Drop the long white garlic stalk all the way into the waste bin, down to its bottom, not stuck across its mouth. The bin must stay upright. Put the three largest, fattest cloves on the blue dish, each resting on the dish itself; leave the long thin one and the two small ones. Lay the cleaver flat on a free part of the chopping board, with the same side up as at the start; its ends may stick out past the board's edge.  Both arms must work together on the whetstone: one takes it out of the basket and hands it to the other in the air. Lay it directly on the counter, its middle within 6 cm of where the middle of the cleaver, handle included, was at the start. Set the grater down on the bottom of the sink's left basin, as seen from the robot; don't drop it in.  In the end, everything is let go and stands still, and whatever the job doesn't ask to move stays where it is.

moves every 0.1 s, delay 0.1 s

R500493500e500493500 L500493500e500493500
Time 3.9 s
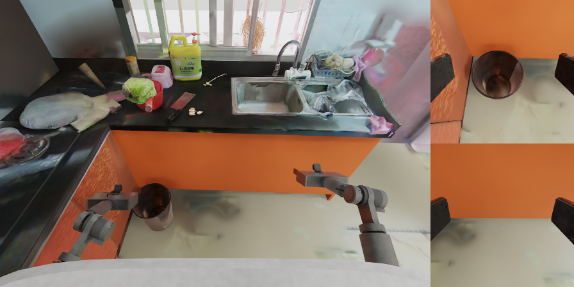C546 R604696398499566575600504498094e609656260 L399711380502568574600498499094e390658243 E500547

R505489498e502486499 L504486502e501486502
R505486498e502482499 L504482502e501482502
R503485498e501482499 L502482501e501482501
R503484498e501482499 L502482501e501483501
R503485499e501483500 L503482501e501483501
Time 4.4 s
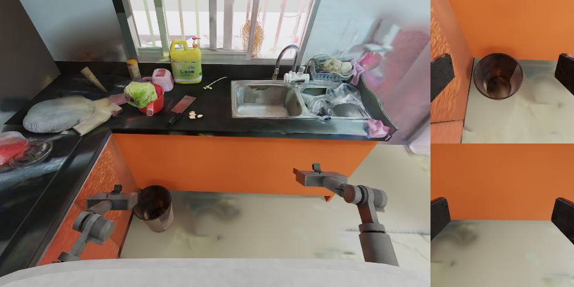C547 R608697393498566575600504499094e614657256 L403713375502568574600498500094e395660237 E500547

R503485499e501482500 L503482501e500483501
R503485498e501482499 L502482501e500482501
R504484498e501482499 L502482501e501482501
R504484499e501482500 L503483501e501483501
R503485499e502483500 L503483501e501483501
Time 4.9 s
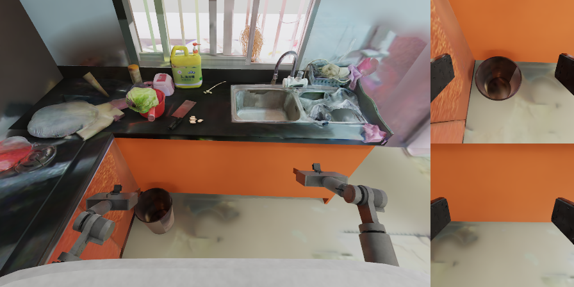C546 R603694394499566575600504498094e608654257 L398709378502568574600498499094e389657240 E500547

R503486498e502484499 L503484501e501484501
R503493498e501490499 L502490501e500490501
R503499499e501497500 L502496501e500497501
R503502499e501499500 L503499501e501499501
R503502498e501499499 L503500501e501499501
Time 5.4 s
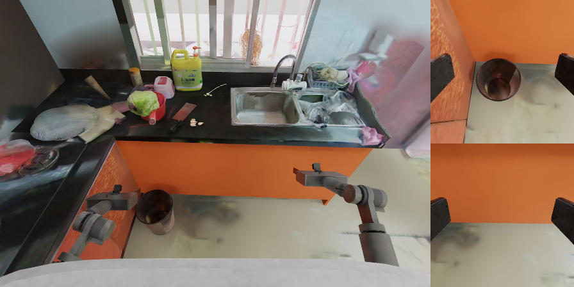C546 R605695395498566575600504499094e611655258 L400711377502568574600498500094e392658240 E500547

R503502498e501499499 L502500501e501499501
R504502499
R502501499
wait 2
R507494497499500500470 L504492499499499500462
R512488493498500500470 L508484497498498500462
R524476487496501500489 L515469495496495500482
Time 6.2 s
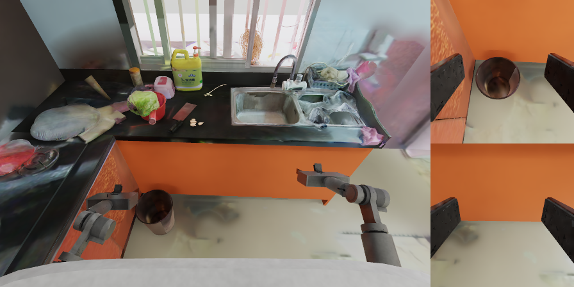C546 R607694394498567574600504499071e613655258 L401709376501569573600498501067e395658241 E500547

R533467482495501500500 L521456493494493500500
R540461478494501499500 L527446492493492499500
R544456476493501499500 L530440491492490499500
R546454476493501499500 L531437491492490499500e534489548
R546454475493501499500 L531437492492491499500e525484555
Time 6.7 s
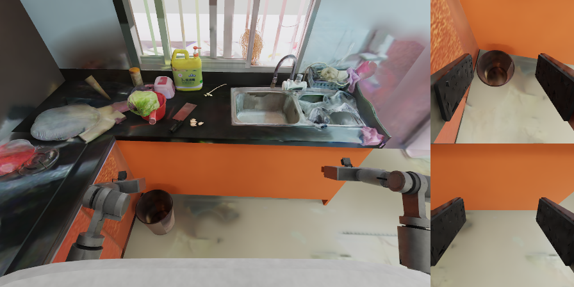C546 R626675383500575566600503497065e627651261 L414683372492578562599498516057e415656253 E500547

R546453475493501500500 L527443493493492500500
R546453476493501500500 L525449494494492500500
R546453476493501499500 L517464496496495500500e508483539
R546453476493501499500 L511476498497497500500e490489531
R542457478494500499500 L504488500
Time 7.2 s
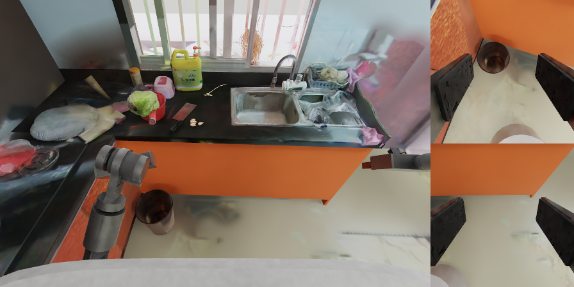C546 R651651369501584554600501495065e647639271 L426657369484584551596500530057e426648277 E500547

R539460480494501499500 L501496501
R527472486496501500500 Le480501508
R517481492498500500500 Le474501510
R508492496
R502497499
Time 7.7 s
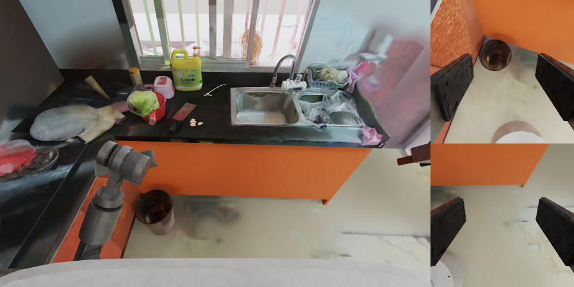C546 R666636361502588548600500495065e660627277 L427656368484585550595501530057e421647282 E500547

hold
hold
hold
hold
B505499499
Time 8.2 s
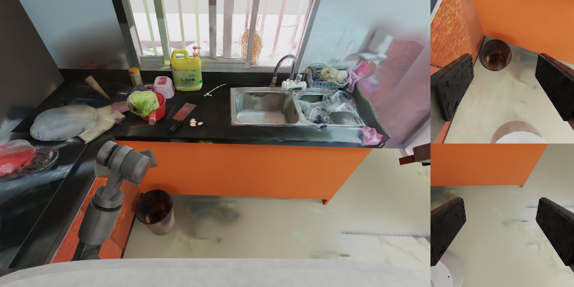C546 R666635361503588548600500495065e660627277 L427656368484585550595501530057e420647283 E500547

B510499498
B515498497
B518497497
B518496496
B518496496
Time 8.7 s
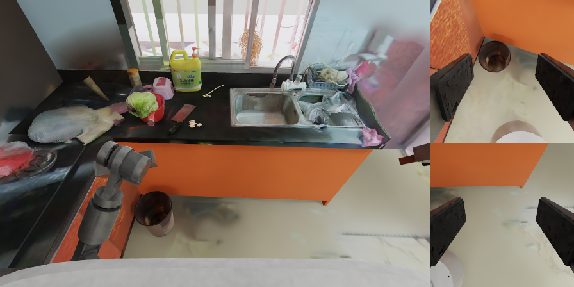C546 R666635358503588548600500494065e659626274 L427656367484585550596501529057e419646282 E500547

B518496496
B518496496
B519496496
B519496496
B519496496
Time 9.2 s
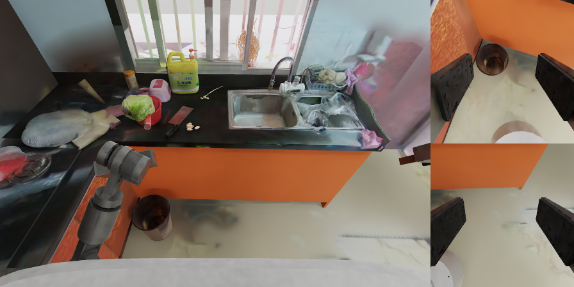C546 R670635360503588548600500494065e664627276 L431656367484585550595501530057e423647282 E500547

B519496495
B518496495
B518496496
B518496496
B518496496
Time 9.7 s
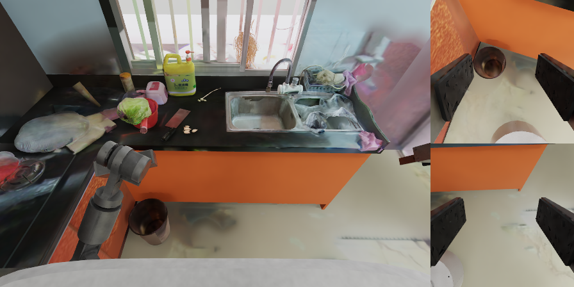C546 R665636357503588548600500494065e658627273 L425656365484585550596501530057e417647280 E500547

B519496496
B519496495
B519496495
B518496496
B518496496
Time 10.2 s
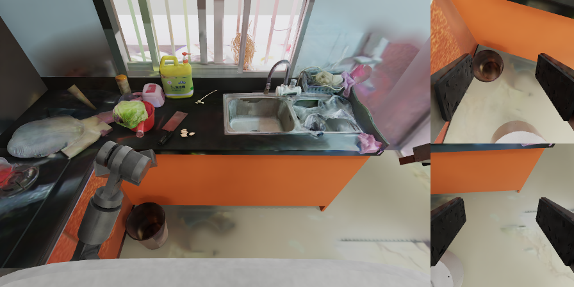C547 R667636357503588548600500494065e661627273 L428656365484585550595501530057e420647280 E500547

B518496496
B518496496
B519496495
B519496495
B519496496
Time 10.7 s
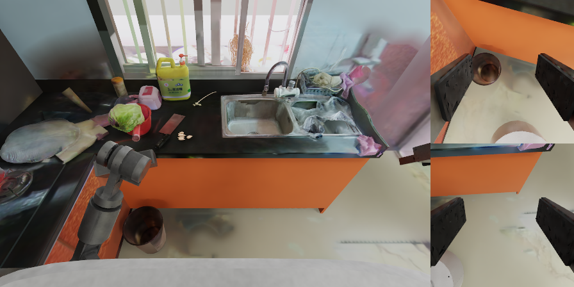C546 R665637360503588548600500494065e659628276 L426658368484585550595501530057e418648282 E500547

B518496496
B518496496
B518496496
B518496496
B519496495
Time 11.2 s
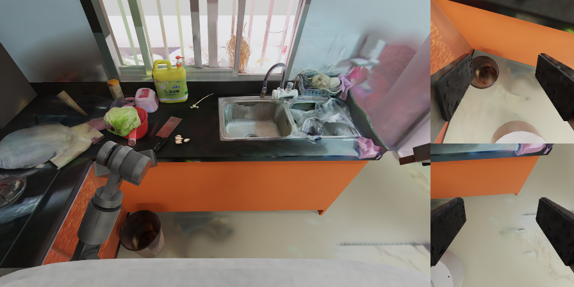C547 R668638359503588548600500494065e662629275 L429658368484585550596501530057e421649282 E500547

B519496495
B519496496
B519496496
B518496496
B518496496
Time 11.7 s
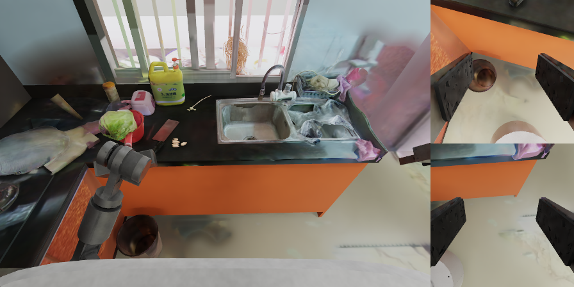C546 R667637359503588548600500494065e660628275 L427658368484585550596501530057e419648282 E500547

B518496496
B518496496
B519496495
B519496495
B519496496
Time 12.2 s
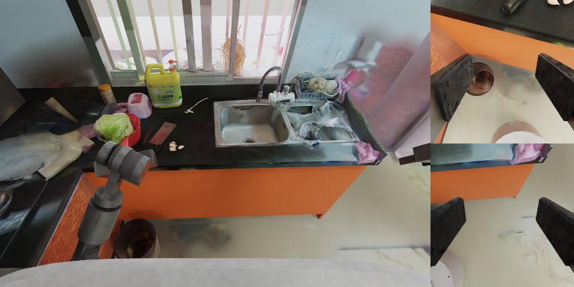C546 R663634363503588548600500494065e657626279 L424655372484585550596501530057e416645286 E500547

B519496496
B518496496
B518496496
B518496495
B518496495
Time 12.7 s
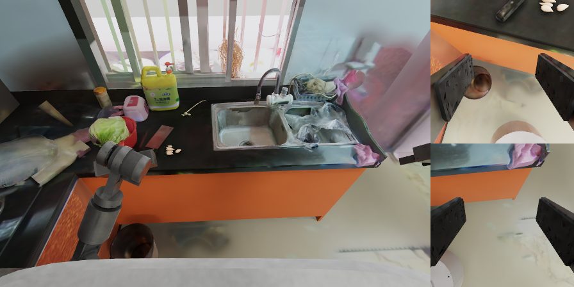C547 R669638357503588548600500493065e662629273 L430658368484585550596501529057e421649283 E500547

B519496496
B519496496
B519496496
B519496496
B518496496
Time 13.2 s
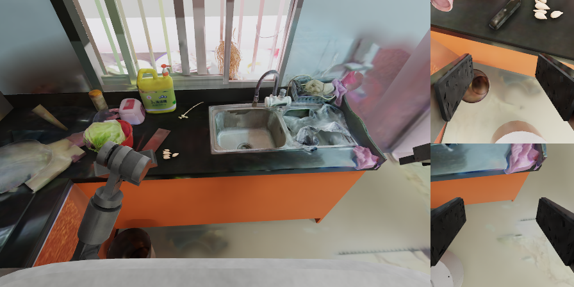C547 R666635356503588548600500493065e659626272 L427656366484585550596501529057e418646280 E500547

B518496495
B518496495
B518496496
B519496496
B519496496
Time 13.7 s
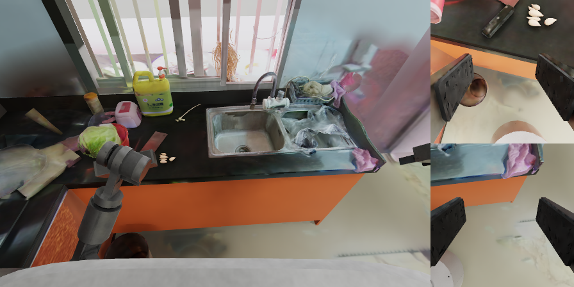C545 R664632362503588548600500495065e658623278 L425653370484585550595501530057e417643284 E500547

B519496496
B519496496
B518496496
B518496495
B518496495
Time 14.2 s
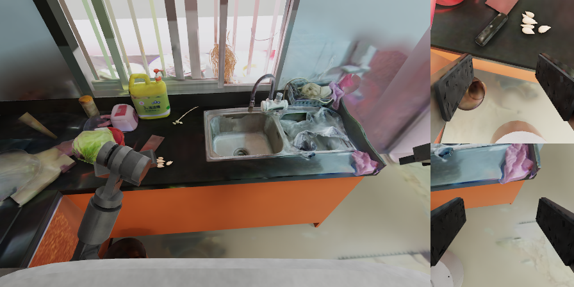C546 R671637360503588548600500495065e665628276 L431657367484585550595501530057e424648282 E500547

B518496496
B519496496
B519496496
B519496496
B519496496
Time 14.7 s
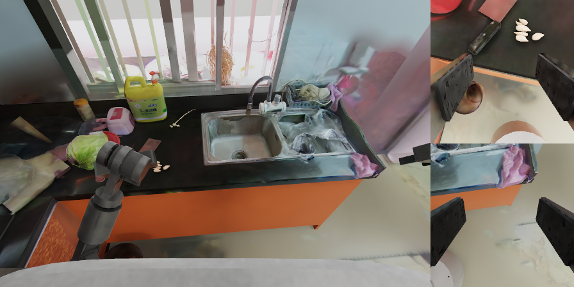C545 R664633359503588548600500493065e657624275 L425654369484585550596501529057e416644283 E500547

B518496496
B518496495
B518496495
B519496496
B519496496
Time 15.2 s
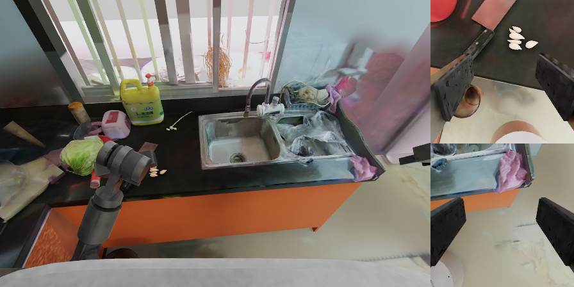C547 R667638357503588548600500494065e661630273 L428659365484585550595501530057e420649280 E500547

B519496496
B519496496
B518496495
B518496495
B518497496
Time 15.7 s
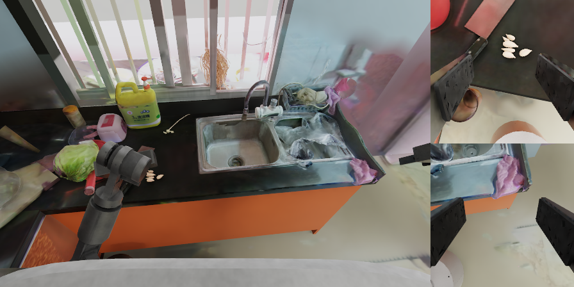C547 R666640358503588548600500493065e658631274 L426660369484585550596501528057e417651284 E500547

B519497496
B519496496
B519496496
B519496496
B519496495
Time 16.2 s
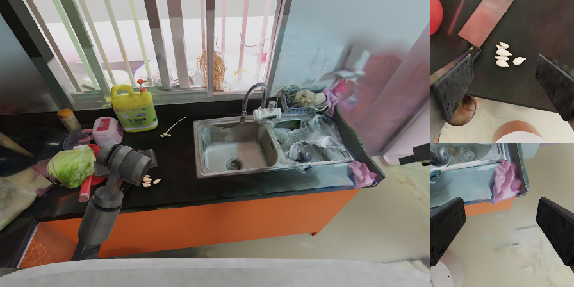C546 R664637364503588548600500494065e658629280 L425658372484585550595501530057e417649287 E500547

B518496496
B518496496
B518496496
B519496495
B519496495
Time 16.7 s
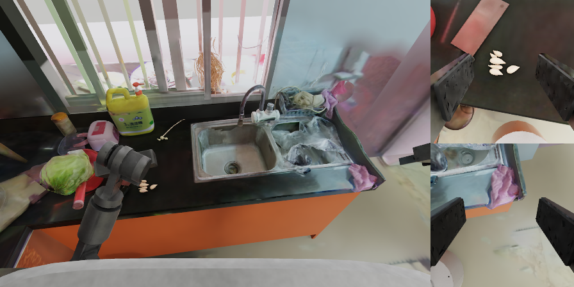C547 R666637356503588548600500493065e659628273 L427657367484585550596501529057e418648282 E500547

B519496496
B519496496
B518496496
B518496496
B518496496
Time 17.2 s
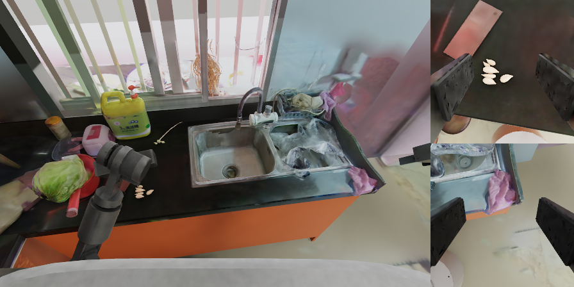C546 R667637358503588548600500494065e661629274 L428658366484585550595501530057e420649280 E500547

B519496496
B519496495
B519496495
B519496496
B519497496
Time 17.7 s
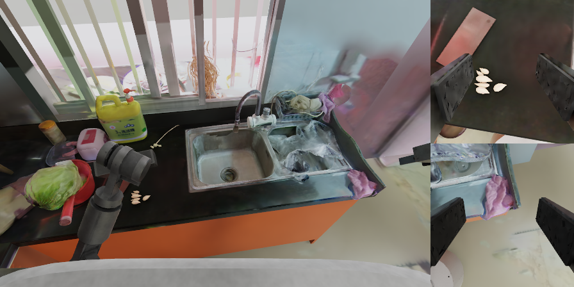C546 R667638363503588548600500494065e661630279 L428659372484585550595501530057e420650286 E500547

B519497496
B518496496
B518496495
B518496495
B519496496
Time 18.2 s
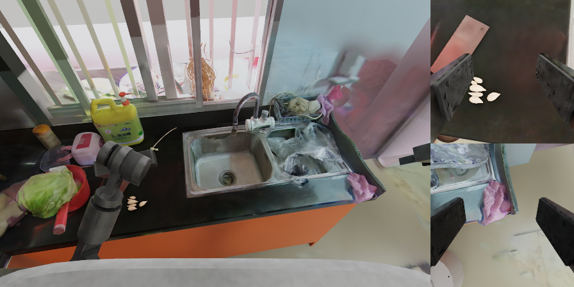C547 R667640358503588548600500495065e661631274 L428661365484585550595501530057e420651280 E500547

B519496496
B519496496
B519496496
B519496495
B519496495
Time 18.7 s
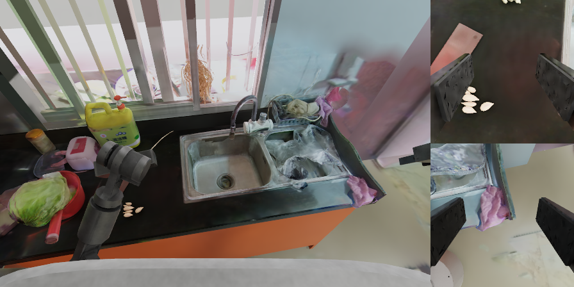C546 R665635360503588548600500494065e659626276 L426655368484585550596501530057e418646283 E500547

B518496496
B518496496
B518496496
B519497496
B519497495
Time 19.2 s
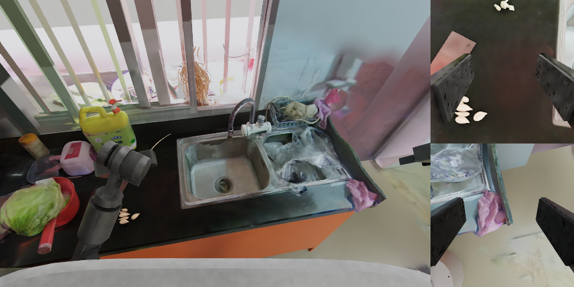C546 R666637360503588548600500494065e659628276 L426657368484585550596501530057e418648283 E500547

B519496495
B519496496
B519496496
B519496496
B518496496
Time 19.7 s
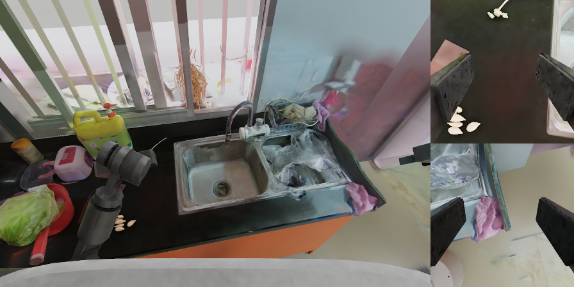C547 R666640357503588548600500495065e660631273 L427661364484585550595501530057e419651279 E500547

B518496496
B518496496
B519496496
B519496495
B519496495
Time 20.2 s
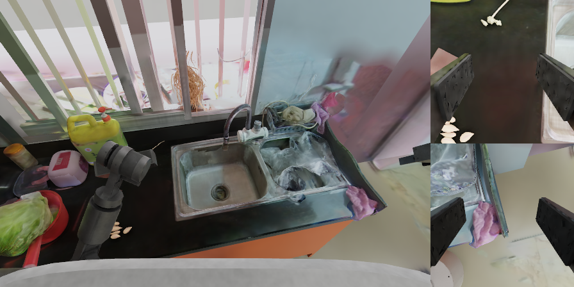C547 R668637360502588548600500495065e662628276 L429657367483585550595501530057e421648281 E500547

B519496496
B519497496
B519497496
B514497497
B509498498
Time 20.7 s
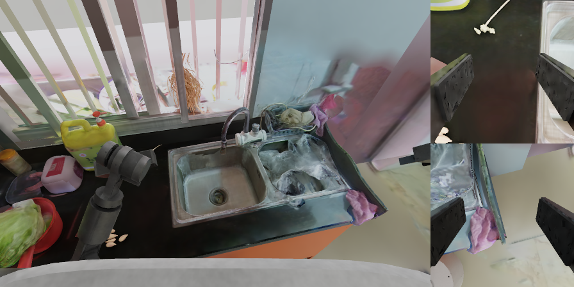C546 R670634358503588548600500494065e663625274 L431655368484585550596501529057e423645282 E500547

hold
hold
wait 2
L500504505497500502505
L500508509494501504505
L496516519489503507500e485484530
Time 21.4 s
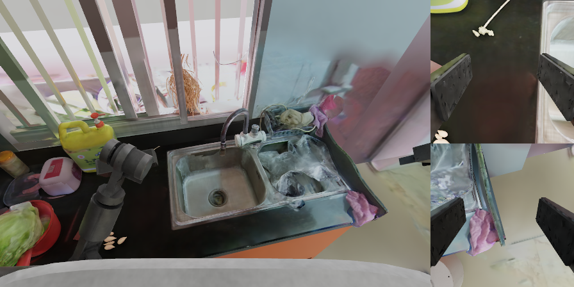C546 R670634358503588548600500494065e663625274 L431656369482586548596504529060e422644285 E500547

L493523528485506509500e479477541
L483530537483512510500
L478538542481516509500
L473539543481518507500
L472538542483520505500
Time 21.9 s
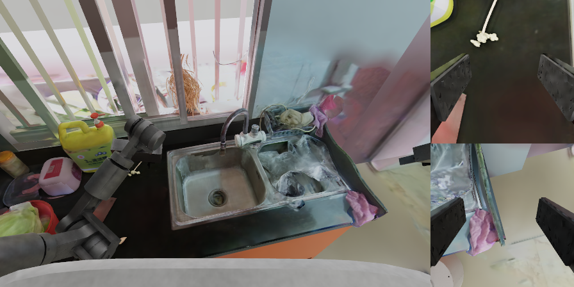C546 R670634358503588548600500494065e663625274 L424673386475594524597525503061e413631304 E500547

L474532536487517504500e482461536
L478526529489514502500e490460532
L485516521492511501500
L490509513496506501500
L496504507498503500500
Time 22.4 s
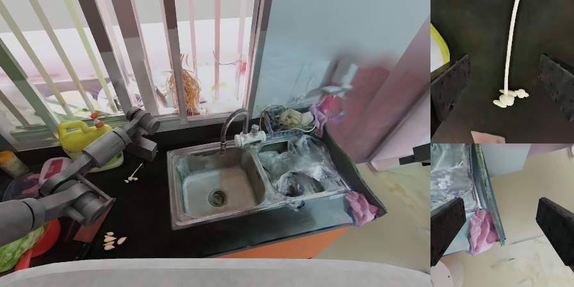C546 R670634358503588548600500494065e663625274 L412689401474596510591528471061e407613320 E500547

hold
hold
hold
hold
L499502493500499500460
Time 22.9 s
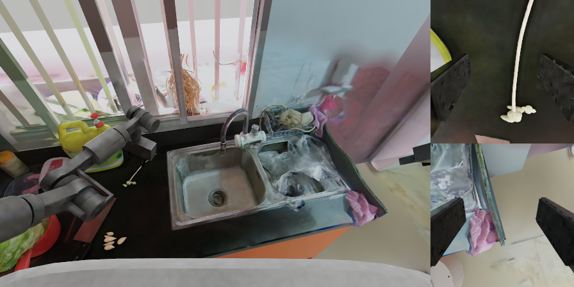C546 R670634358503588548600500494065e663625274 L412689402474596509591527469061e407611321 E500547

L498504487500499501460
L496507477500499501472
L493510468500498500487
L493514473500499500495
L493518478
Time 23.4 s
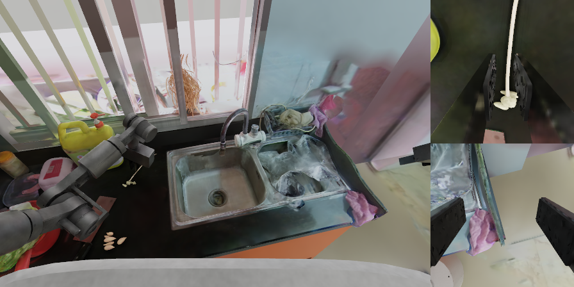C546 R670634358503588548600500494065e663625274 L410692393474596509591528471014e403621314 E500547

L495514489
L497510497
L498506500
L498505500
L498504500
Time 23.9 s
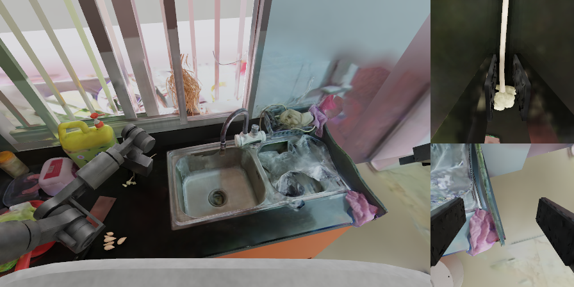C546 R670634358503588548600500494065e663625274 L408698388474596509591528470014e401626309 E500547

L499504501
L499502501
hold
hold
hold
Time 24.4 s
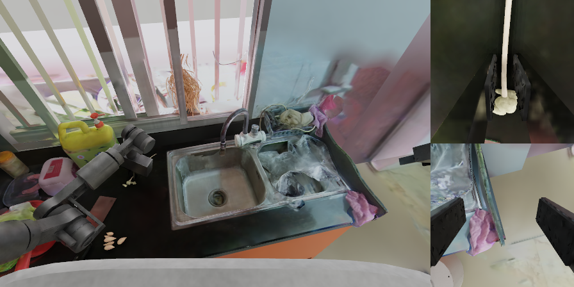C546 R670634358503588548600500494065e663625274 L408699389474596509591528470014e401626309 E500547

L500500500500499500495
L500501500500499500495
L500500500500500500495
L500500500500500500495
L500501500
hold
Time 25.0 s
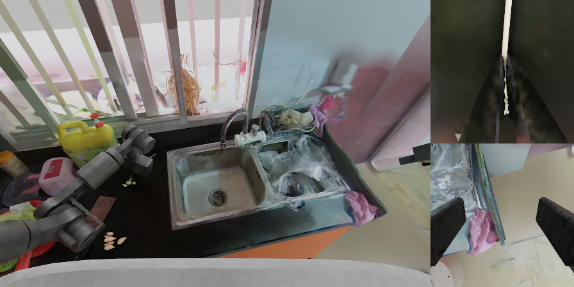C546 R670634358503588548600500494065e663625274 L408699389474596509592528471001e401626309 E500547

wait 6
L501495497
L503490494
L506484490
L507479486
L517471481500505499500
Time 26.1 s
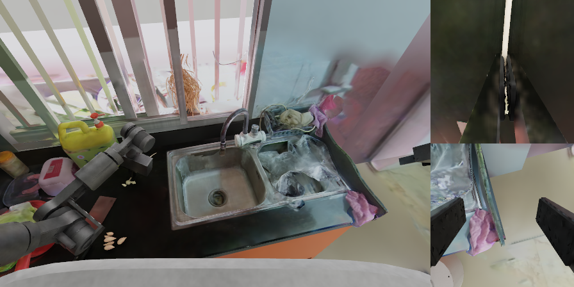C546 R670634358503588548600500494065e663625274 L410694386474596509592528471001e400628308 E500547

L526466476500510499500
L537472476500519499500
L545481478500527498500
L549485479500529498500
L551486480501530498500
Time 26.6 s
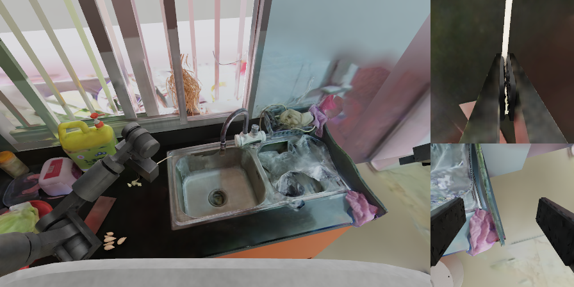C546 R670634358503588548600500494065e663625274 L428680374480596517578526443001e401632303 E500547

L549486480501530497500
L548486480500530497500
L540488484500525498500
L533490487500520499500
L523493491500513499500
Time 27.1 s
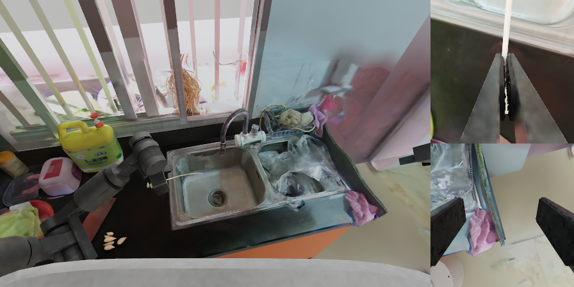C546 R670634358503588548600500494065e663625274 L452674364495597524538524411001e403633302 E500547

L515496495500508499500e508502497
L507498498500504500500e506503497
L502499499
hold
hold
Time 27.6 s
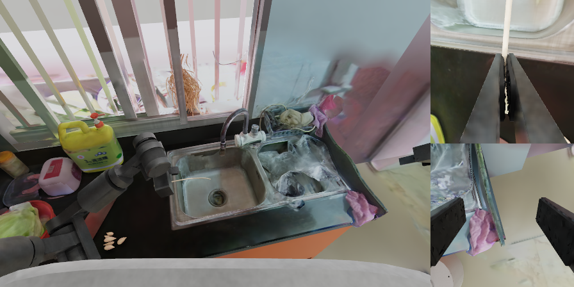C546 R670634358503588548600500494065e663625275 L458671362499597525528524407001e406633302 E500547

hold
B501501505
B502502511
B502504516
B502505518
B502507520
B503507521
B503507521
B503507521
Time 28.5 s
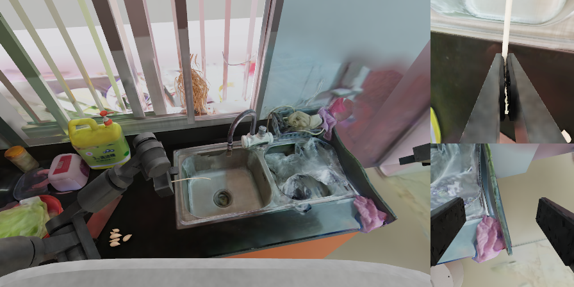C547 R667638356503588548600500494065e660629272 L455675360499597525528524407001e403637301 E500547

B502507521
B502507521
B503507521
B503507521
B503507521
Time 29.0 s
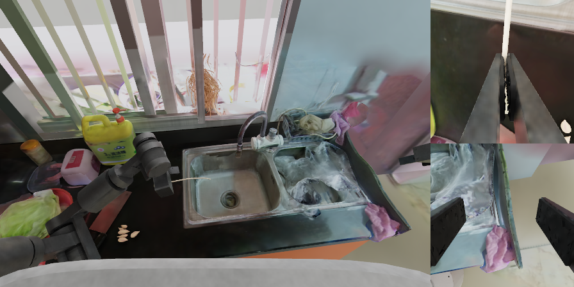C546 R665635357503588548600500495065e659626273 L453672360499597525529524407001e401634300 E500547

B503507521
B503507521
B503508521
B502508521
B502508521
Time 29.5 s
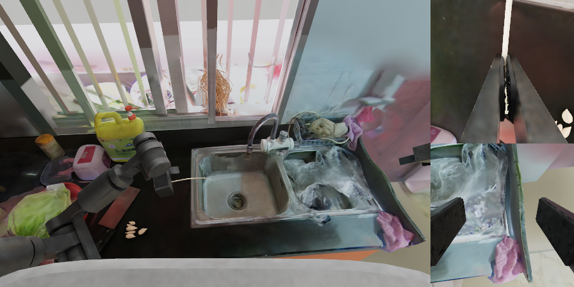C546 R665636359503588548600500495065e660627275 L454673361499597525529524407001e402635301 E500547

B503507521
B503507521
B503507521
B503507521
B503507521
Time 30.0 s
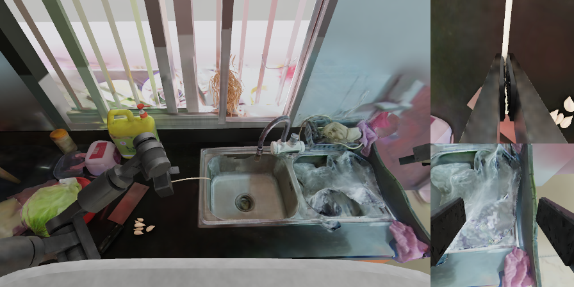C546 R665636361502588548600500495065e659627277 L453673362499597525529524407001e401635302 E500547

B503507521
B503507521
B502507521
B502507521
B503507521
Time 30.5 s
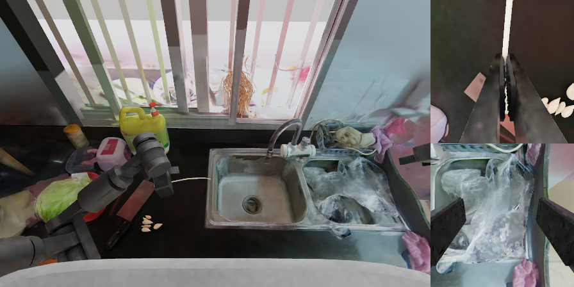C547 R666634361502588548600500495065e660626277 L454672362499597525529524407001e403633302 E500547

B503507521
B503507521
B503507521
B503507521
B503507521
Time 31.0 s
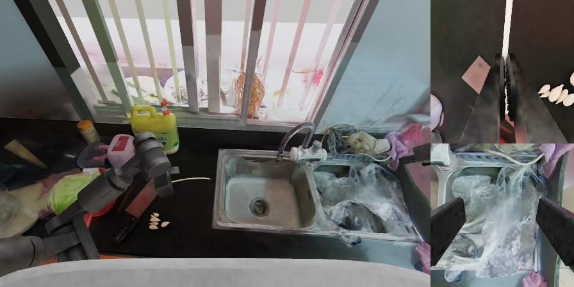C546 R666636359503588548600500495065e660627275 L454673361499597525529524407001e402635301 E500547

B503507521
B503507521
B503507521
B503507521
B503507521
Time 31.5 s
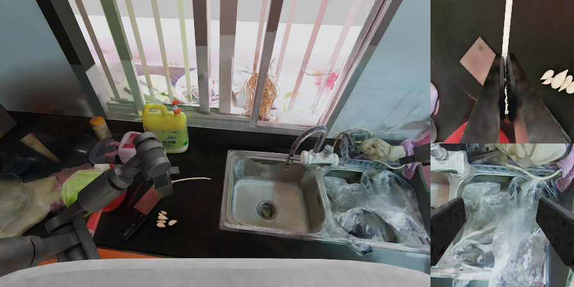C546 R666637359503588548600500495065e660628275 L454674361499597525529524407001e402636301 E500547

B503507521
B503507521
B503507521
B503507521
B503507520
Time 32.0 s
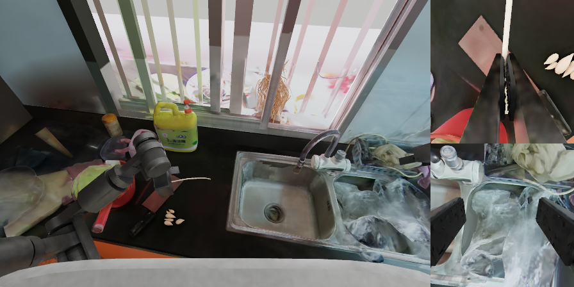C546 R665635358503588548600500494065e659626274 L453672361499597525529524407001e401634301 E500547

B503507521
B503507521
B502505515
B502503510
B501502505
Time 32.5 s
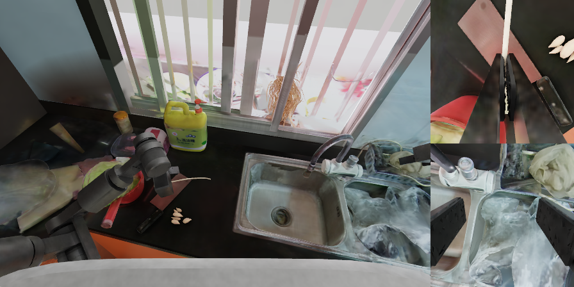C546 R666631359503588548600500495065e660622275 L454668362499597525529524407001e402630302 E500547

hold
hold
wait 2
L498500496499503497500
L497500491498506494500
L494502483495511490500
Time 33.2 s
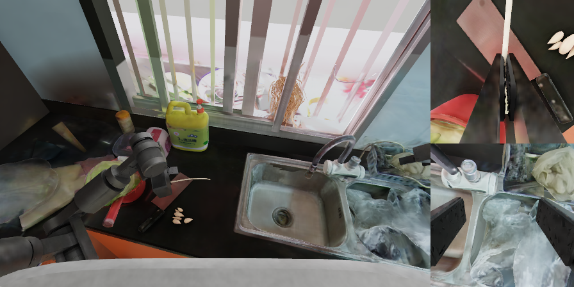C546 R666631359503588548600500494065e660622275 L454668361503597524527522406001e399631301 E500547

L491503476493515486500
L487503467491520481500
L485502460489524478500
L481502455490524478500
L480501451490524477500
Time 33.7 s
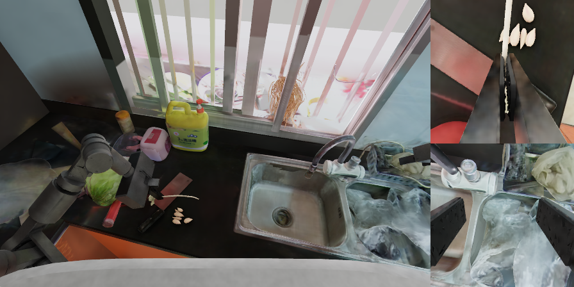C546 R666631359503588548600500494065e660622275 L448669344539592501493504400001e378635290 E500547

L479500446491522479500
L478498443492520480500
L476497441494519483500
L476496439495517485500
L476497439497514486500
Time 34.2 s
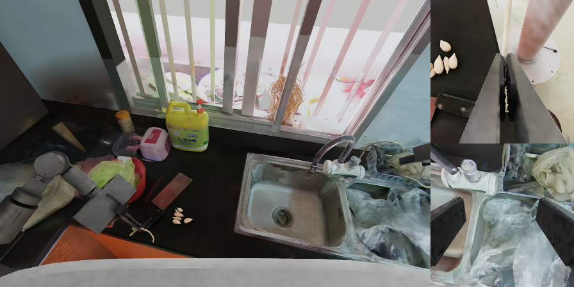C546 R666631359503588548600500494065e660622275 L437669314563570467453501412001e357636272 E500547

L475498439498512488500
L468504444498509490500
L462509448497507490500
L455519463496502493500
L449528476496498496500
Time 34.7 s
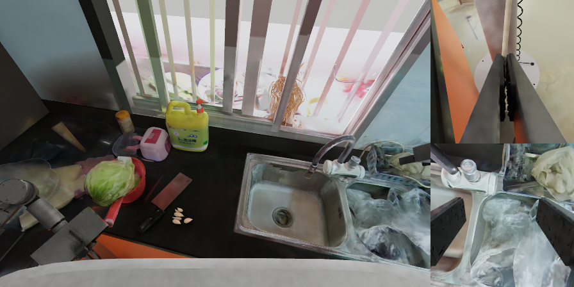C546 R666631359503588548600500494065e660622275 L420671285569554453438510422001e344635250 E500547

L449534492497495499500
L450538504497492501500
L452539513496490503500e490491503
L454539519496488504500e492492512
L460533519498490504500
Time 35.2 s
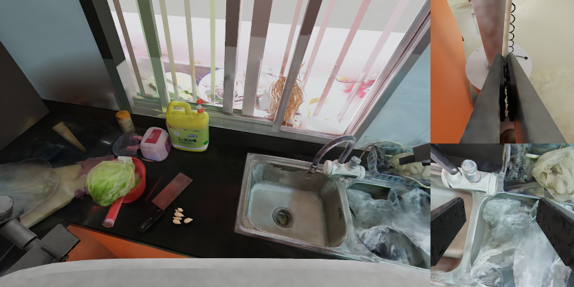C546 R666631359503588548600500494065e660622275 L393691284575551458449505414001e337630243 E500547

L466529516498491503500
L476520512498494502500
L485512507499496501500
L493505504
hold
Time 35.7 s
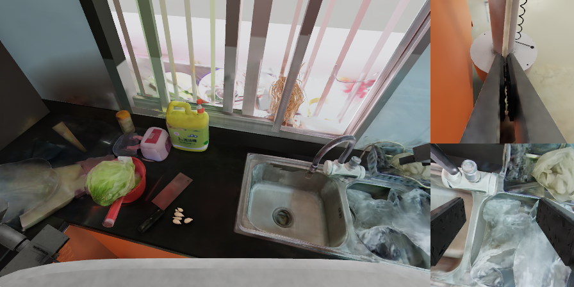C546 R666631359503588548600500494065e660622275 L379703290578553466460500408001e336628250 E500547

hold
hold
L500500500500500500540
L500500500500500500540
L500500500500500500534
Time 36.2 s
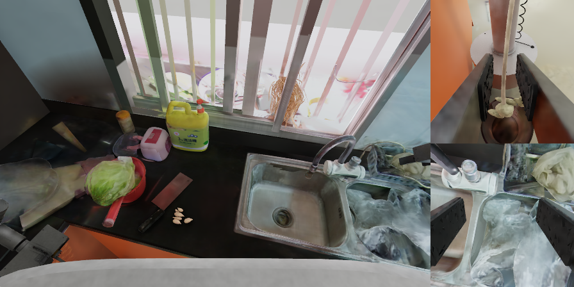C546 R666631359503588548600500494065e660622275 L378703290578553467460500408030e336628250 E500547

L500500500500500500513
hold
hold
hold
hold
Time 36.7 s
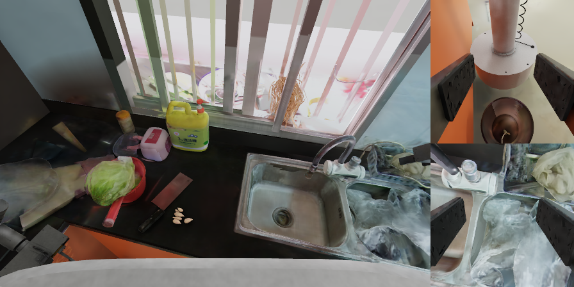C546 R666631359503588548600500494065e660622275 L378703290578553467460500408054e336628250 E500547

L506494497500502500500
L512489495500504499500
L523479489502506498500
L533470485503509498500
L541463480503511497500
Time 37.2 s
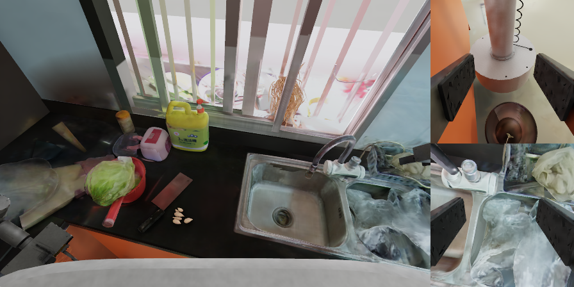C546 R666631359503588548600500494065e660622275 L386696288576553462454503411054e337629247 E500547

L546458479503512496500
L549459484503512497500
L552460491504510499500
L553465508504506502500
L553470522503503505500
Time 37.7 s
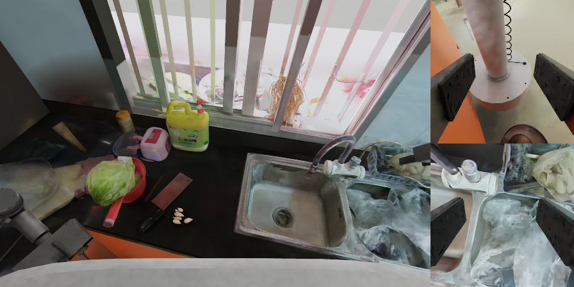C546 R666631359503588548600500494065e660622275 L412675280569553451438509422054e341633246 E500547

L546482540502497508500
L541491554502492510500e531508548
L534500560502489512500
L531506562503487513500
L534509558503485517500
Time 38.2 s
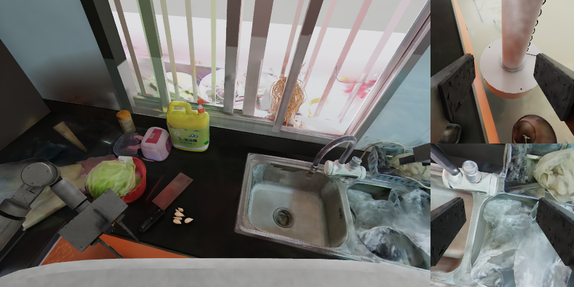C546 R666631359503588548600500494065e660622275 L434670305563567461447500415054e356637268 E500547

L538511555504484520500
L542514547506483523500
L545516541507482525500
L547517531508483526500
L547518522508484528500
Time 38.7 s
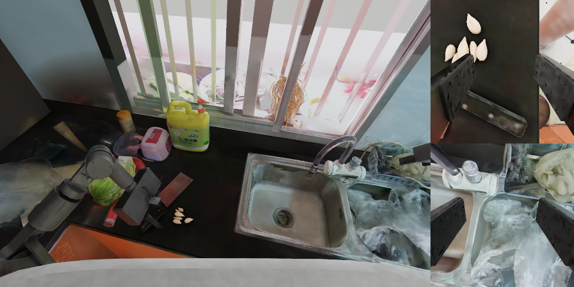C546 R666631359503588548600500494065e660622275 L456678331537592485482492402054e381637288 E500547

L542514515507487524500
L536511509506489520500
L524508506504492514500
L516504504502496508500
L507502503501498504500
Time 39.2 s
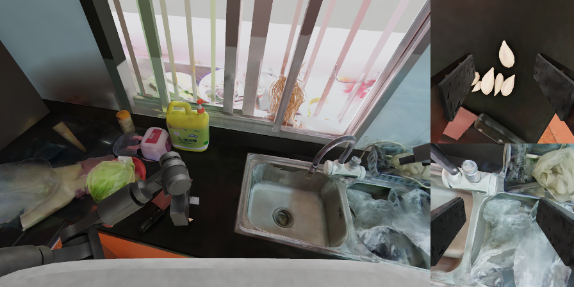C546 R666631359503588548600500494065e660622275 L474685337503600499505499400054e412634297 E500547

L503499500e508500497
L500499500e504502497
hold
hold
hold
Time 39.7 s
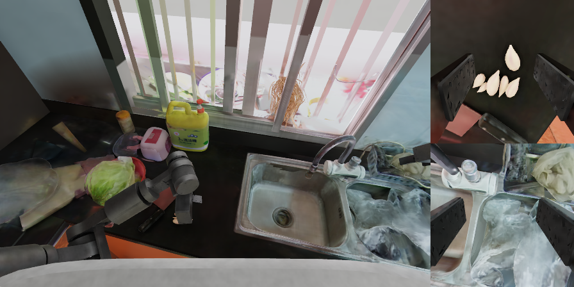C546 R666631359503588548600500494065e660622275 L475685339500600501507501400054e415633297 E500547

L499506497500499500494
L497512494500499500494
L495520493
L495526493
L497519495e502509486
L499511498e506506488
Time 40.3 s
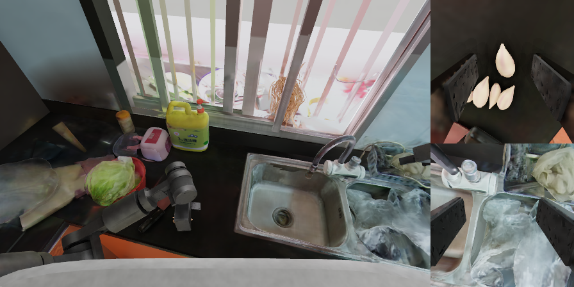C546 R666631359503588548600500494065e660622275 L473694336500600501507501400048e413637293 E500547

L501507499
L500505500
L500503500
hold
hold
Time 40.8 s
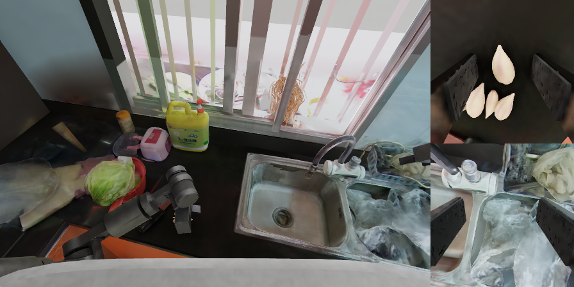C546 R666631359503588548600500494065e660622275 L473697335500600501507501400048e414638290 E500547

hold
L500499500500501500495
L500499500500501500495
L500500500500500500492
L500500500500500500492
L500499500500500500492
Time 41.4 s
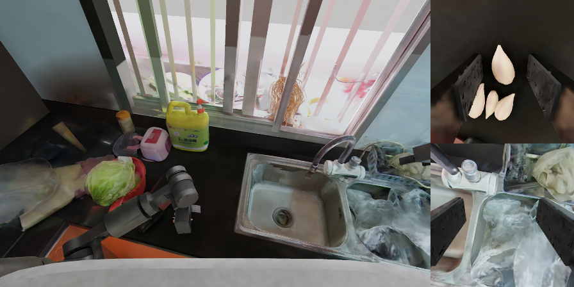C546 R666631359503588548600500494065e660622275 L473697335500600501507501400039e414638290 E500547

L500500500500500500492
L500500500500500500492
L500499500500500500492
L500500500500500500492
L500500500500500500492
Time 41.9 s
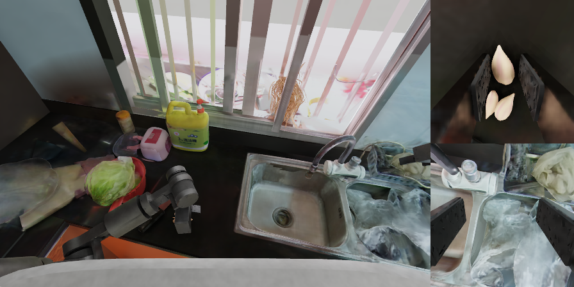C546 R666631359503588548600500494065e660622275 L473697335500600501507501400024e414638290 E500547

L500499500500500500492
L500500500500500500492
L500500500500500500492
L500499500500500500495
L500500500500500500495
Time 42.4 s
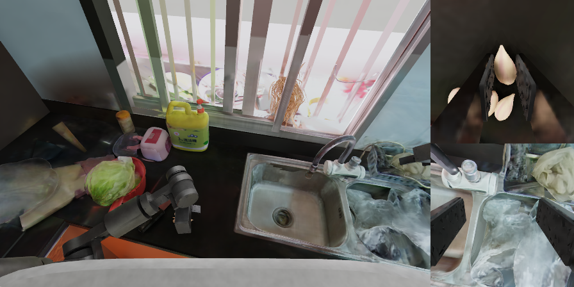C546 R666631359503588548600500494065e660622275 L473697335500600501507501400018e414638290 E500547

L500500500500500500506
hold
hold
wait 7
L500492500
L499485500
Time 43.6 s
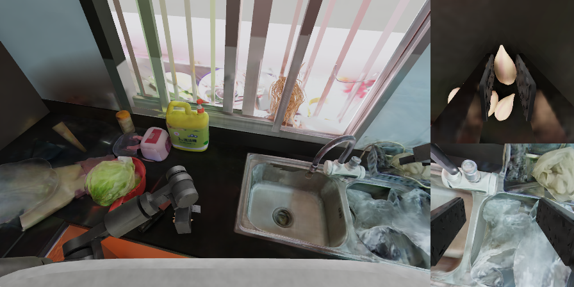C546 R666631359503588548600500494065e660622275 L473697335500600501507500400018e414638291 E500547

L496474506501496500500
L493465512501492499500
L486469525503484498500
L479475536504477497500
L475476542505473496500
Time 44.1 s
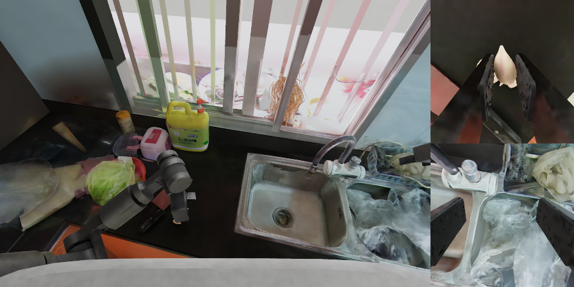C546 R666631359503588548600500494065e660622275 L468683342502600503525503403018e414636294 E500547

L472476546505470496500
L471476547505470496500e489487517
L472475547506470496500e488486519
L469477547506471496500
L467478547506471496500
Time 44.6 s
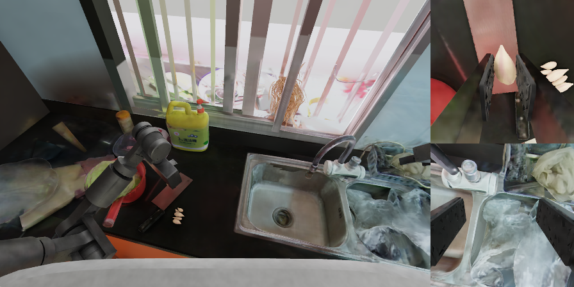C546 R666631359503588548600500494065e660622275 L453671367504599515574507434018e409630301 E500547

L463481547506473496500
L459484547506475496500e483485516
L454488545506478496500e477487514
L451491543507481497500
L448496540507484498500
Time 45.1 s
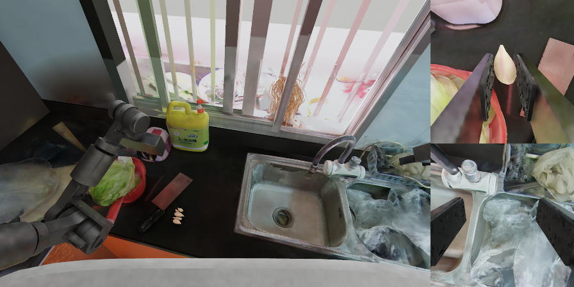C546 R666631359503588548600500494065e660622275 L431662392501596528597506476018e402624308 E500547

L446500538506487498500
L445504535506489498500
L445506534506491498500
L444511533506490498500
L445514532506489499500
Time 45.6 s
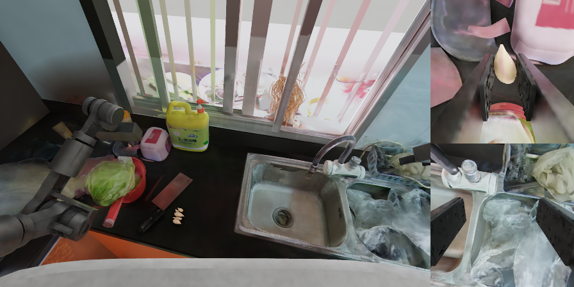C546 R666631359503588548600500494065e660622275 L401665412497592539600503500018e390621310 E500547

L453518527505491499500
L461521522505492499500
L474517514503494499500
L485512508501497499500
L494505504
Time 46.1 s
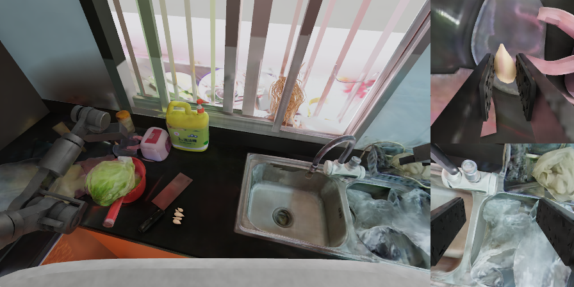C546 R666631359503588548600500494065e660622275 L381675424493589546599501514018e384618310 E500547

hold
hold
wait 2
L499503506502499500500
L498506512504499501500
L497511521507500502500
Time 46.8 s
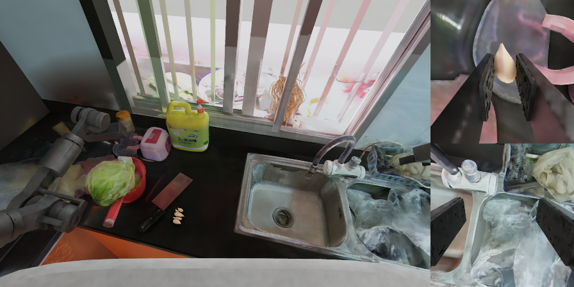C546 R666631359503588548600500494065e660622275 L380676426492587548599500516018e384618311 E500547

L497516530509499501500
L497522530508499501500
L497525527507500502500
L499519518504500501500
L500515509
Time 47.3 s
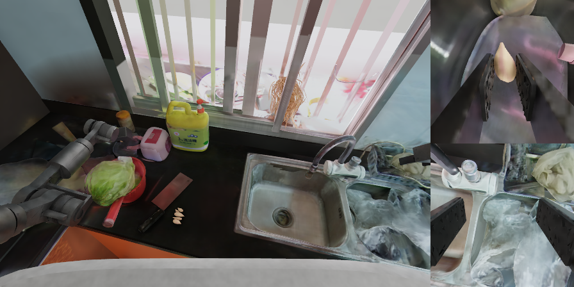C546 R666631359503588548600500494065e660622275 L378688440489580559599500517018e387614314 E500547

L501510506
L501506504
L500503502
hold
hold
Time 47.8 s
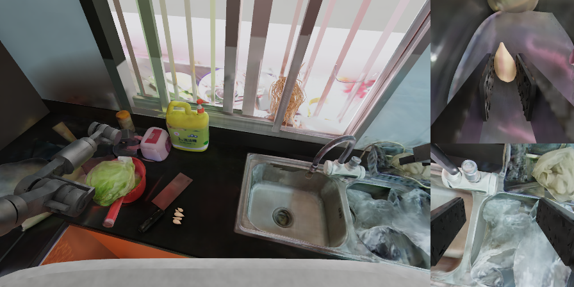C546 R666631359503588548600500494065e660622275 L378692442489580559599500517018e389609318 E500547

hold
L500500499500500500524
L500500499500500500524
L500500500500500500508
hold
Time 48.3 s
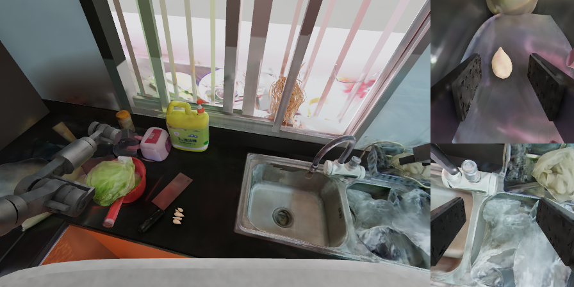C546 R666631359503588548600500494065e660622275 L378691443490580560599500517042e389610318 E500547

hold
hold
L501494498
L501488496
L501478490499500499500
L501469485498501499500
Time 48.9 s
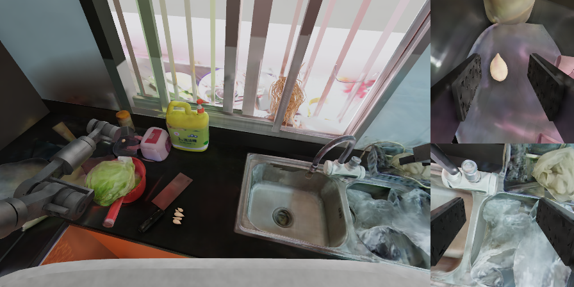C546 R666631359503588548600500494065e660622275 L379686442490579560599500517042e388612316 E500547

L503463476495503498500
L505458470493503496500
L516463465492504496500
L527468462491505498500
L539479462491505499500
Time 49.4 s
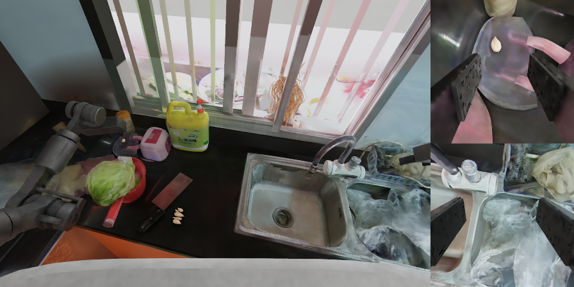C546 R666631359503588548600500494065e660622275 L383666427497586551599497512042e383617311 E500547

L547485463492505500500
L551490463492505501500
L552494465493505501500
L552497465493505501500
L553498465493505501500
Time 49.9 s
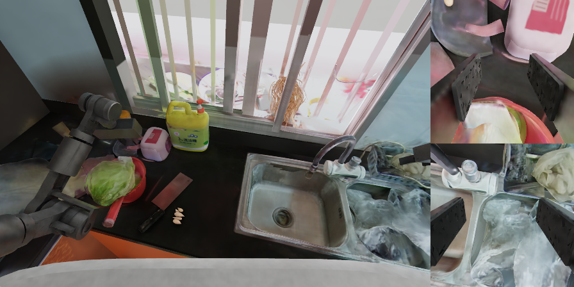C546 R666631359503588548600500494065e660622275 L410659407500593537600499502042e394621310 E500547

L552501463493505501500
L551503461493505501500
L548506459493506501500
L546508456492506501500
L542512453492505501500
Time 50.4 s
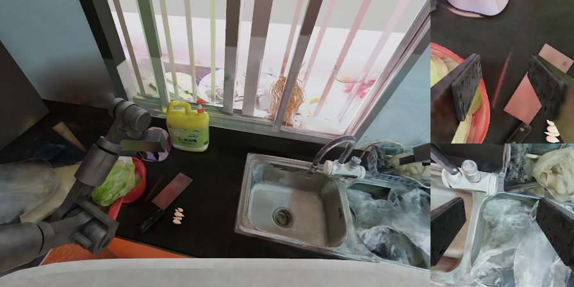C546 R666631359503588548600500494065e660622275 L437661385501597524600501492042e409625306 E500547

L539514451492506501500e512510488
L533519449492506501500e504512486
L528521448492506502500
L527522447492505501500
L527523447493505501500
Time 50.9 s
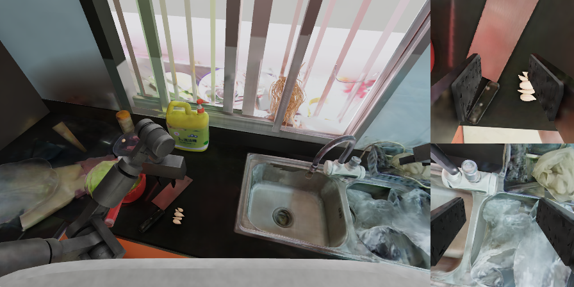C546 R666631359503588548600500494065e660622275 L456671358501600509598501482042e417632298 E500547

L520527457494505501500e497512484
L515529468495504500500e488509490
L507524484
L502519495
L500510498
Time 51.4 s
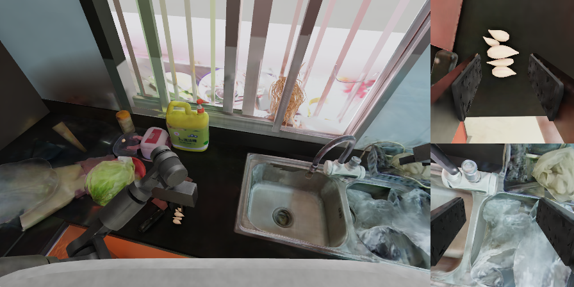C546 R666631359503588548600500494065e660622275 L464684342500600501597500475042e417638290 E500547

L500502499e494499503
Le495498505
hold
hold
hold
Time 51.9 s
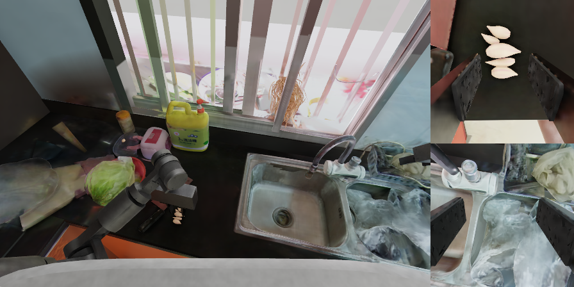C546 R666631359503588548600500494065e660622275 L464686340500600500597500476042e415638290 E500547

L500507501500501501515
L500513501500503501515
L500519501500503500500
L500525501500503500500e486501502
L499519501e487499504
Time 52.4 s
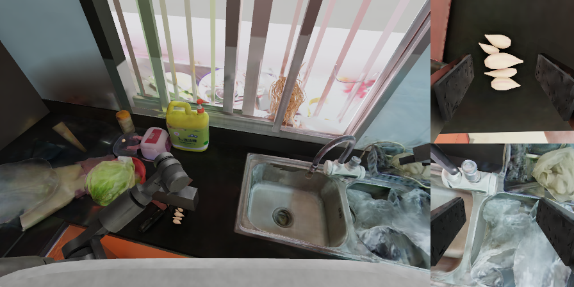C546 R666631359503588548600500494065e660622275 L464692342500600501596500472057e414638290 E500547

L498510501
L500506500
L500505499
L500503500
hold
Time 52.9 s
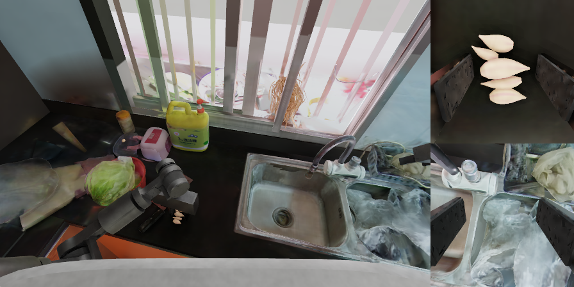C546 R666631359503588548600500494065e660622275 L464697342499600500595501470057e411639290 E500547

hold
hold
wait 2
L499500500500499500495
L499500500500499500495
L500500501500500500492
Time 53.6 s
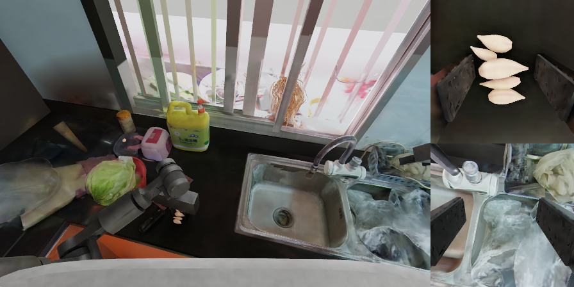C546 R666631359503588548600500494065e660622275 L465697342500600500595500470054e411639290 E500547

L499500501500500500492
L499500501500500500492
L499500500500500500492
L499499499500500500492
L500499500500500500492
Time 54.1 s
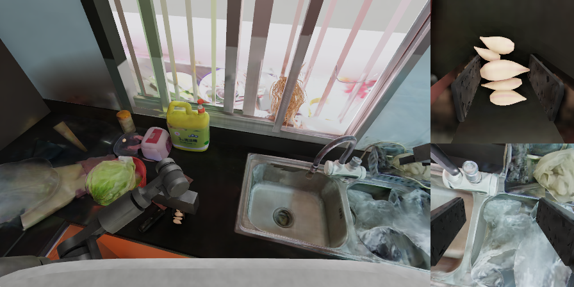C546 R666631359503588548600500494065e660622275 L464697342500600501596500470042e411639290 E500547

L500500500500499500492
L500500500500500500495
L499500500500500500506e496498503
hold
hold
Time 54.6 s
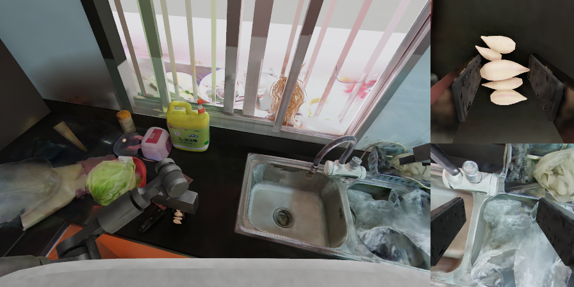C546 R666631359503588548600500494065e660622275 L464697342500600501596500471041e410639290 E500547

hold
hold
L500492500
L500484501
L497471509501499500500
L493460516503498500500
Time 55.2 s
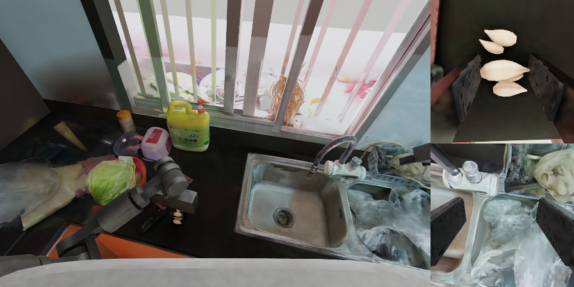C546 R666631359503588548600500494065e660622275 L463693342500600500596500471041e410637292 E500547

L485460533505495499500
L478464547507493499500
L475465553508492499500
L475466554508492499500e482475528
L470468553508493499500e479476525
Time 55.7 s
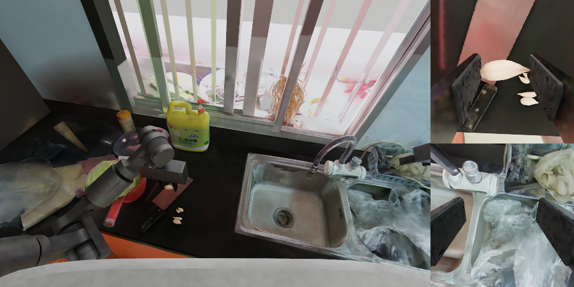C546 R666631359503588548600500494065e660622275 L454673363501599511598501482041e406629303 E500547

L465471552508493499500
L460477550508493499500
L456482548508493500500
L451487544507493500500
L448490542507494500500
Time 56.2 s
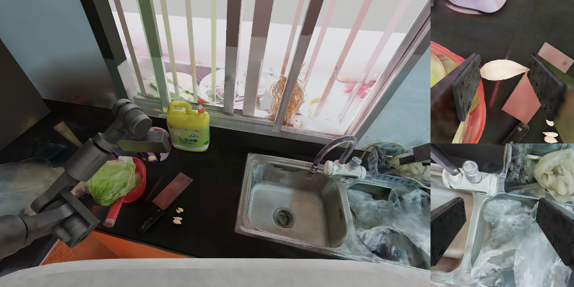C546 R666631359503588548600500494065e660622275 L433661390500597526600501495041e394619312 E500547

L443495539507494500500
L443499536506494500500
L442502534506495500500
L442505534506495500500
L443511534506494500500
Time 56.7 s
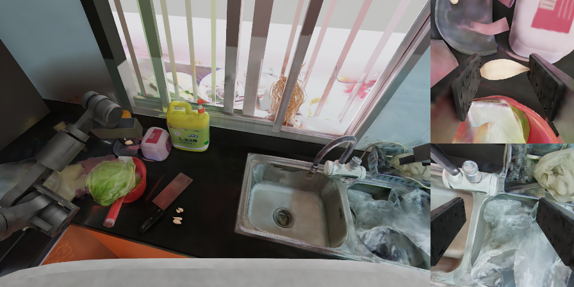C546 R666631359503588548600500494065e660622275 L403660411496593537600502506041e379614313 E500547

L446516535507495500500
L456528531507495500500
L466537528506495500500
L477544523504496500500
L485546520504497500500
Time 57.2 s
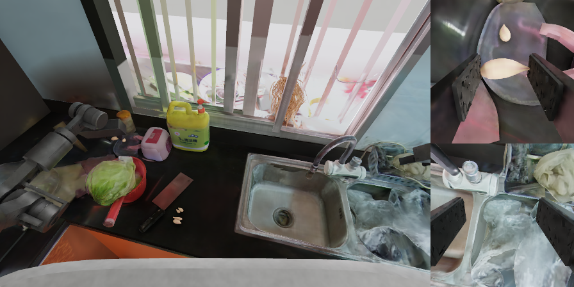C546 R666631359503588548600500494065e660622275 L379674428492588548599500515041e373612313 E500547

L493535514
L497523509
L499513506
L501508504e509498504
L500503502
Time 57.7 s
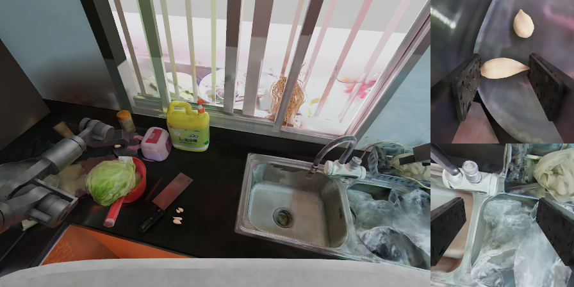C546 R666631359503588548600500494065e660622275 L375691433491587549599500517041e378611315 E500547

hold
hold
hold
hold
R502504505 L500500501500500500514
R504508510 L500500501500500500508
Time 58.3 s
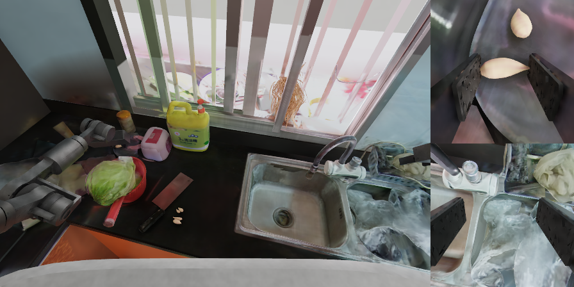C546 R666631359503588548600500494065e660622275 L376692433492586549599500517046e380611316 E500547

R507515518500499500500 L500493498
R509522525 L500487496
R512528533500498500500 L502477491
R514532538 L505468488499501500500
R513529534500498501500 L510461483497503500500
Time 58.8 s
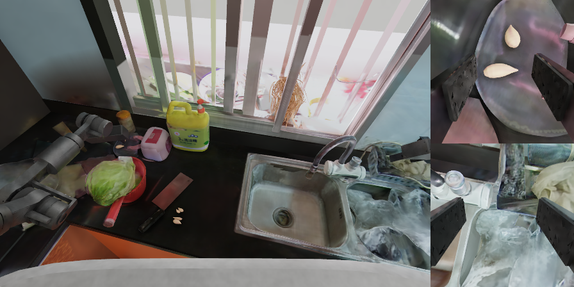C546 R672643372502588548600500497065e658623277 L377682432492586550599500516050e377612314 E500547

R510524529 L514455481495503499500
R507516521 L527462476494504499500
R504510513500499500500 L540469471495505500500
R502505506 L548480469494505500500
L552487468494505500500
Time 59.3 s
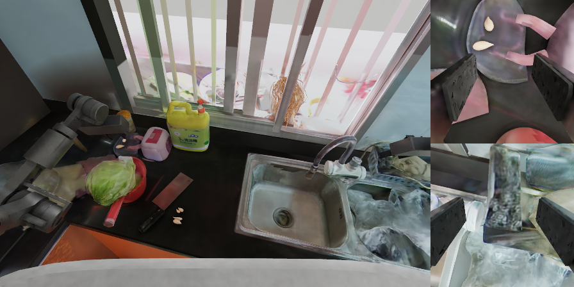C546 R676653384500588547600501499065e655622282 L391662419495590542600501509050e376613313 E500547

L554493468494505500500
L556496469494505501500
L556498468494505501500
L555500466494506500500
L552503462494506500500e534512494
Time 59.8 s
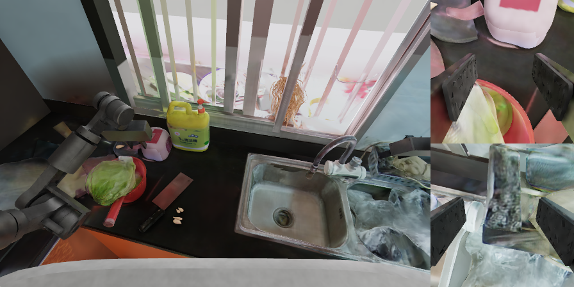C546 R676653384500588547600501499065e655622283 L420659401498595532600502500050e389617313 E500547

L550505459494506501500e534513492
L546508455493506501500
L543510452493507500500
L536514450493508500500
L532517447492508501500
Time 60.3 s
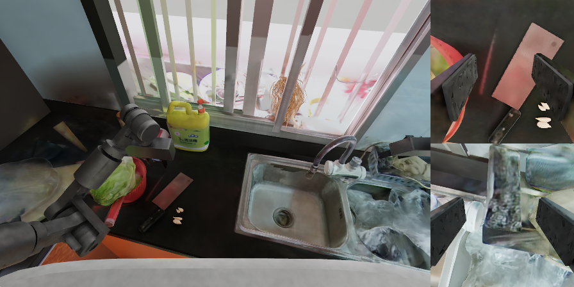C546 R676653384500588547600501499065e655622283 L445663377500598520599502487050e404624308 E500547

L527519444492508501500
L523520443493508501500
L521521443493508501500
L521521443493509501500e504515480
L516524455494507501500e499512483
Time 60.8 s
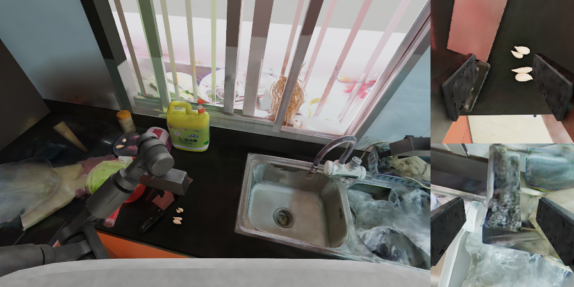C546 R676653384500588547600501499065e655622283 L458674346500600506596501472050e411634296 E500547

L511527468495505501500
L506524482497502501500
L502520494
L501510499
L501502500
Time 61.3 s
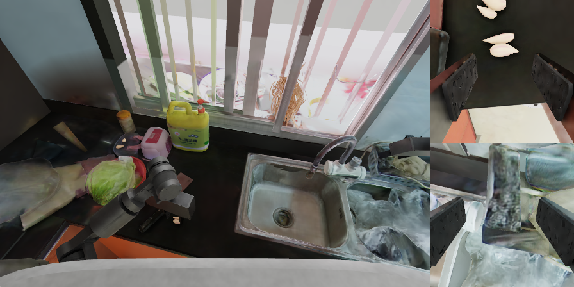C546 R676653384500588547600501499065e655622283 L462686333499600500594500467050e410640289 E500547

hold
hold
R500505504 L500507501
R501512507 L500514500
R501520511 L500520500
R501524514 L501525500
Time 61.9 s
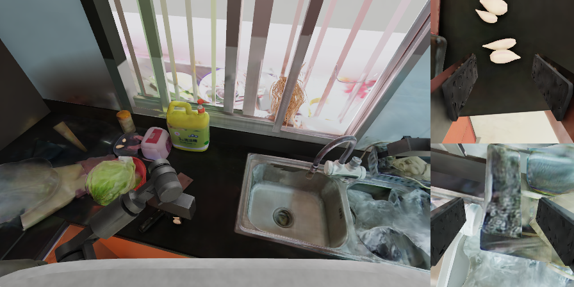C546 R676657386500588548600500499065e654622283 L463689334500600501594501467050e409640288 E500547

R499519511 L500519500
R499513507 L500511499
R500509505 L500506500
R500508504 L500504500
R500504502 L500503500
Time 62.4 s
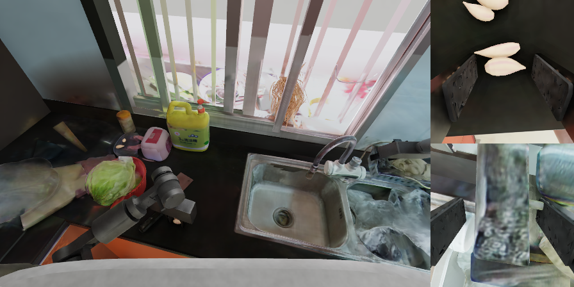C546 R677665391500588548600500499065e652623285 L463697334499600501594501467050e408642286 E500547

hold
hold
hold
R500500500500500500495 L500500500500500500495
R500499500500500500495 L500500500500500500495
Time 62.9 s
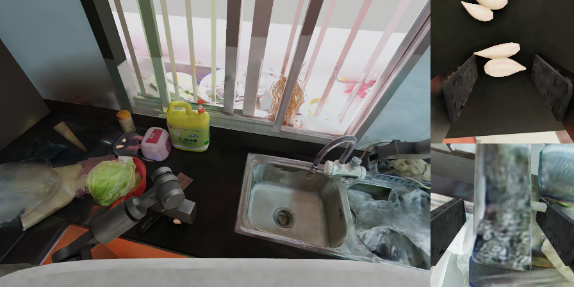C546 R676666391500588547600501499063e652623285 L463697334500600501594500466048e408642286 E500547

R500499500500500500492 L500500500500500500492
R500500500500500500492 L500501500500500500492
R500500500500500500492 L499501501500500500492
R500500500500500500492 L500500501500500500492
R500500500500500500492 L499500500500500500492
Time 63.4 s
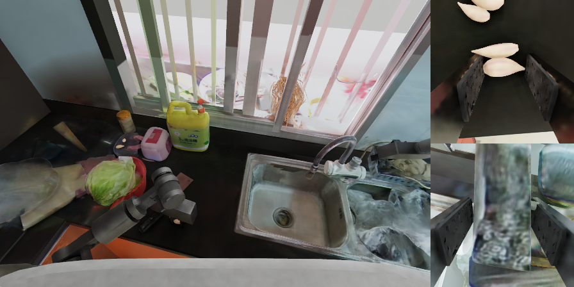C546 R677666391500588548600501499049e652623285 L463697334500600501594500466036e408642286 E500547

R500499500500500500492 L499500500500500500492
R500500500500500500492 L500500500500500500492
R500500500500500500495 L500501500500500500495
R500500500500500500495 L499501500500500500495
R500493499500500500506 L499492501500500500506
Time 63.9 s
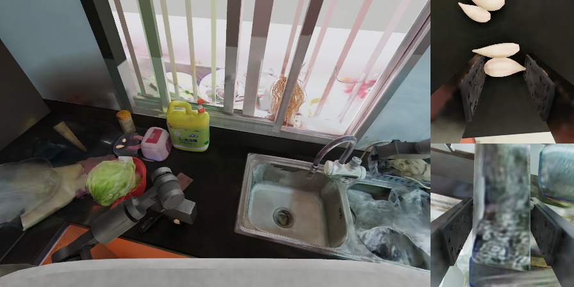C546 R676666391500588548600501499046e652623285 L463697334501600501594500466034e408642286 E500547

R499487497 L499484501
R498480492 L497472509501498500500
R497475487 L494461518502497500500
R494475476 L488462536505495499500
R491477466 L483467551507493499500
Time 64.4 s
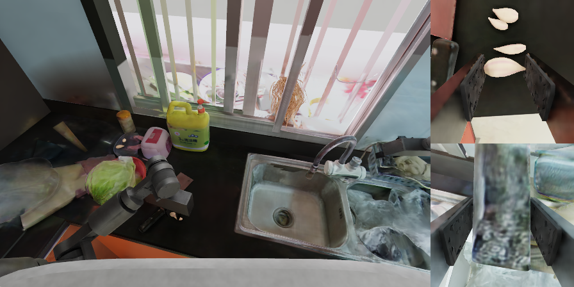C546 R674657387500588548600500500046e653623283 L460685339500600502595501469034e408638291 E500547

R479490459498501499500 L480468557507492499500
R468501456496502500500 L479468558507491499500
R459510455495501500500 L476470557508491499500
R454514456496501500500 L473472557508492499500
R452519458495502500500 L467476555507492499500
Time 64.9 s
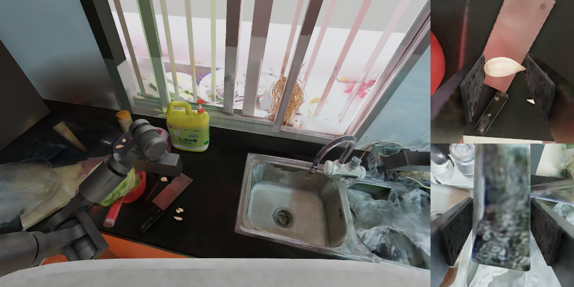C546 R659654364501590543600500497046e652631271 L449669369501599516599502485034e403628305 E500547

R452521459495502500500 L462479554508492499500
R451524462495502500500 L456485550508493499500
R451527464494502500500 L452489547507493499500
R451533468494502501500 L448494542506493500500
R451537473494502501500 L445498539506494500500
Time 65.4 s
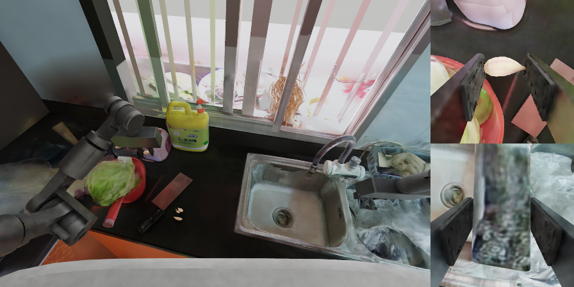C546 R633667344503594534600500492046e640642259 L426660396499595530600501499034e392619312 E500547

R455543481494502500500 L443503537506495500500
R457548488495502500500 L442505535506495500500
R462553495495502501500 L443511534506494500500
R466556502494502501500 L444516533506494500500
R470558504495501501500 L454527527504495500500
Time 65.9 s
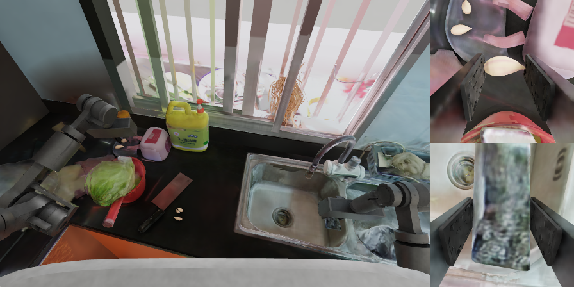C546 R610693337503597524599500488046e623650250 L395664416496591540600500509034e378614313 E500547

R474559504496501501500 L464536521503495500500
R481561502497501501500 L476542516502496500500
R486562502 L484547512501497500500
R492553500499501500500 L492537509
R495544500 L497525507
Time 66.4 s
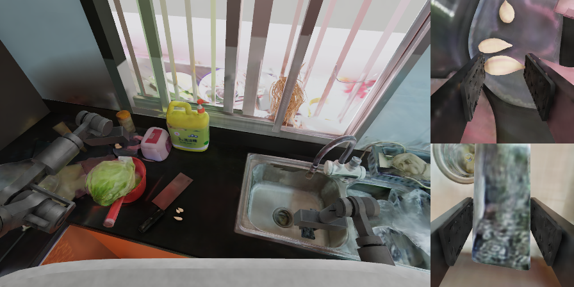C546 R600725339502598519599500486046e613652248 L379685426493590544599500517034e377613313 E500547

R498530501 L500515506
R500518500 L501509504
R500511500 L500503502
R499508500
R500504500
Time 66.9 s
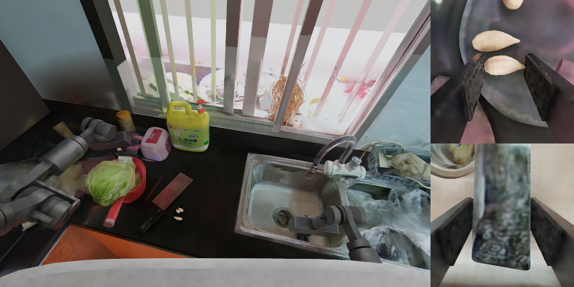C546 R599738339502598518599500485046e610653248 L379692427493590543599500517034e379612315 E500547

hold
hold
hold
R500500500500500500514 L501500500500500500514
R500500500500500500514 L501500500500500500512
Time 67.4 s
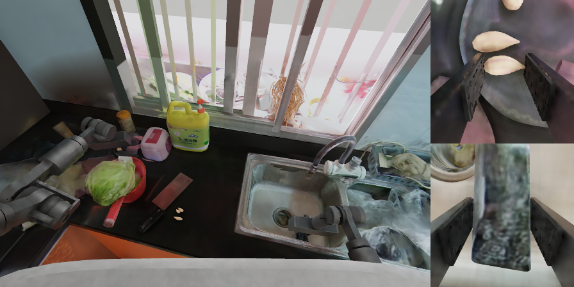C546 R599739340502598519599500485051e610653248 L379692427493590544599500517039e379612315 E500547

hold
hold
hold
hold
R500493499 L500494498
R499486497 L500487496
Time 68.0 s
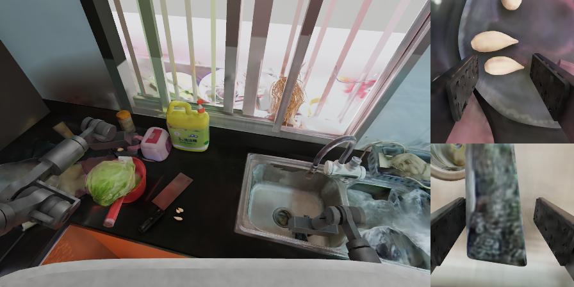C546 R599738339502598518599500485060e610653248 L379692427493590544599500517047e379612314 E500547

R499474497 L501477491500501500500
R500466496499499499500 L502469486499502499500
R500455501495496493500 L506467483498504498500
R500445507493493488500 L509468481498507497500
R505447516493489486500 L524472477497508498500
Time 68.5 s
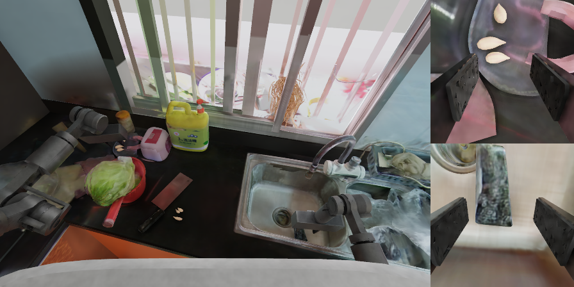C546 R599721338509599513599492490060e611652253 L382676422497590543599498511047e374614311 E500547

R510453518491486485500 L537475473496509500500
R525451518493482489500 L548479473496510501500
R538448517495479494500 L552482473495509501500
R547451513497479499500 L555484473495509501500
R550454510498479502500 L556485475496509502500
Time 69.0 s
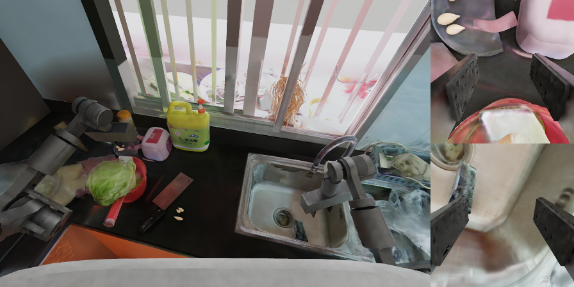C546 R611694346524597507593475526060e619644273 L404664407503593535600499494047e377616311 E500547

R554456509498480502500 L556488472496510502500e531504505
R553457509497480503500 L555490468495511502500e532504504
R555459513496478504500 L550494462494512503500
R555461518495476503500 L546498457493513503500
R554465524494475501500 L537505451493514503500
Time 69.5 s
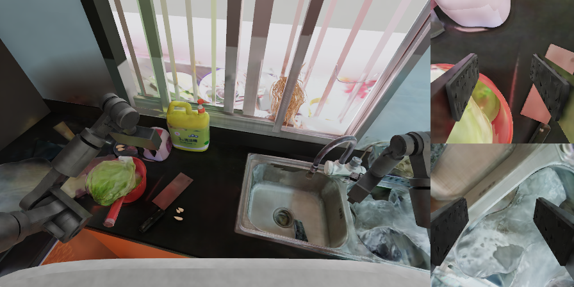C546 R639672352515598509574483565060e644631281 L433659390505597525597502474047e390618312 E500547

R554469529493474500500 L528512446492515504500
R550473534493474499500 L516520443492515504500
R547477537492474498500 L506524442492515503500
R539483535492478498500 L501527441492515504500
R530488532494482497500 L499526443492514504500
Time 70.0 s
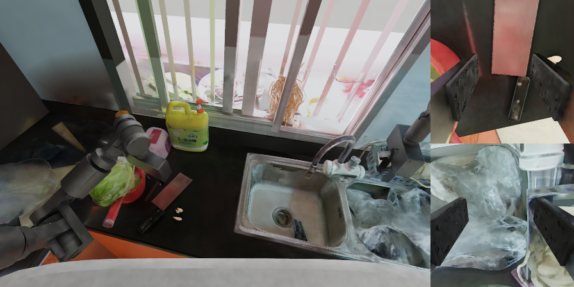C546 R666658368514599501531495595060e657610296 L444668360503599510585502448047e394626306 E500547

R520492523496487498500 L499528455494511503500
R511494514498492499500 L499530467496508502500
R505497507499496499500e491498508 L499525482497504501500
R501499502e490503505 L499520494e501508489
L500511498e503505493
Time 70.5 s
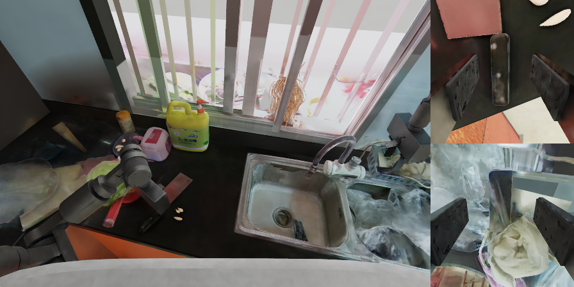C546 R675655377517598498514500599060e655600306 L443682341500600500576500435047e390635296 E500547

L501502500
hold
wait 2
L499509499
L498519500
L498525500
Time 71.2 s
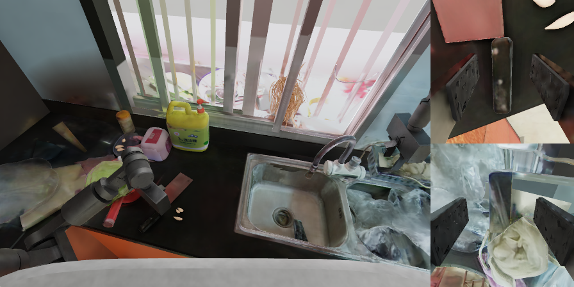C546 R674655377517598498514500599060e654601306 L444686342500600501576500435047e391636294 E500547

L499528499
L500520499
L500510500
L500504500
hold
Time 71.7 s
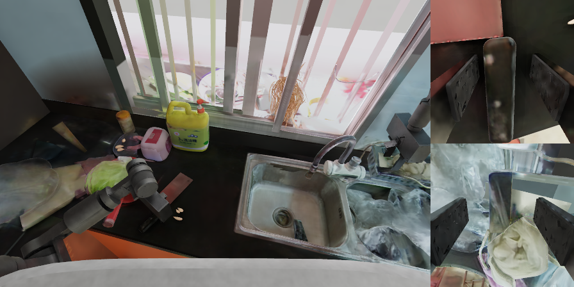C546 R674655377517598498514500599060e654601306 L443697341500600500576500435047e389638290 E500547

hold
hold
L500499500500499500460
L500500500500499500460
L500500500500500500474
L500500500500500500479
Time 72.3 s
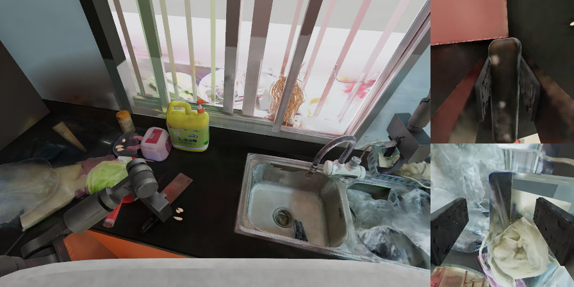C546 R674655377517598498514500599060e654601306 L443697341500600500576500435022e389638290 E500547

L500500500500500500479
L500500500500500500479
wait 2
L500493500
L501487500
L503476501
L503467503501501499490
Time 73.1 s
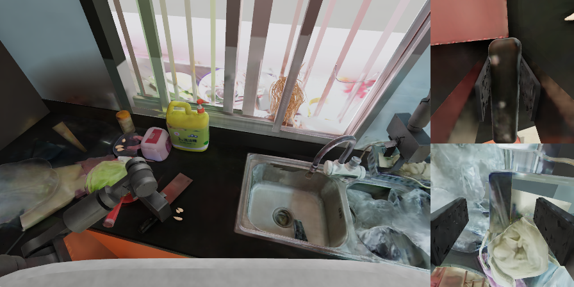C546 R674655377517598498514500599060e654601306 L443693340499600499576500435022e390637292 E500547

L505454510502502496490
L506444515503503494490
L501441520504504493490
L495441521504503493490
L478448521504502495490
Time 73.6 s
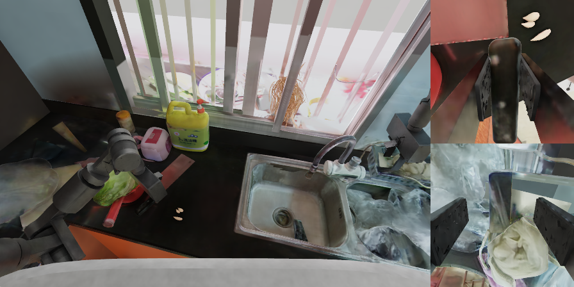C546 R674655377517598498514500599060e654601306 L445666347509600504573496431022e389630301 E500547

L462455521503501497490e480481515
L450464519502498499490e474482510
L445471517
L441477516500498501490
L440480516501497501490
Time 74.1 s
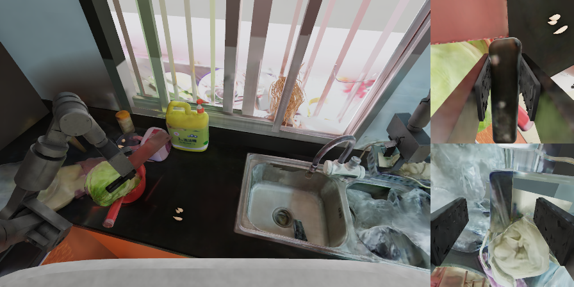C546 R674655377517598498514500599060e654601306 L421646358513599508573496431022e376620307 E500547

L439486513501496501490
L437490511500496502490
L436496508499496502490
L435502506499495502490
L437512501498495503490
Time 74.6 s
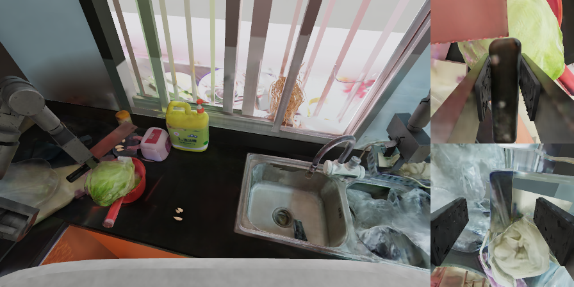C546 R674655377517598498514500599060e654601306 L387641364509599508577498436022e356612304 E500547

L439520497497495503490
L443529493497495503490
L447536490497495504490
L452542489496495503490
L455545488496495503490
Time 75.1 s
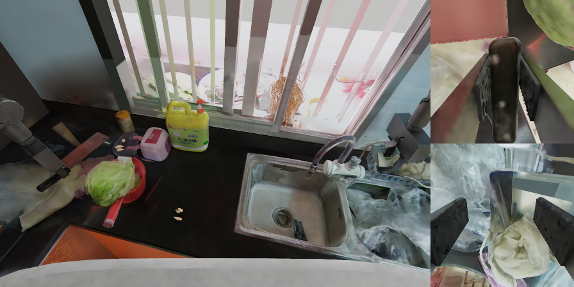C546 R674655377517598498514500599060e654601306 L357656361503600504582499443022e342612292 E500547

L465551490498496503490
L474557492498497502490
L485551495
L494543497
L499530499
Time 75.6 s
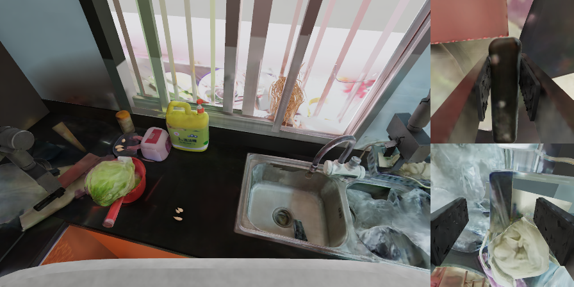C546 R674655377517598498514500599060e654601306 L342682357500600500585500448022e339617282 E500547

L499519499
L500511500
L500508500
L500505500
hold
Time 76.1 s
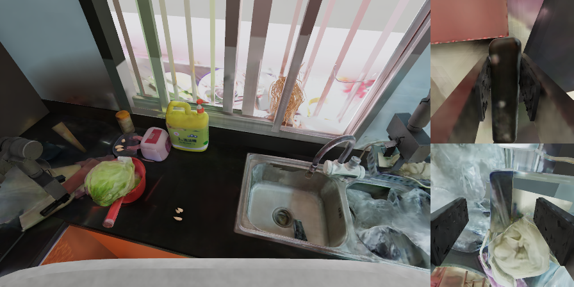C546 R674655377517598498514500599060e654601306 L342691356500600500585500448022e341620280 E500547

hold
hold
R500507501500500500488 L500499500500500500529
R501514501500500500488 L500499500500500500529
R502521501 L500500500500500500517
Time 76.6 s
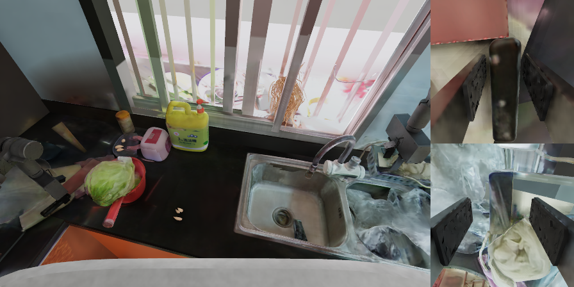C546 R675657377517598498514500599051e653602306 L342691357499600500585500448041e341620280 E500547

R502525501
R502520500
R502515499e493508498
R501510499e492507499
R500507500
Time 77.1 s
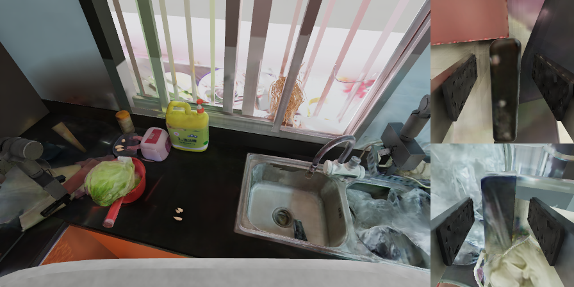C546 R676667377517598498514500599049e651605304 L342691357499600500585500448050e341620280 E500547

R500503500
hold
hold
hold
R500500500500501500494
R500500500500501500494
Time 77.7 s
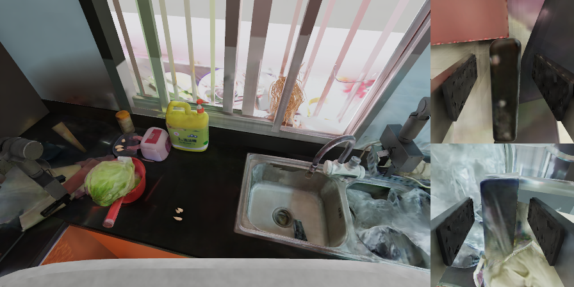C546 R676669377517598498514500599047e651606304 L342691357499600500585500448050e341620280 E500547

R500499500500500500488
R500500500500500500488
R500500500500500500488
R501500500500500500488
R500500500500500500488
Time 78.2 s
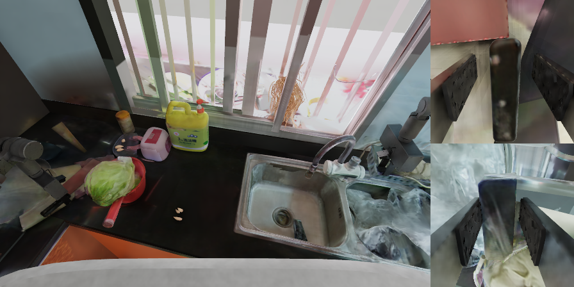C546 R676669377517598498514500599032e651606304 L342691357499600500585500448050e341620280 E500547

R500499500500500500494
R500499501500500500494
R500500500500500500494
R496496498500500500504 L499491501
R491491498 L497483501
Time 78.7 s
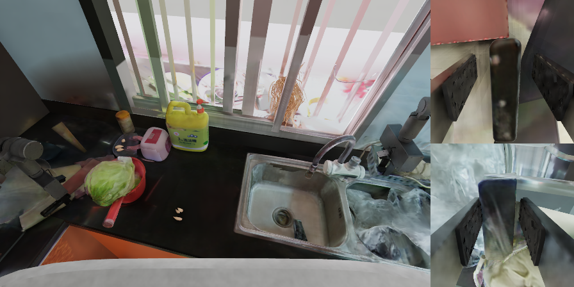C546 R676668377517598498514500599032e650606304 L342691357499600500585500448050e340620281 E500547

R490488497 L502469503500500498500
R490486497 L507458504499500495500
R494479495 L521452507499501490500
R497471494501501501500 L535449508499502486500
R492480490504506503500 L540449509499503485500
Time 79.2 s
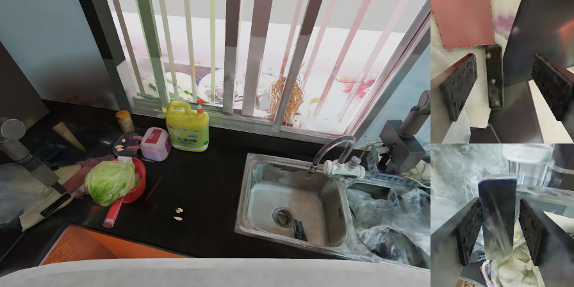C546 R670660375517599497514500599032e650608303 L348671359511599498584490447050e339614286 E500547

R486491486505510505500e498516487 L542450510499503484500
R477503479508515509500e495529477 L544453515502502485500
R469511475511521512500 L546456518504500487500
R463515470512524514500 L549466524509498490500
R459516467513526515500 L552474530514497493500
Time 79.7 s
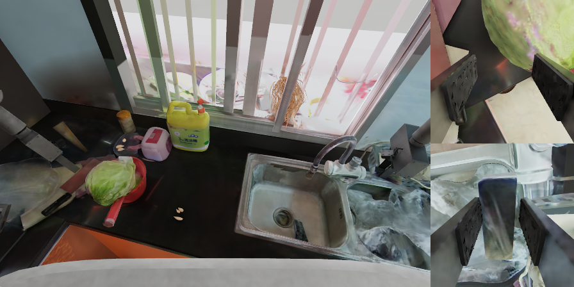C546 R659658365502599511544489589032e649619291 L372646367536593502578471444050e346609297 E500547

R457516467513526514500 L551486536518494498500
R457515469513527513500 L550497540521492501500
R453513474511528511500 L548507541523490504500
R449512478510529509500 L545512542524489506500
R445508486508530505500 L548516537524491508500
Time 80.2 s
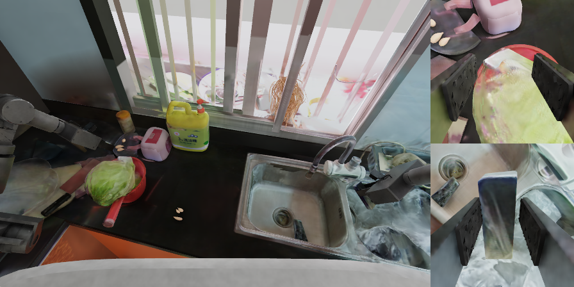C546 R635664350492592538586487550032e631642266 L399642389532584543586493449050e362623295 E500547

R444506490504531503500 L551517531525493509500
R442501498502530500500e437510500 L557518517523499510500
R442499503499531498500e438501513 L560518506520503511500
R442495508497530496500 L561516491516508512500
R442493511496529495500 L559516479513512513500
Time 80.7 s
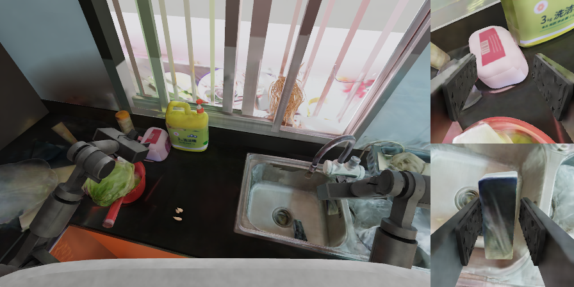C546 R606666348516590540599487490032e596649263 L428650400517563576585530457050e385642281 E500547

R442492513496529494500 L556514470509515513500
R442493512495529494500 L552513464506516513500
R442493512495528495500 L551512462505517512500
R441492512495528496500e457457544 L550511462504517513500
R441492511495529496500e467452547 L550512461504517513500
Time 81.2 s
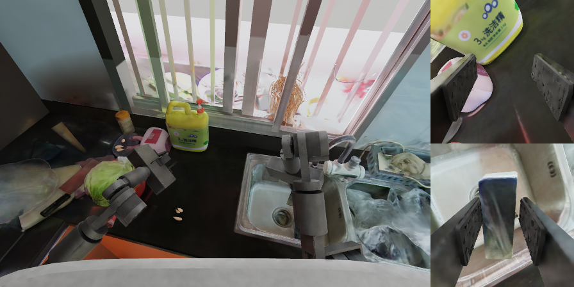C546 R575664354541590513575475439032e562634282 L458657383526556579559556441050e391649269 E500547

R443492511495529496500 L550511461505518513500
R442495509498529502500 L551511461505518513500
R441498505501529506500 L550511462504517513500e525506484
R444502501506528513500e496480515 L550511462504517513500e532508479
R450506498511526518500 L550511462504516511500
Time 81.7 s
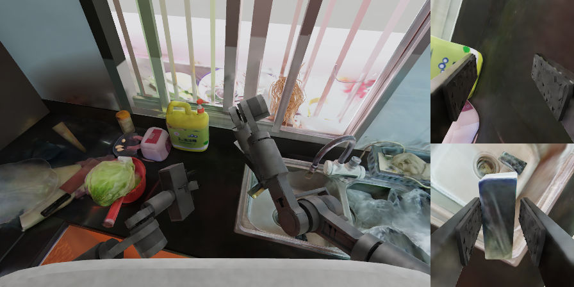C546 R543663357536592487530475408032e548610299 L485663362537557573520572434050e397651264 E500547

R458512492515522522500 L543509467504514510500
R464515488519519524500 L535507473503512509500e525503485
R473516486517515521500 L523505482502508506500e526504478
R481514487516511518500e511541449 L515503488501504503500
R488510490511507513500e516531464 L507501495
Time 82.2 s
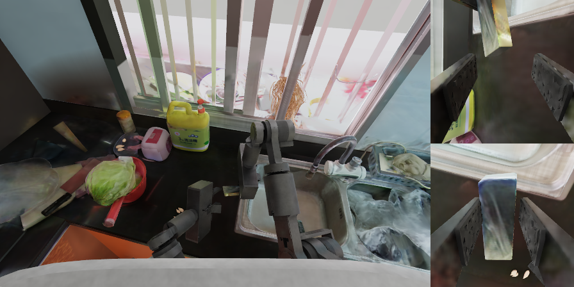C546 R524669353494599510497510401032e548626282 L504668347543560568494576436050e409653256 E500547

R494507493506504507500 L502500499e515502481
R497503498503502503500 Le514502481
R499501498e506504499 L501500498
Re506502502
hold
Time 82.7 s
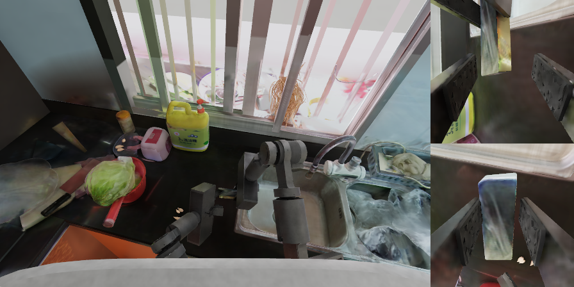C546 R521671351485597519490518402032e552634272 L505669346543561567492577436050e413654251 E500547

hold
hold
L503504507500500500516
L507508514499500500516
L509512518
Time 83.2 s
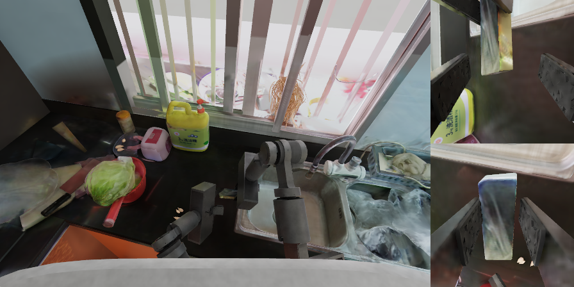C546 R521671351485597519490518402032e553634272 L506670348542561567492576436064e414653252 E500547

L511514520e515497501
L508511514e515498496
L506507508
L503503504
hold
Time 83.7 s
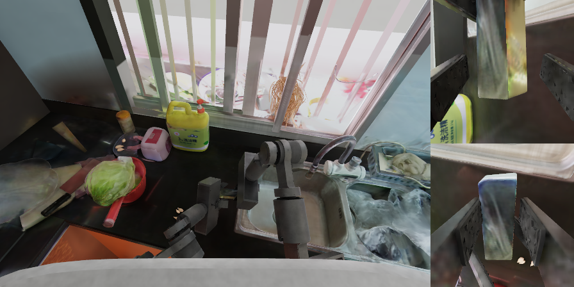C546 R521671351485597519490518402032e553634272 L510676356542561567491576436066e419652255 E500547

hold
hold
L500500500500500500494
L500500499500500500494
L500500500500500500488
L500500500500500500488
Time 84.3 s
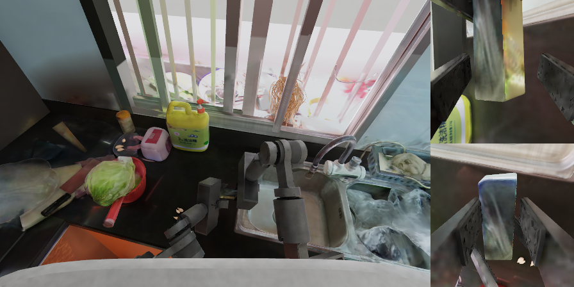C546 R521671351485597519490518402032e553634272 L510676356542561567491576436057e419652255 E500547

L500500500500500500488
L501500500500500500488
L500500500500500500488
L500499500500500500488
L500499500500500500494
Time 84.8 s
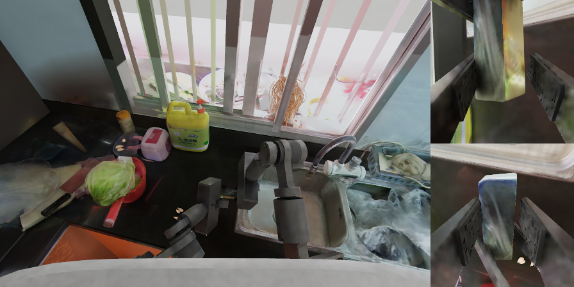C546 R521671351485597519490518402032e553634272 L510676356542561567491576436043e419652255 E500547

L500500500500500500494
L500500500500500500494
L500500500500500500504
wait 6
R500500500500500500520
R500500500500500500520
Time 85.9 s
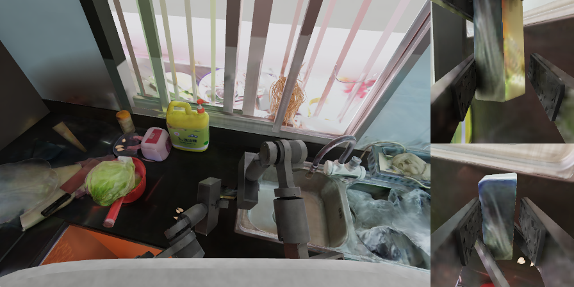C546 R521671351485597519490518402039e553634272 L510676356542561567492576436043e419652255 E500547

R500500500500500500506
hold
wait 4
R503492499 L492500501
R506485497 L484500501
R516474497503500500500e519504513 L474501505495493498500
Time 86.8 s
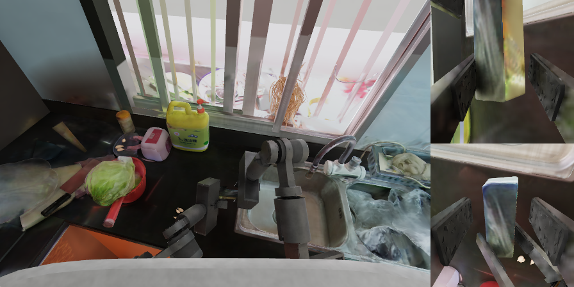C546 R521669350485597520490518402052e554634273 L508676356543561567492576435043e419652254 E500547

R525464498505500499500e527506518 L467502509490487495500
R534469505508500497500 L470502512483479493500
R536475511511500497500 L474503515478473492500
R527484509509500498500e528508508 L478501516478471490500e532485526
R518491505506501499500e526506508 L477501515478470490500e523483536
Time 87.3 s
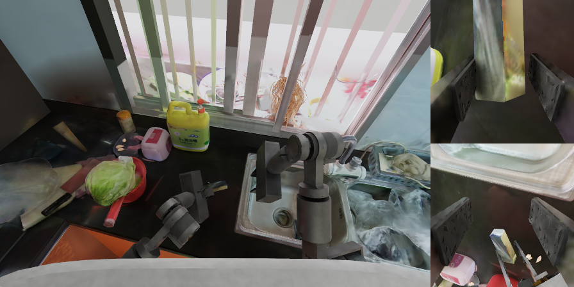C546 R536654352487594533490532406052e564637279 L492678361527576560527554420043e428649256 E500547

R510496503 L476501514481470491500
R502499501 L477501511483468490500
L477503507486466490500e503489527
Re511500507 L476504504488466492500e495492525
Re514500509 L476505500491465493500
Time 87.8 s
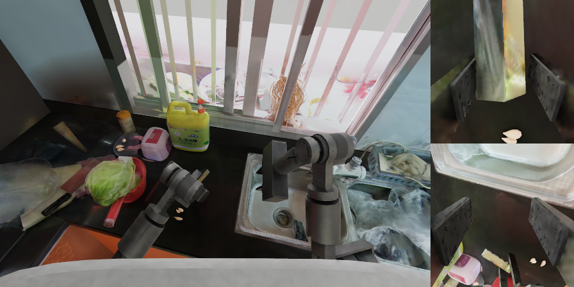C546 R539652353488592536490535407052e570638281 L478681367510590543580518443043e436642270 E500547

R502500501 L476505498494464494500
L477506493496464495500e496499505
L477506492498463496500e495500504
L478507490500463498500
Re512499508 L479507489500463498500
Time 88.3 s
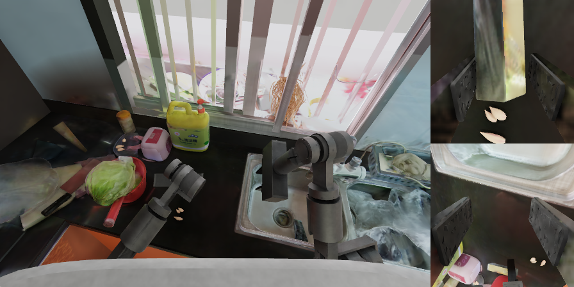C546 R539652353488592537490536407052e573638282 L465684364491593536599505511043e436641274 E500547

Re513499508 L479508488500463497500e496498508
L478507488500463498500e495497511
L478506489500465499500
L480506490500467498500
L485513493500476498500e492498509
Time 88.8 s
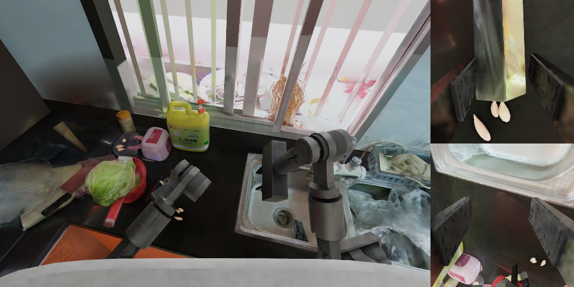C546 R539652353488592537490536407052e576638284 L454688357473593523568501573043e437640276 E500547

Re509499506 L488518496499485499500e487501508
Re509499506 L492515498499493500500
L496511500
L498508500e483502507
L499506501e479501511
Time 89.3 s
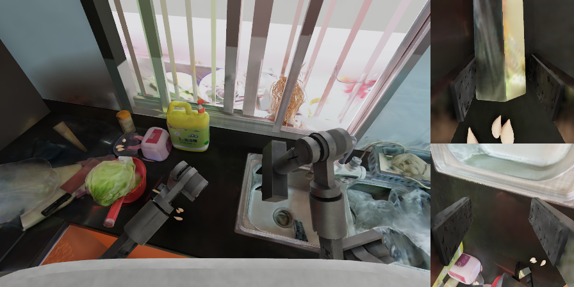C546 R539652353488592536490535407052e578638285 L450696355471594517552501585043e433640279 E500547

L498503501
hold
hold
hold
hold
L499499501501499500516
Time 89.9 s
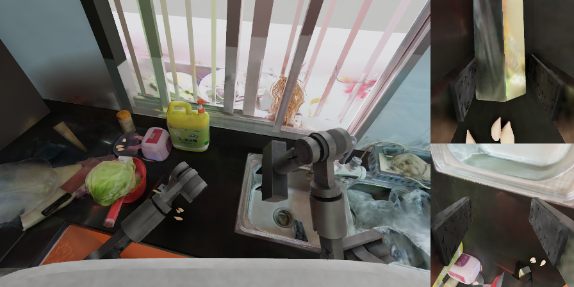C546 R539652353488592536490535407052e578638285 L450696356471594517553501585043e429640282 E500547

L499499501501499500516
hold
hold
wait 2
L502495499
L504490498
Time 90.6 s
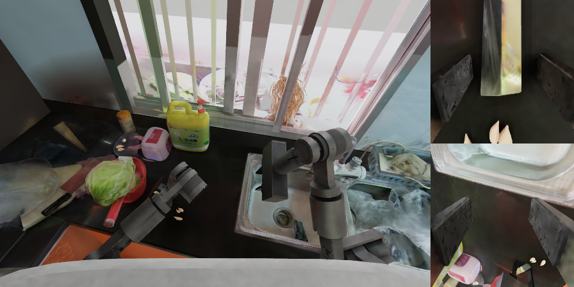C546 R539652353488592536490535407052e578638285 L449696356470594518552500586058e429640282 E500547

L506482497e494495512
L509476496e492493517
L511468496
L513462493
L511470495
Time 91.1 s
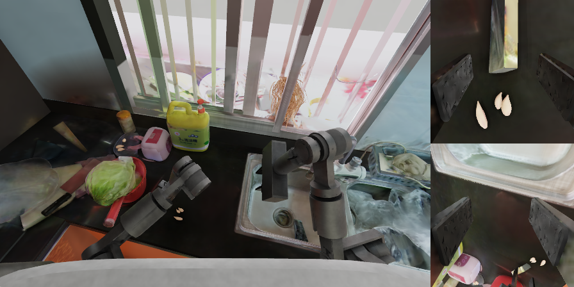C546 R539652353488592536490535407052e578638285 L454684353470594517551501586058e429637286 E500547

L508480497e495491516
L504490498e491494514
L499497501
hold
hold
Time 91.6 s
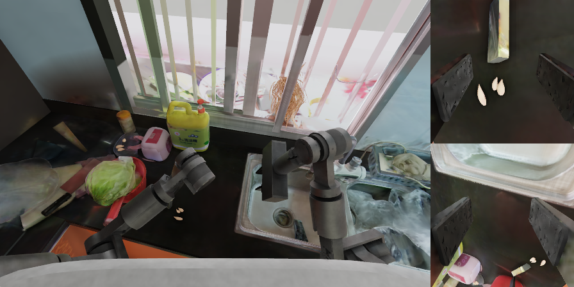C546 R539652353488592536490535407052e578638285 L457676353470594519551499586058e429634291 E500547

hold
hold
hold
hold
hold
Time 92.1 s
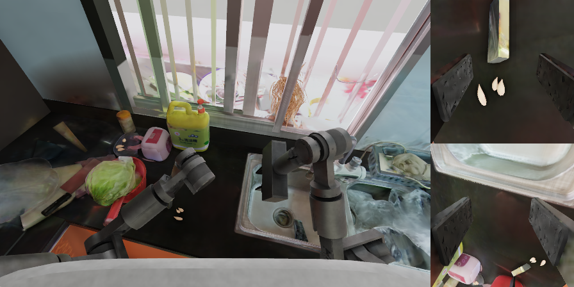C546 R539652353488592536490535407052e578638285 L457676353470594519551499586058e429634291 E500547

hold
hold
hold
hold
hold
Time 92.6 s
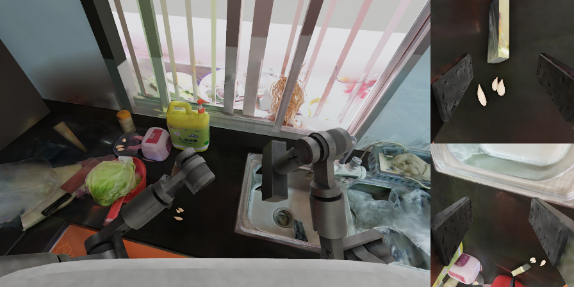C546 R539652353488592536490535407052e578638285 L457676353470594519551499586058e429634291 E500547

done
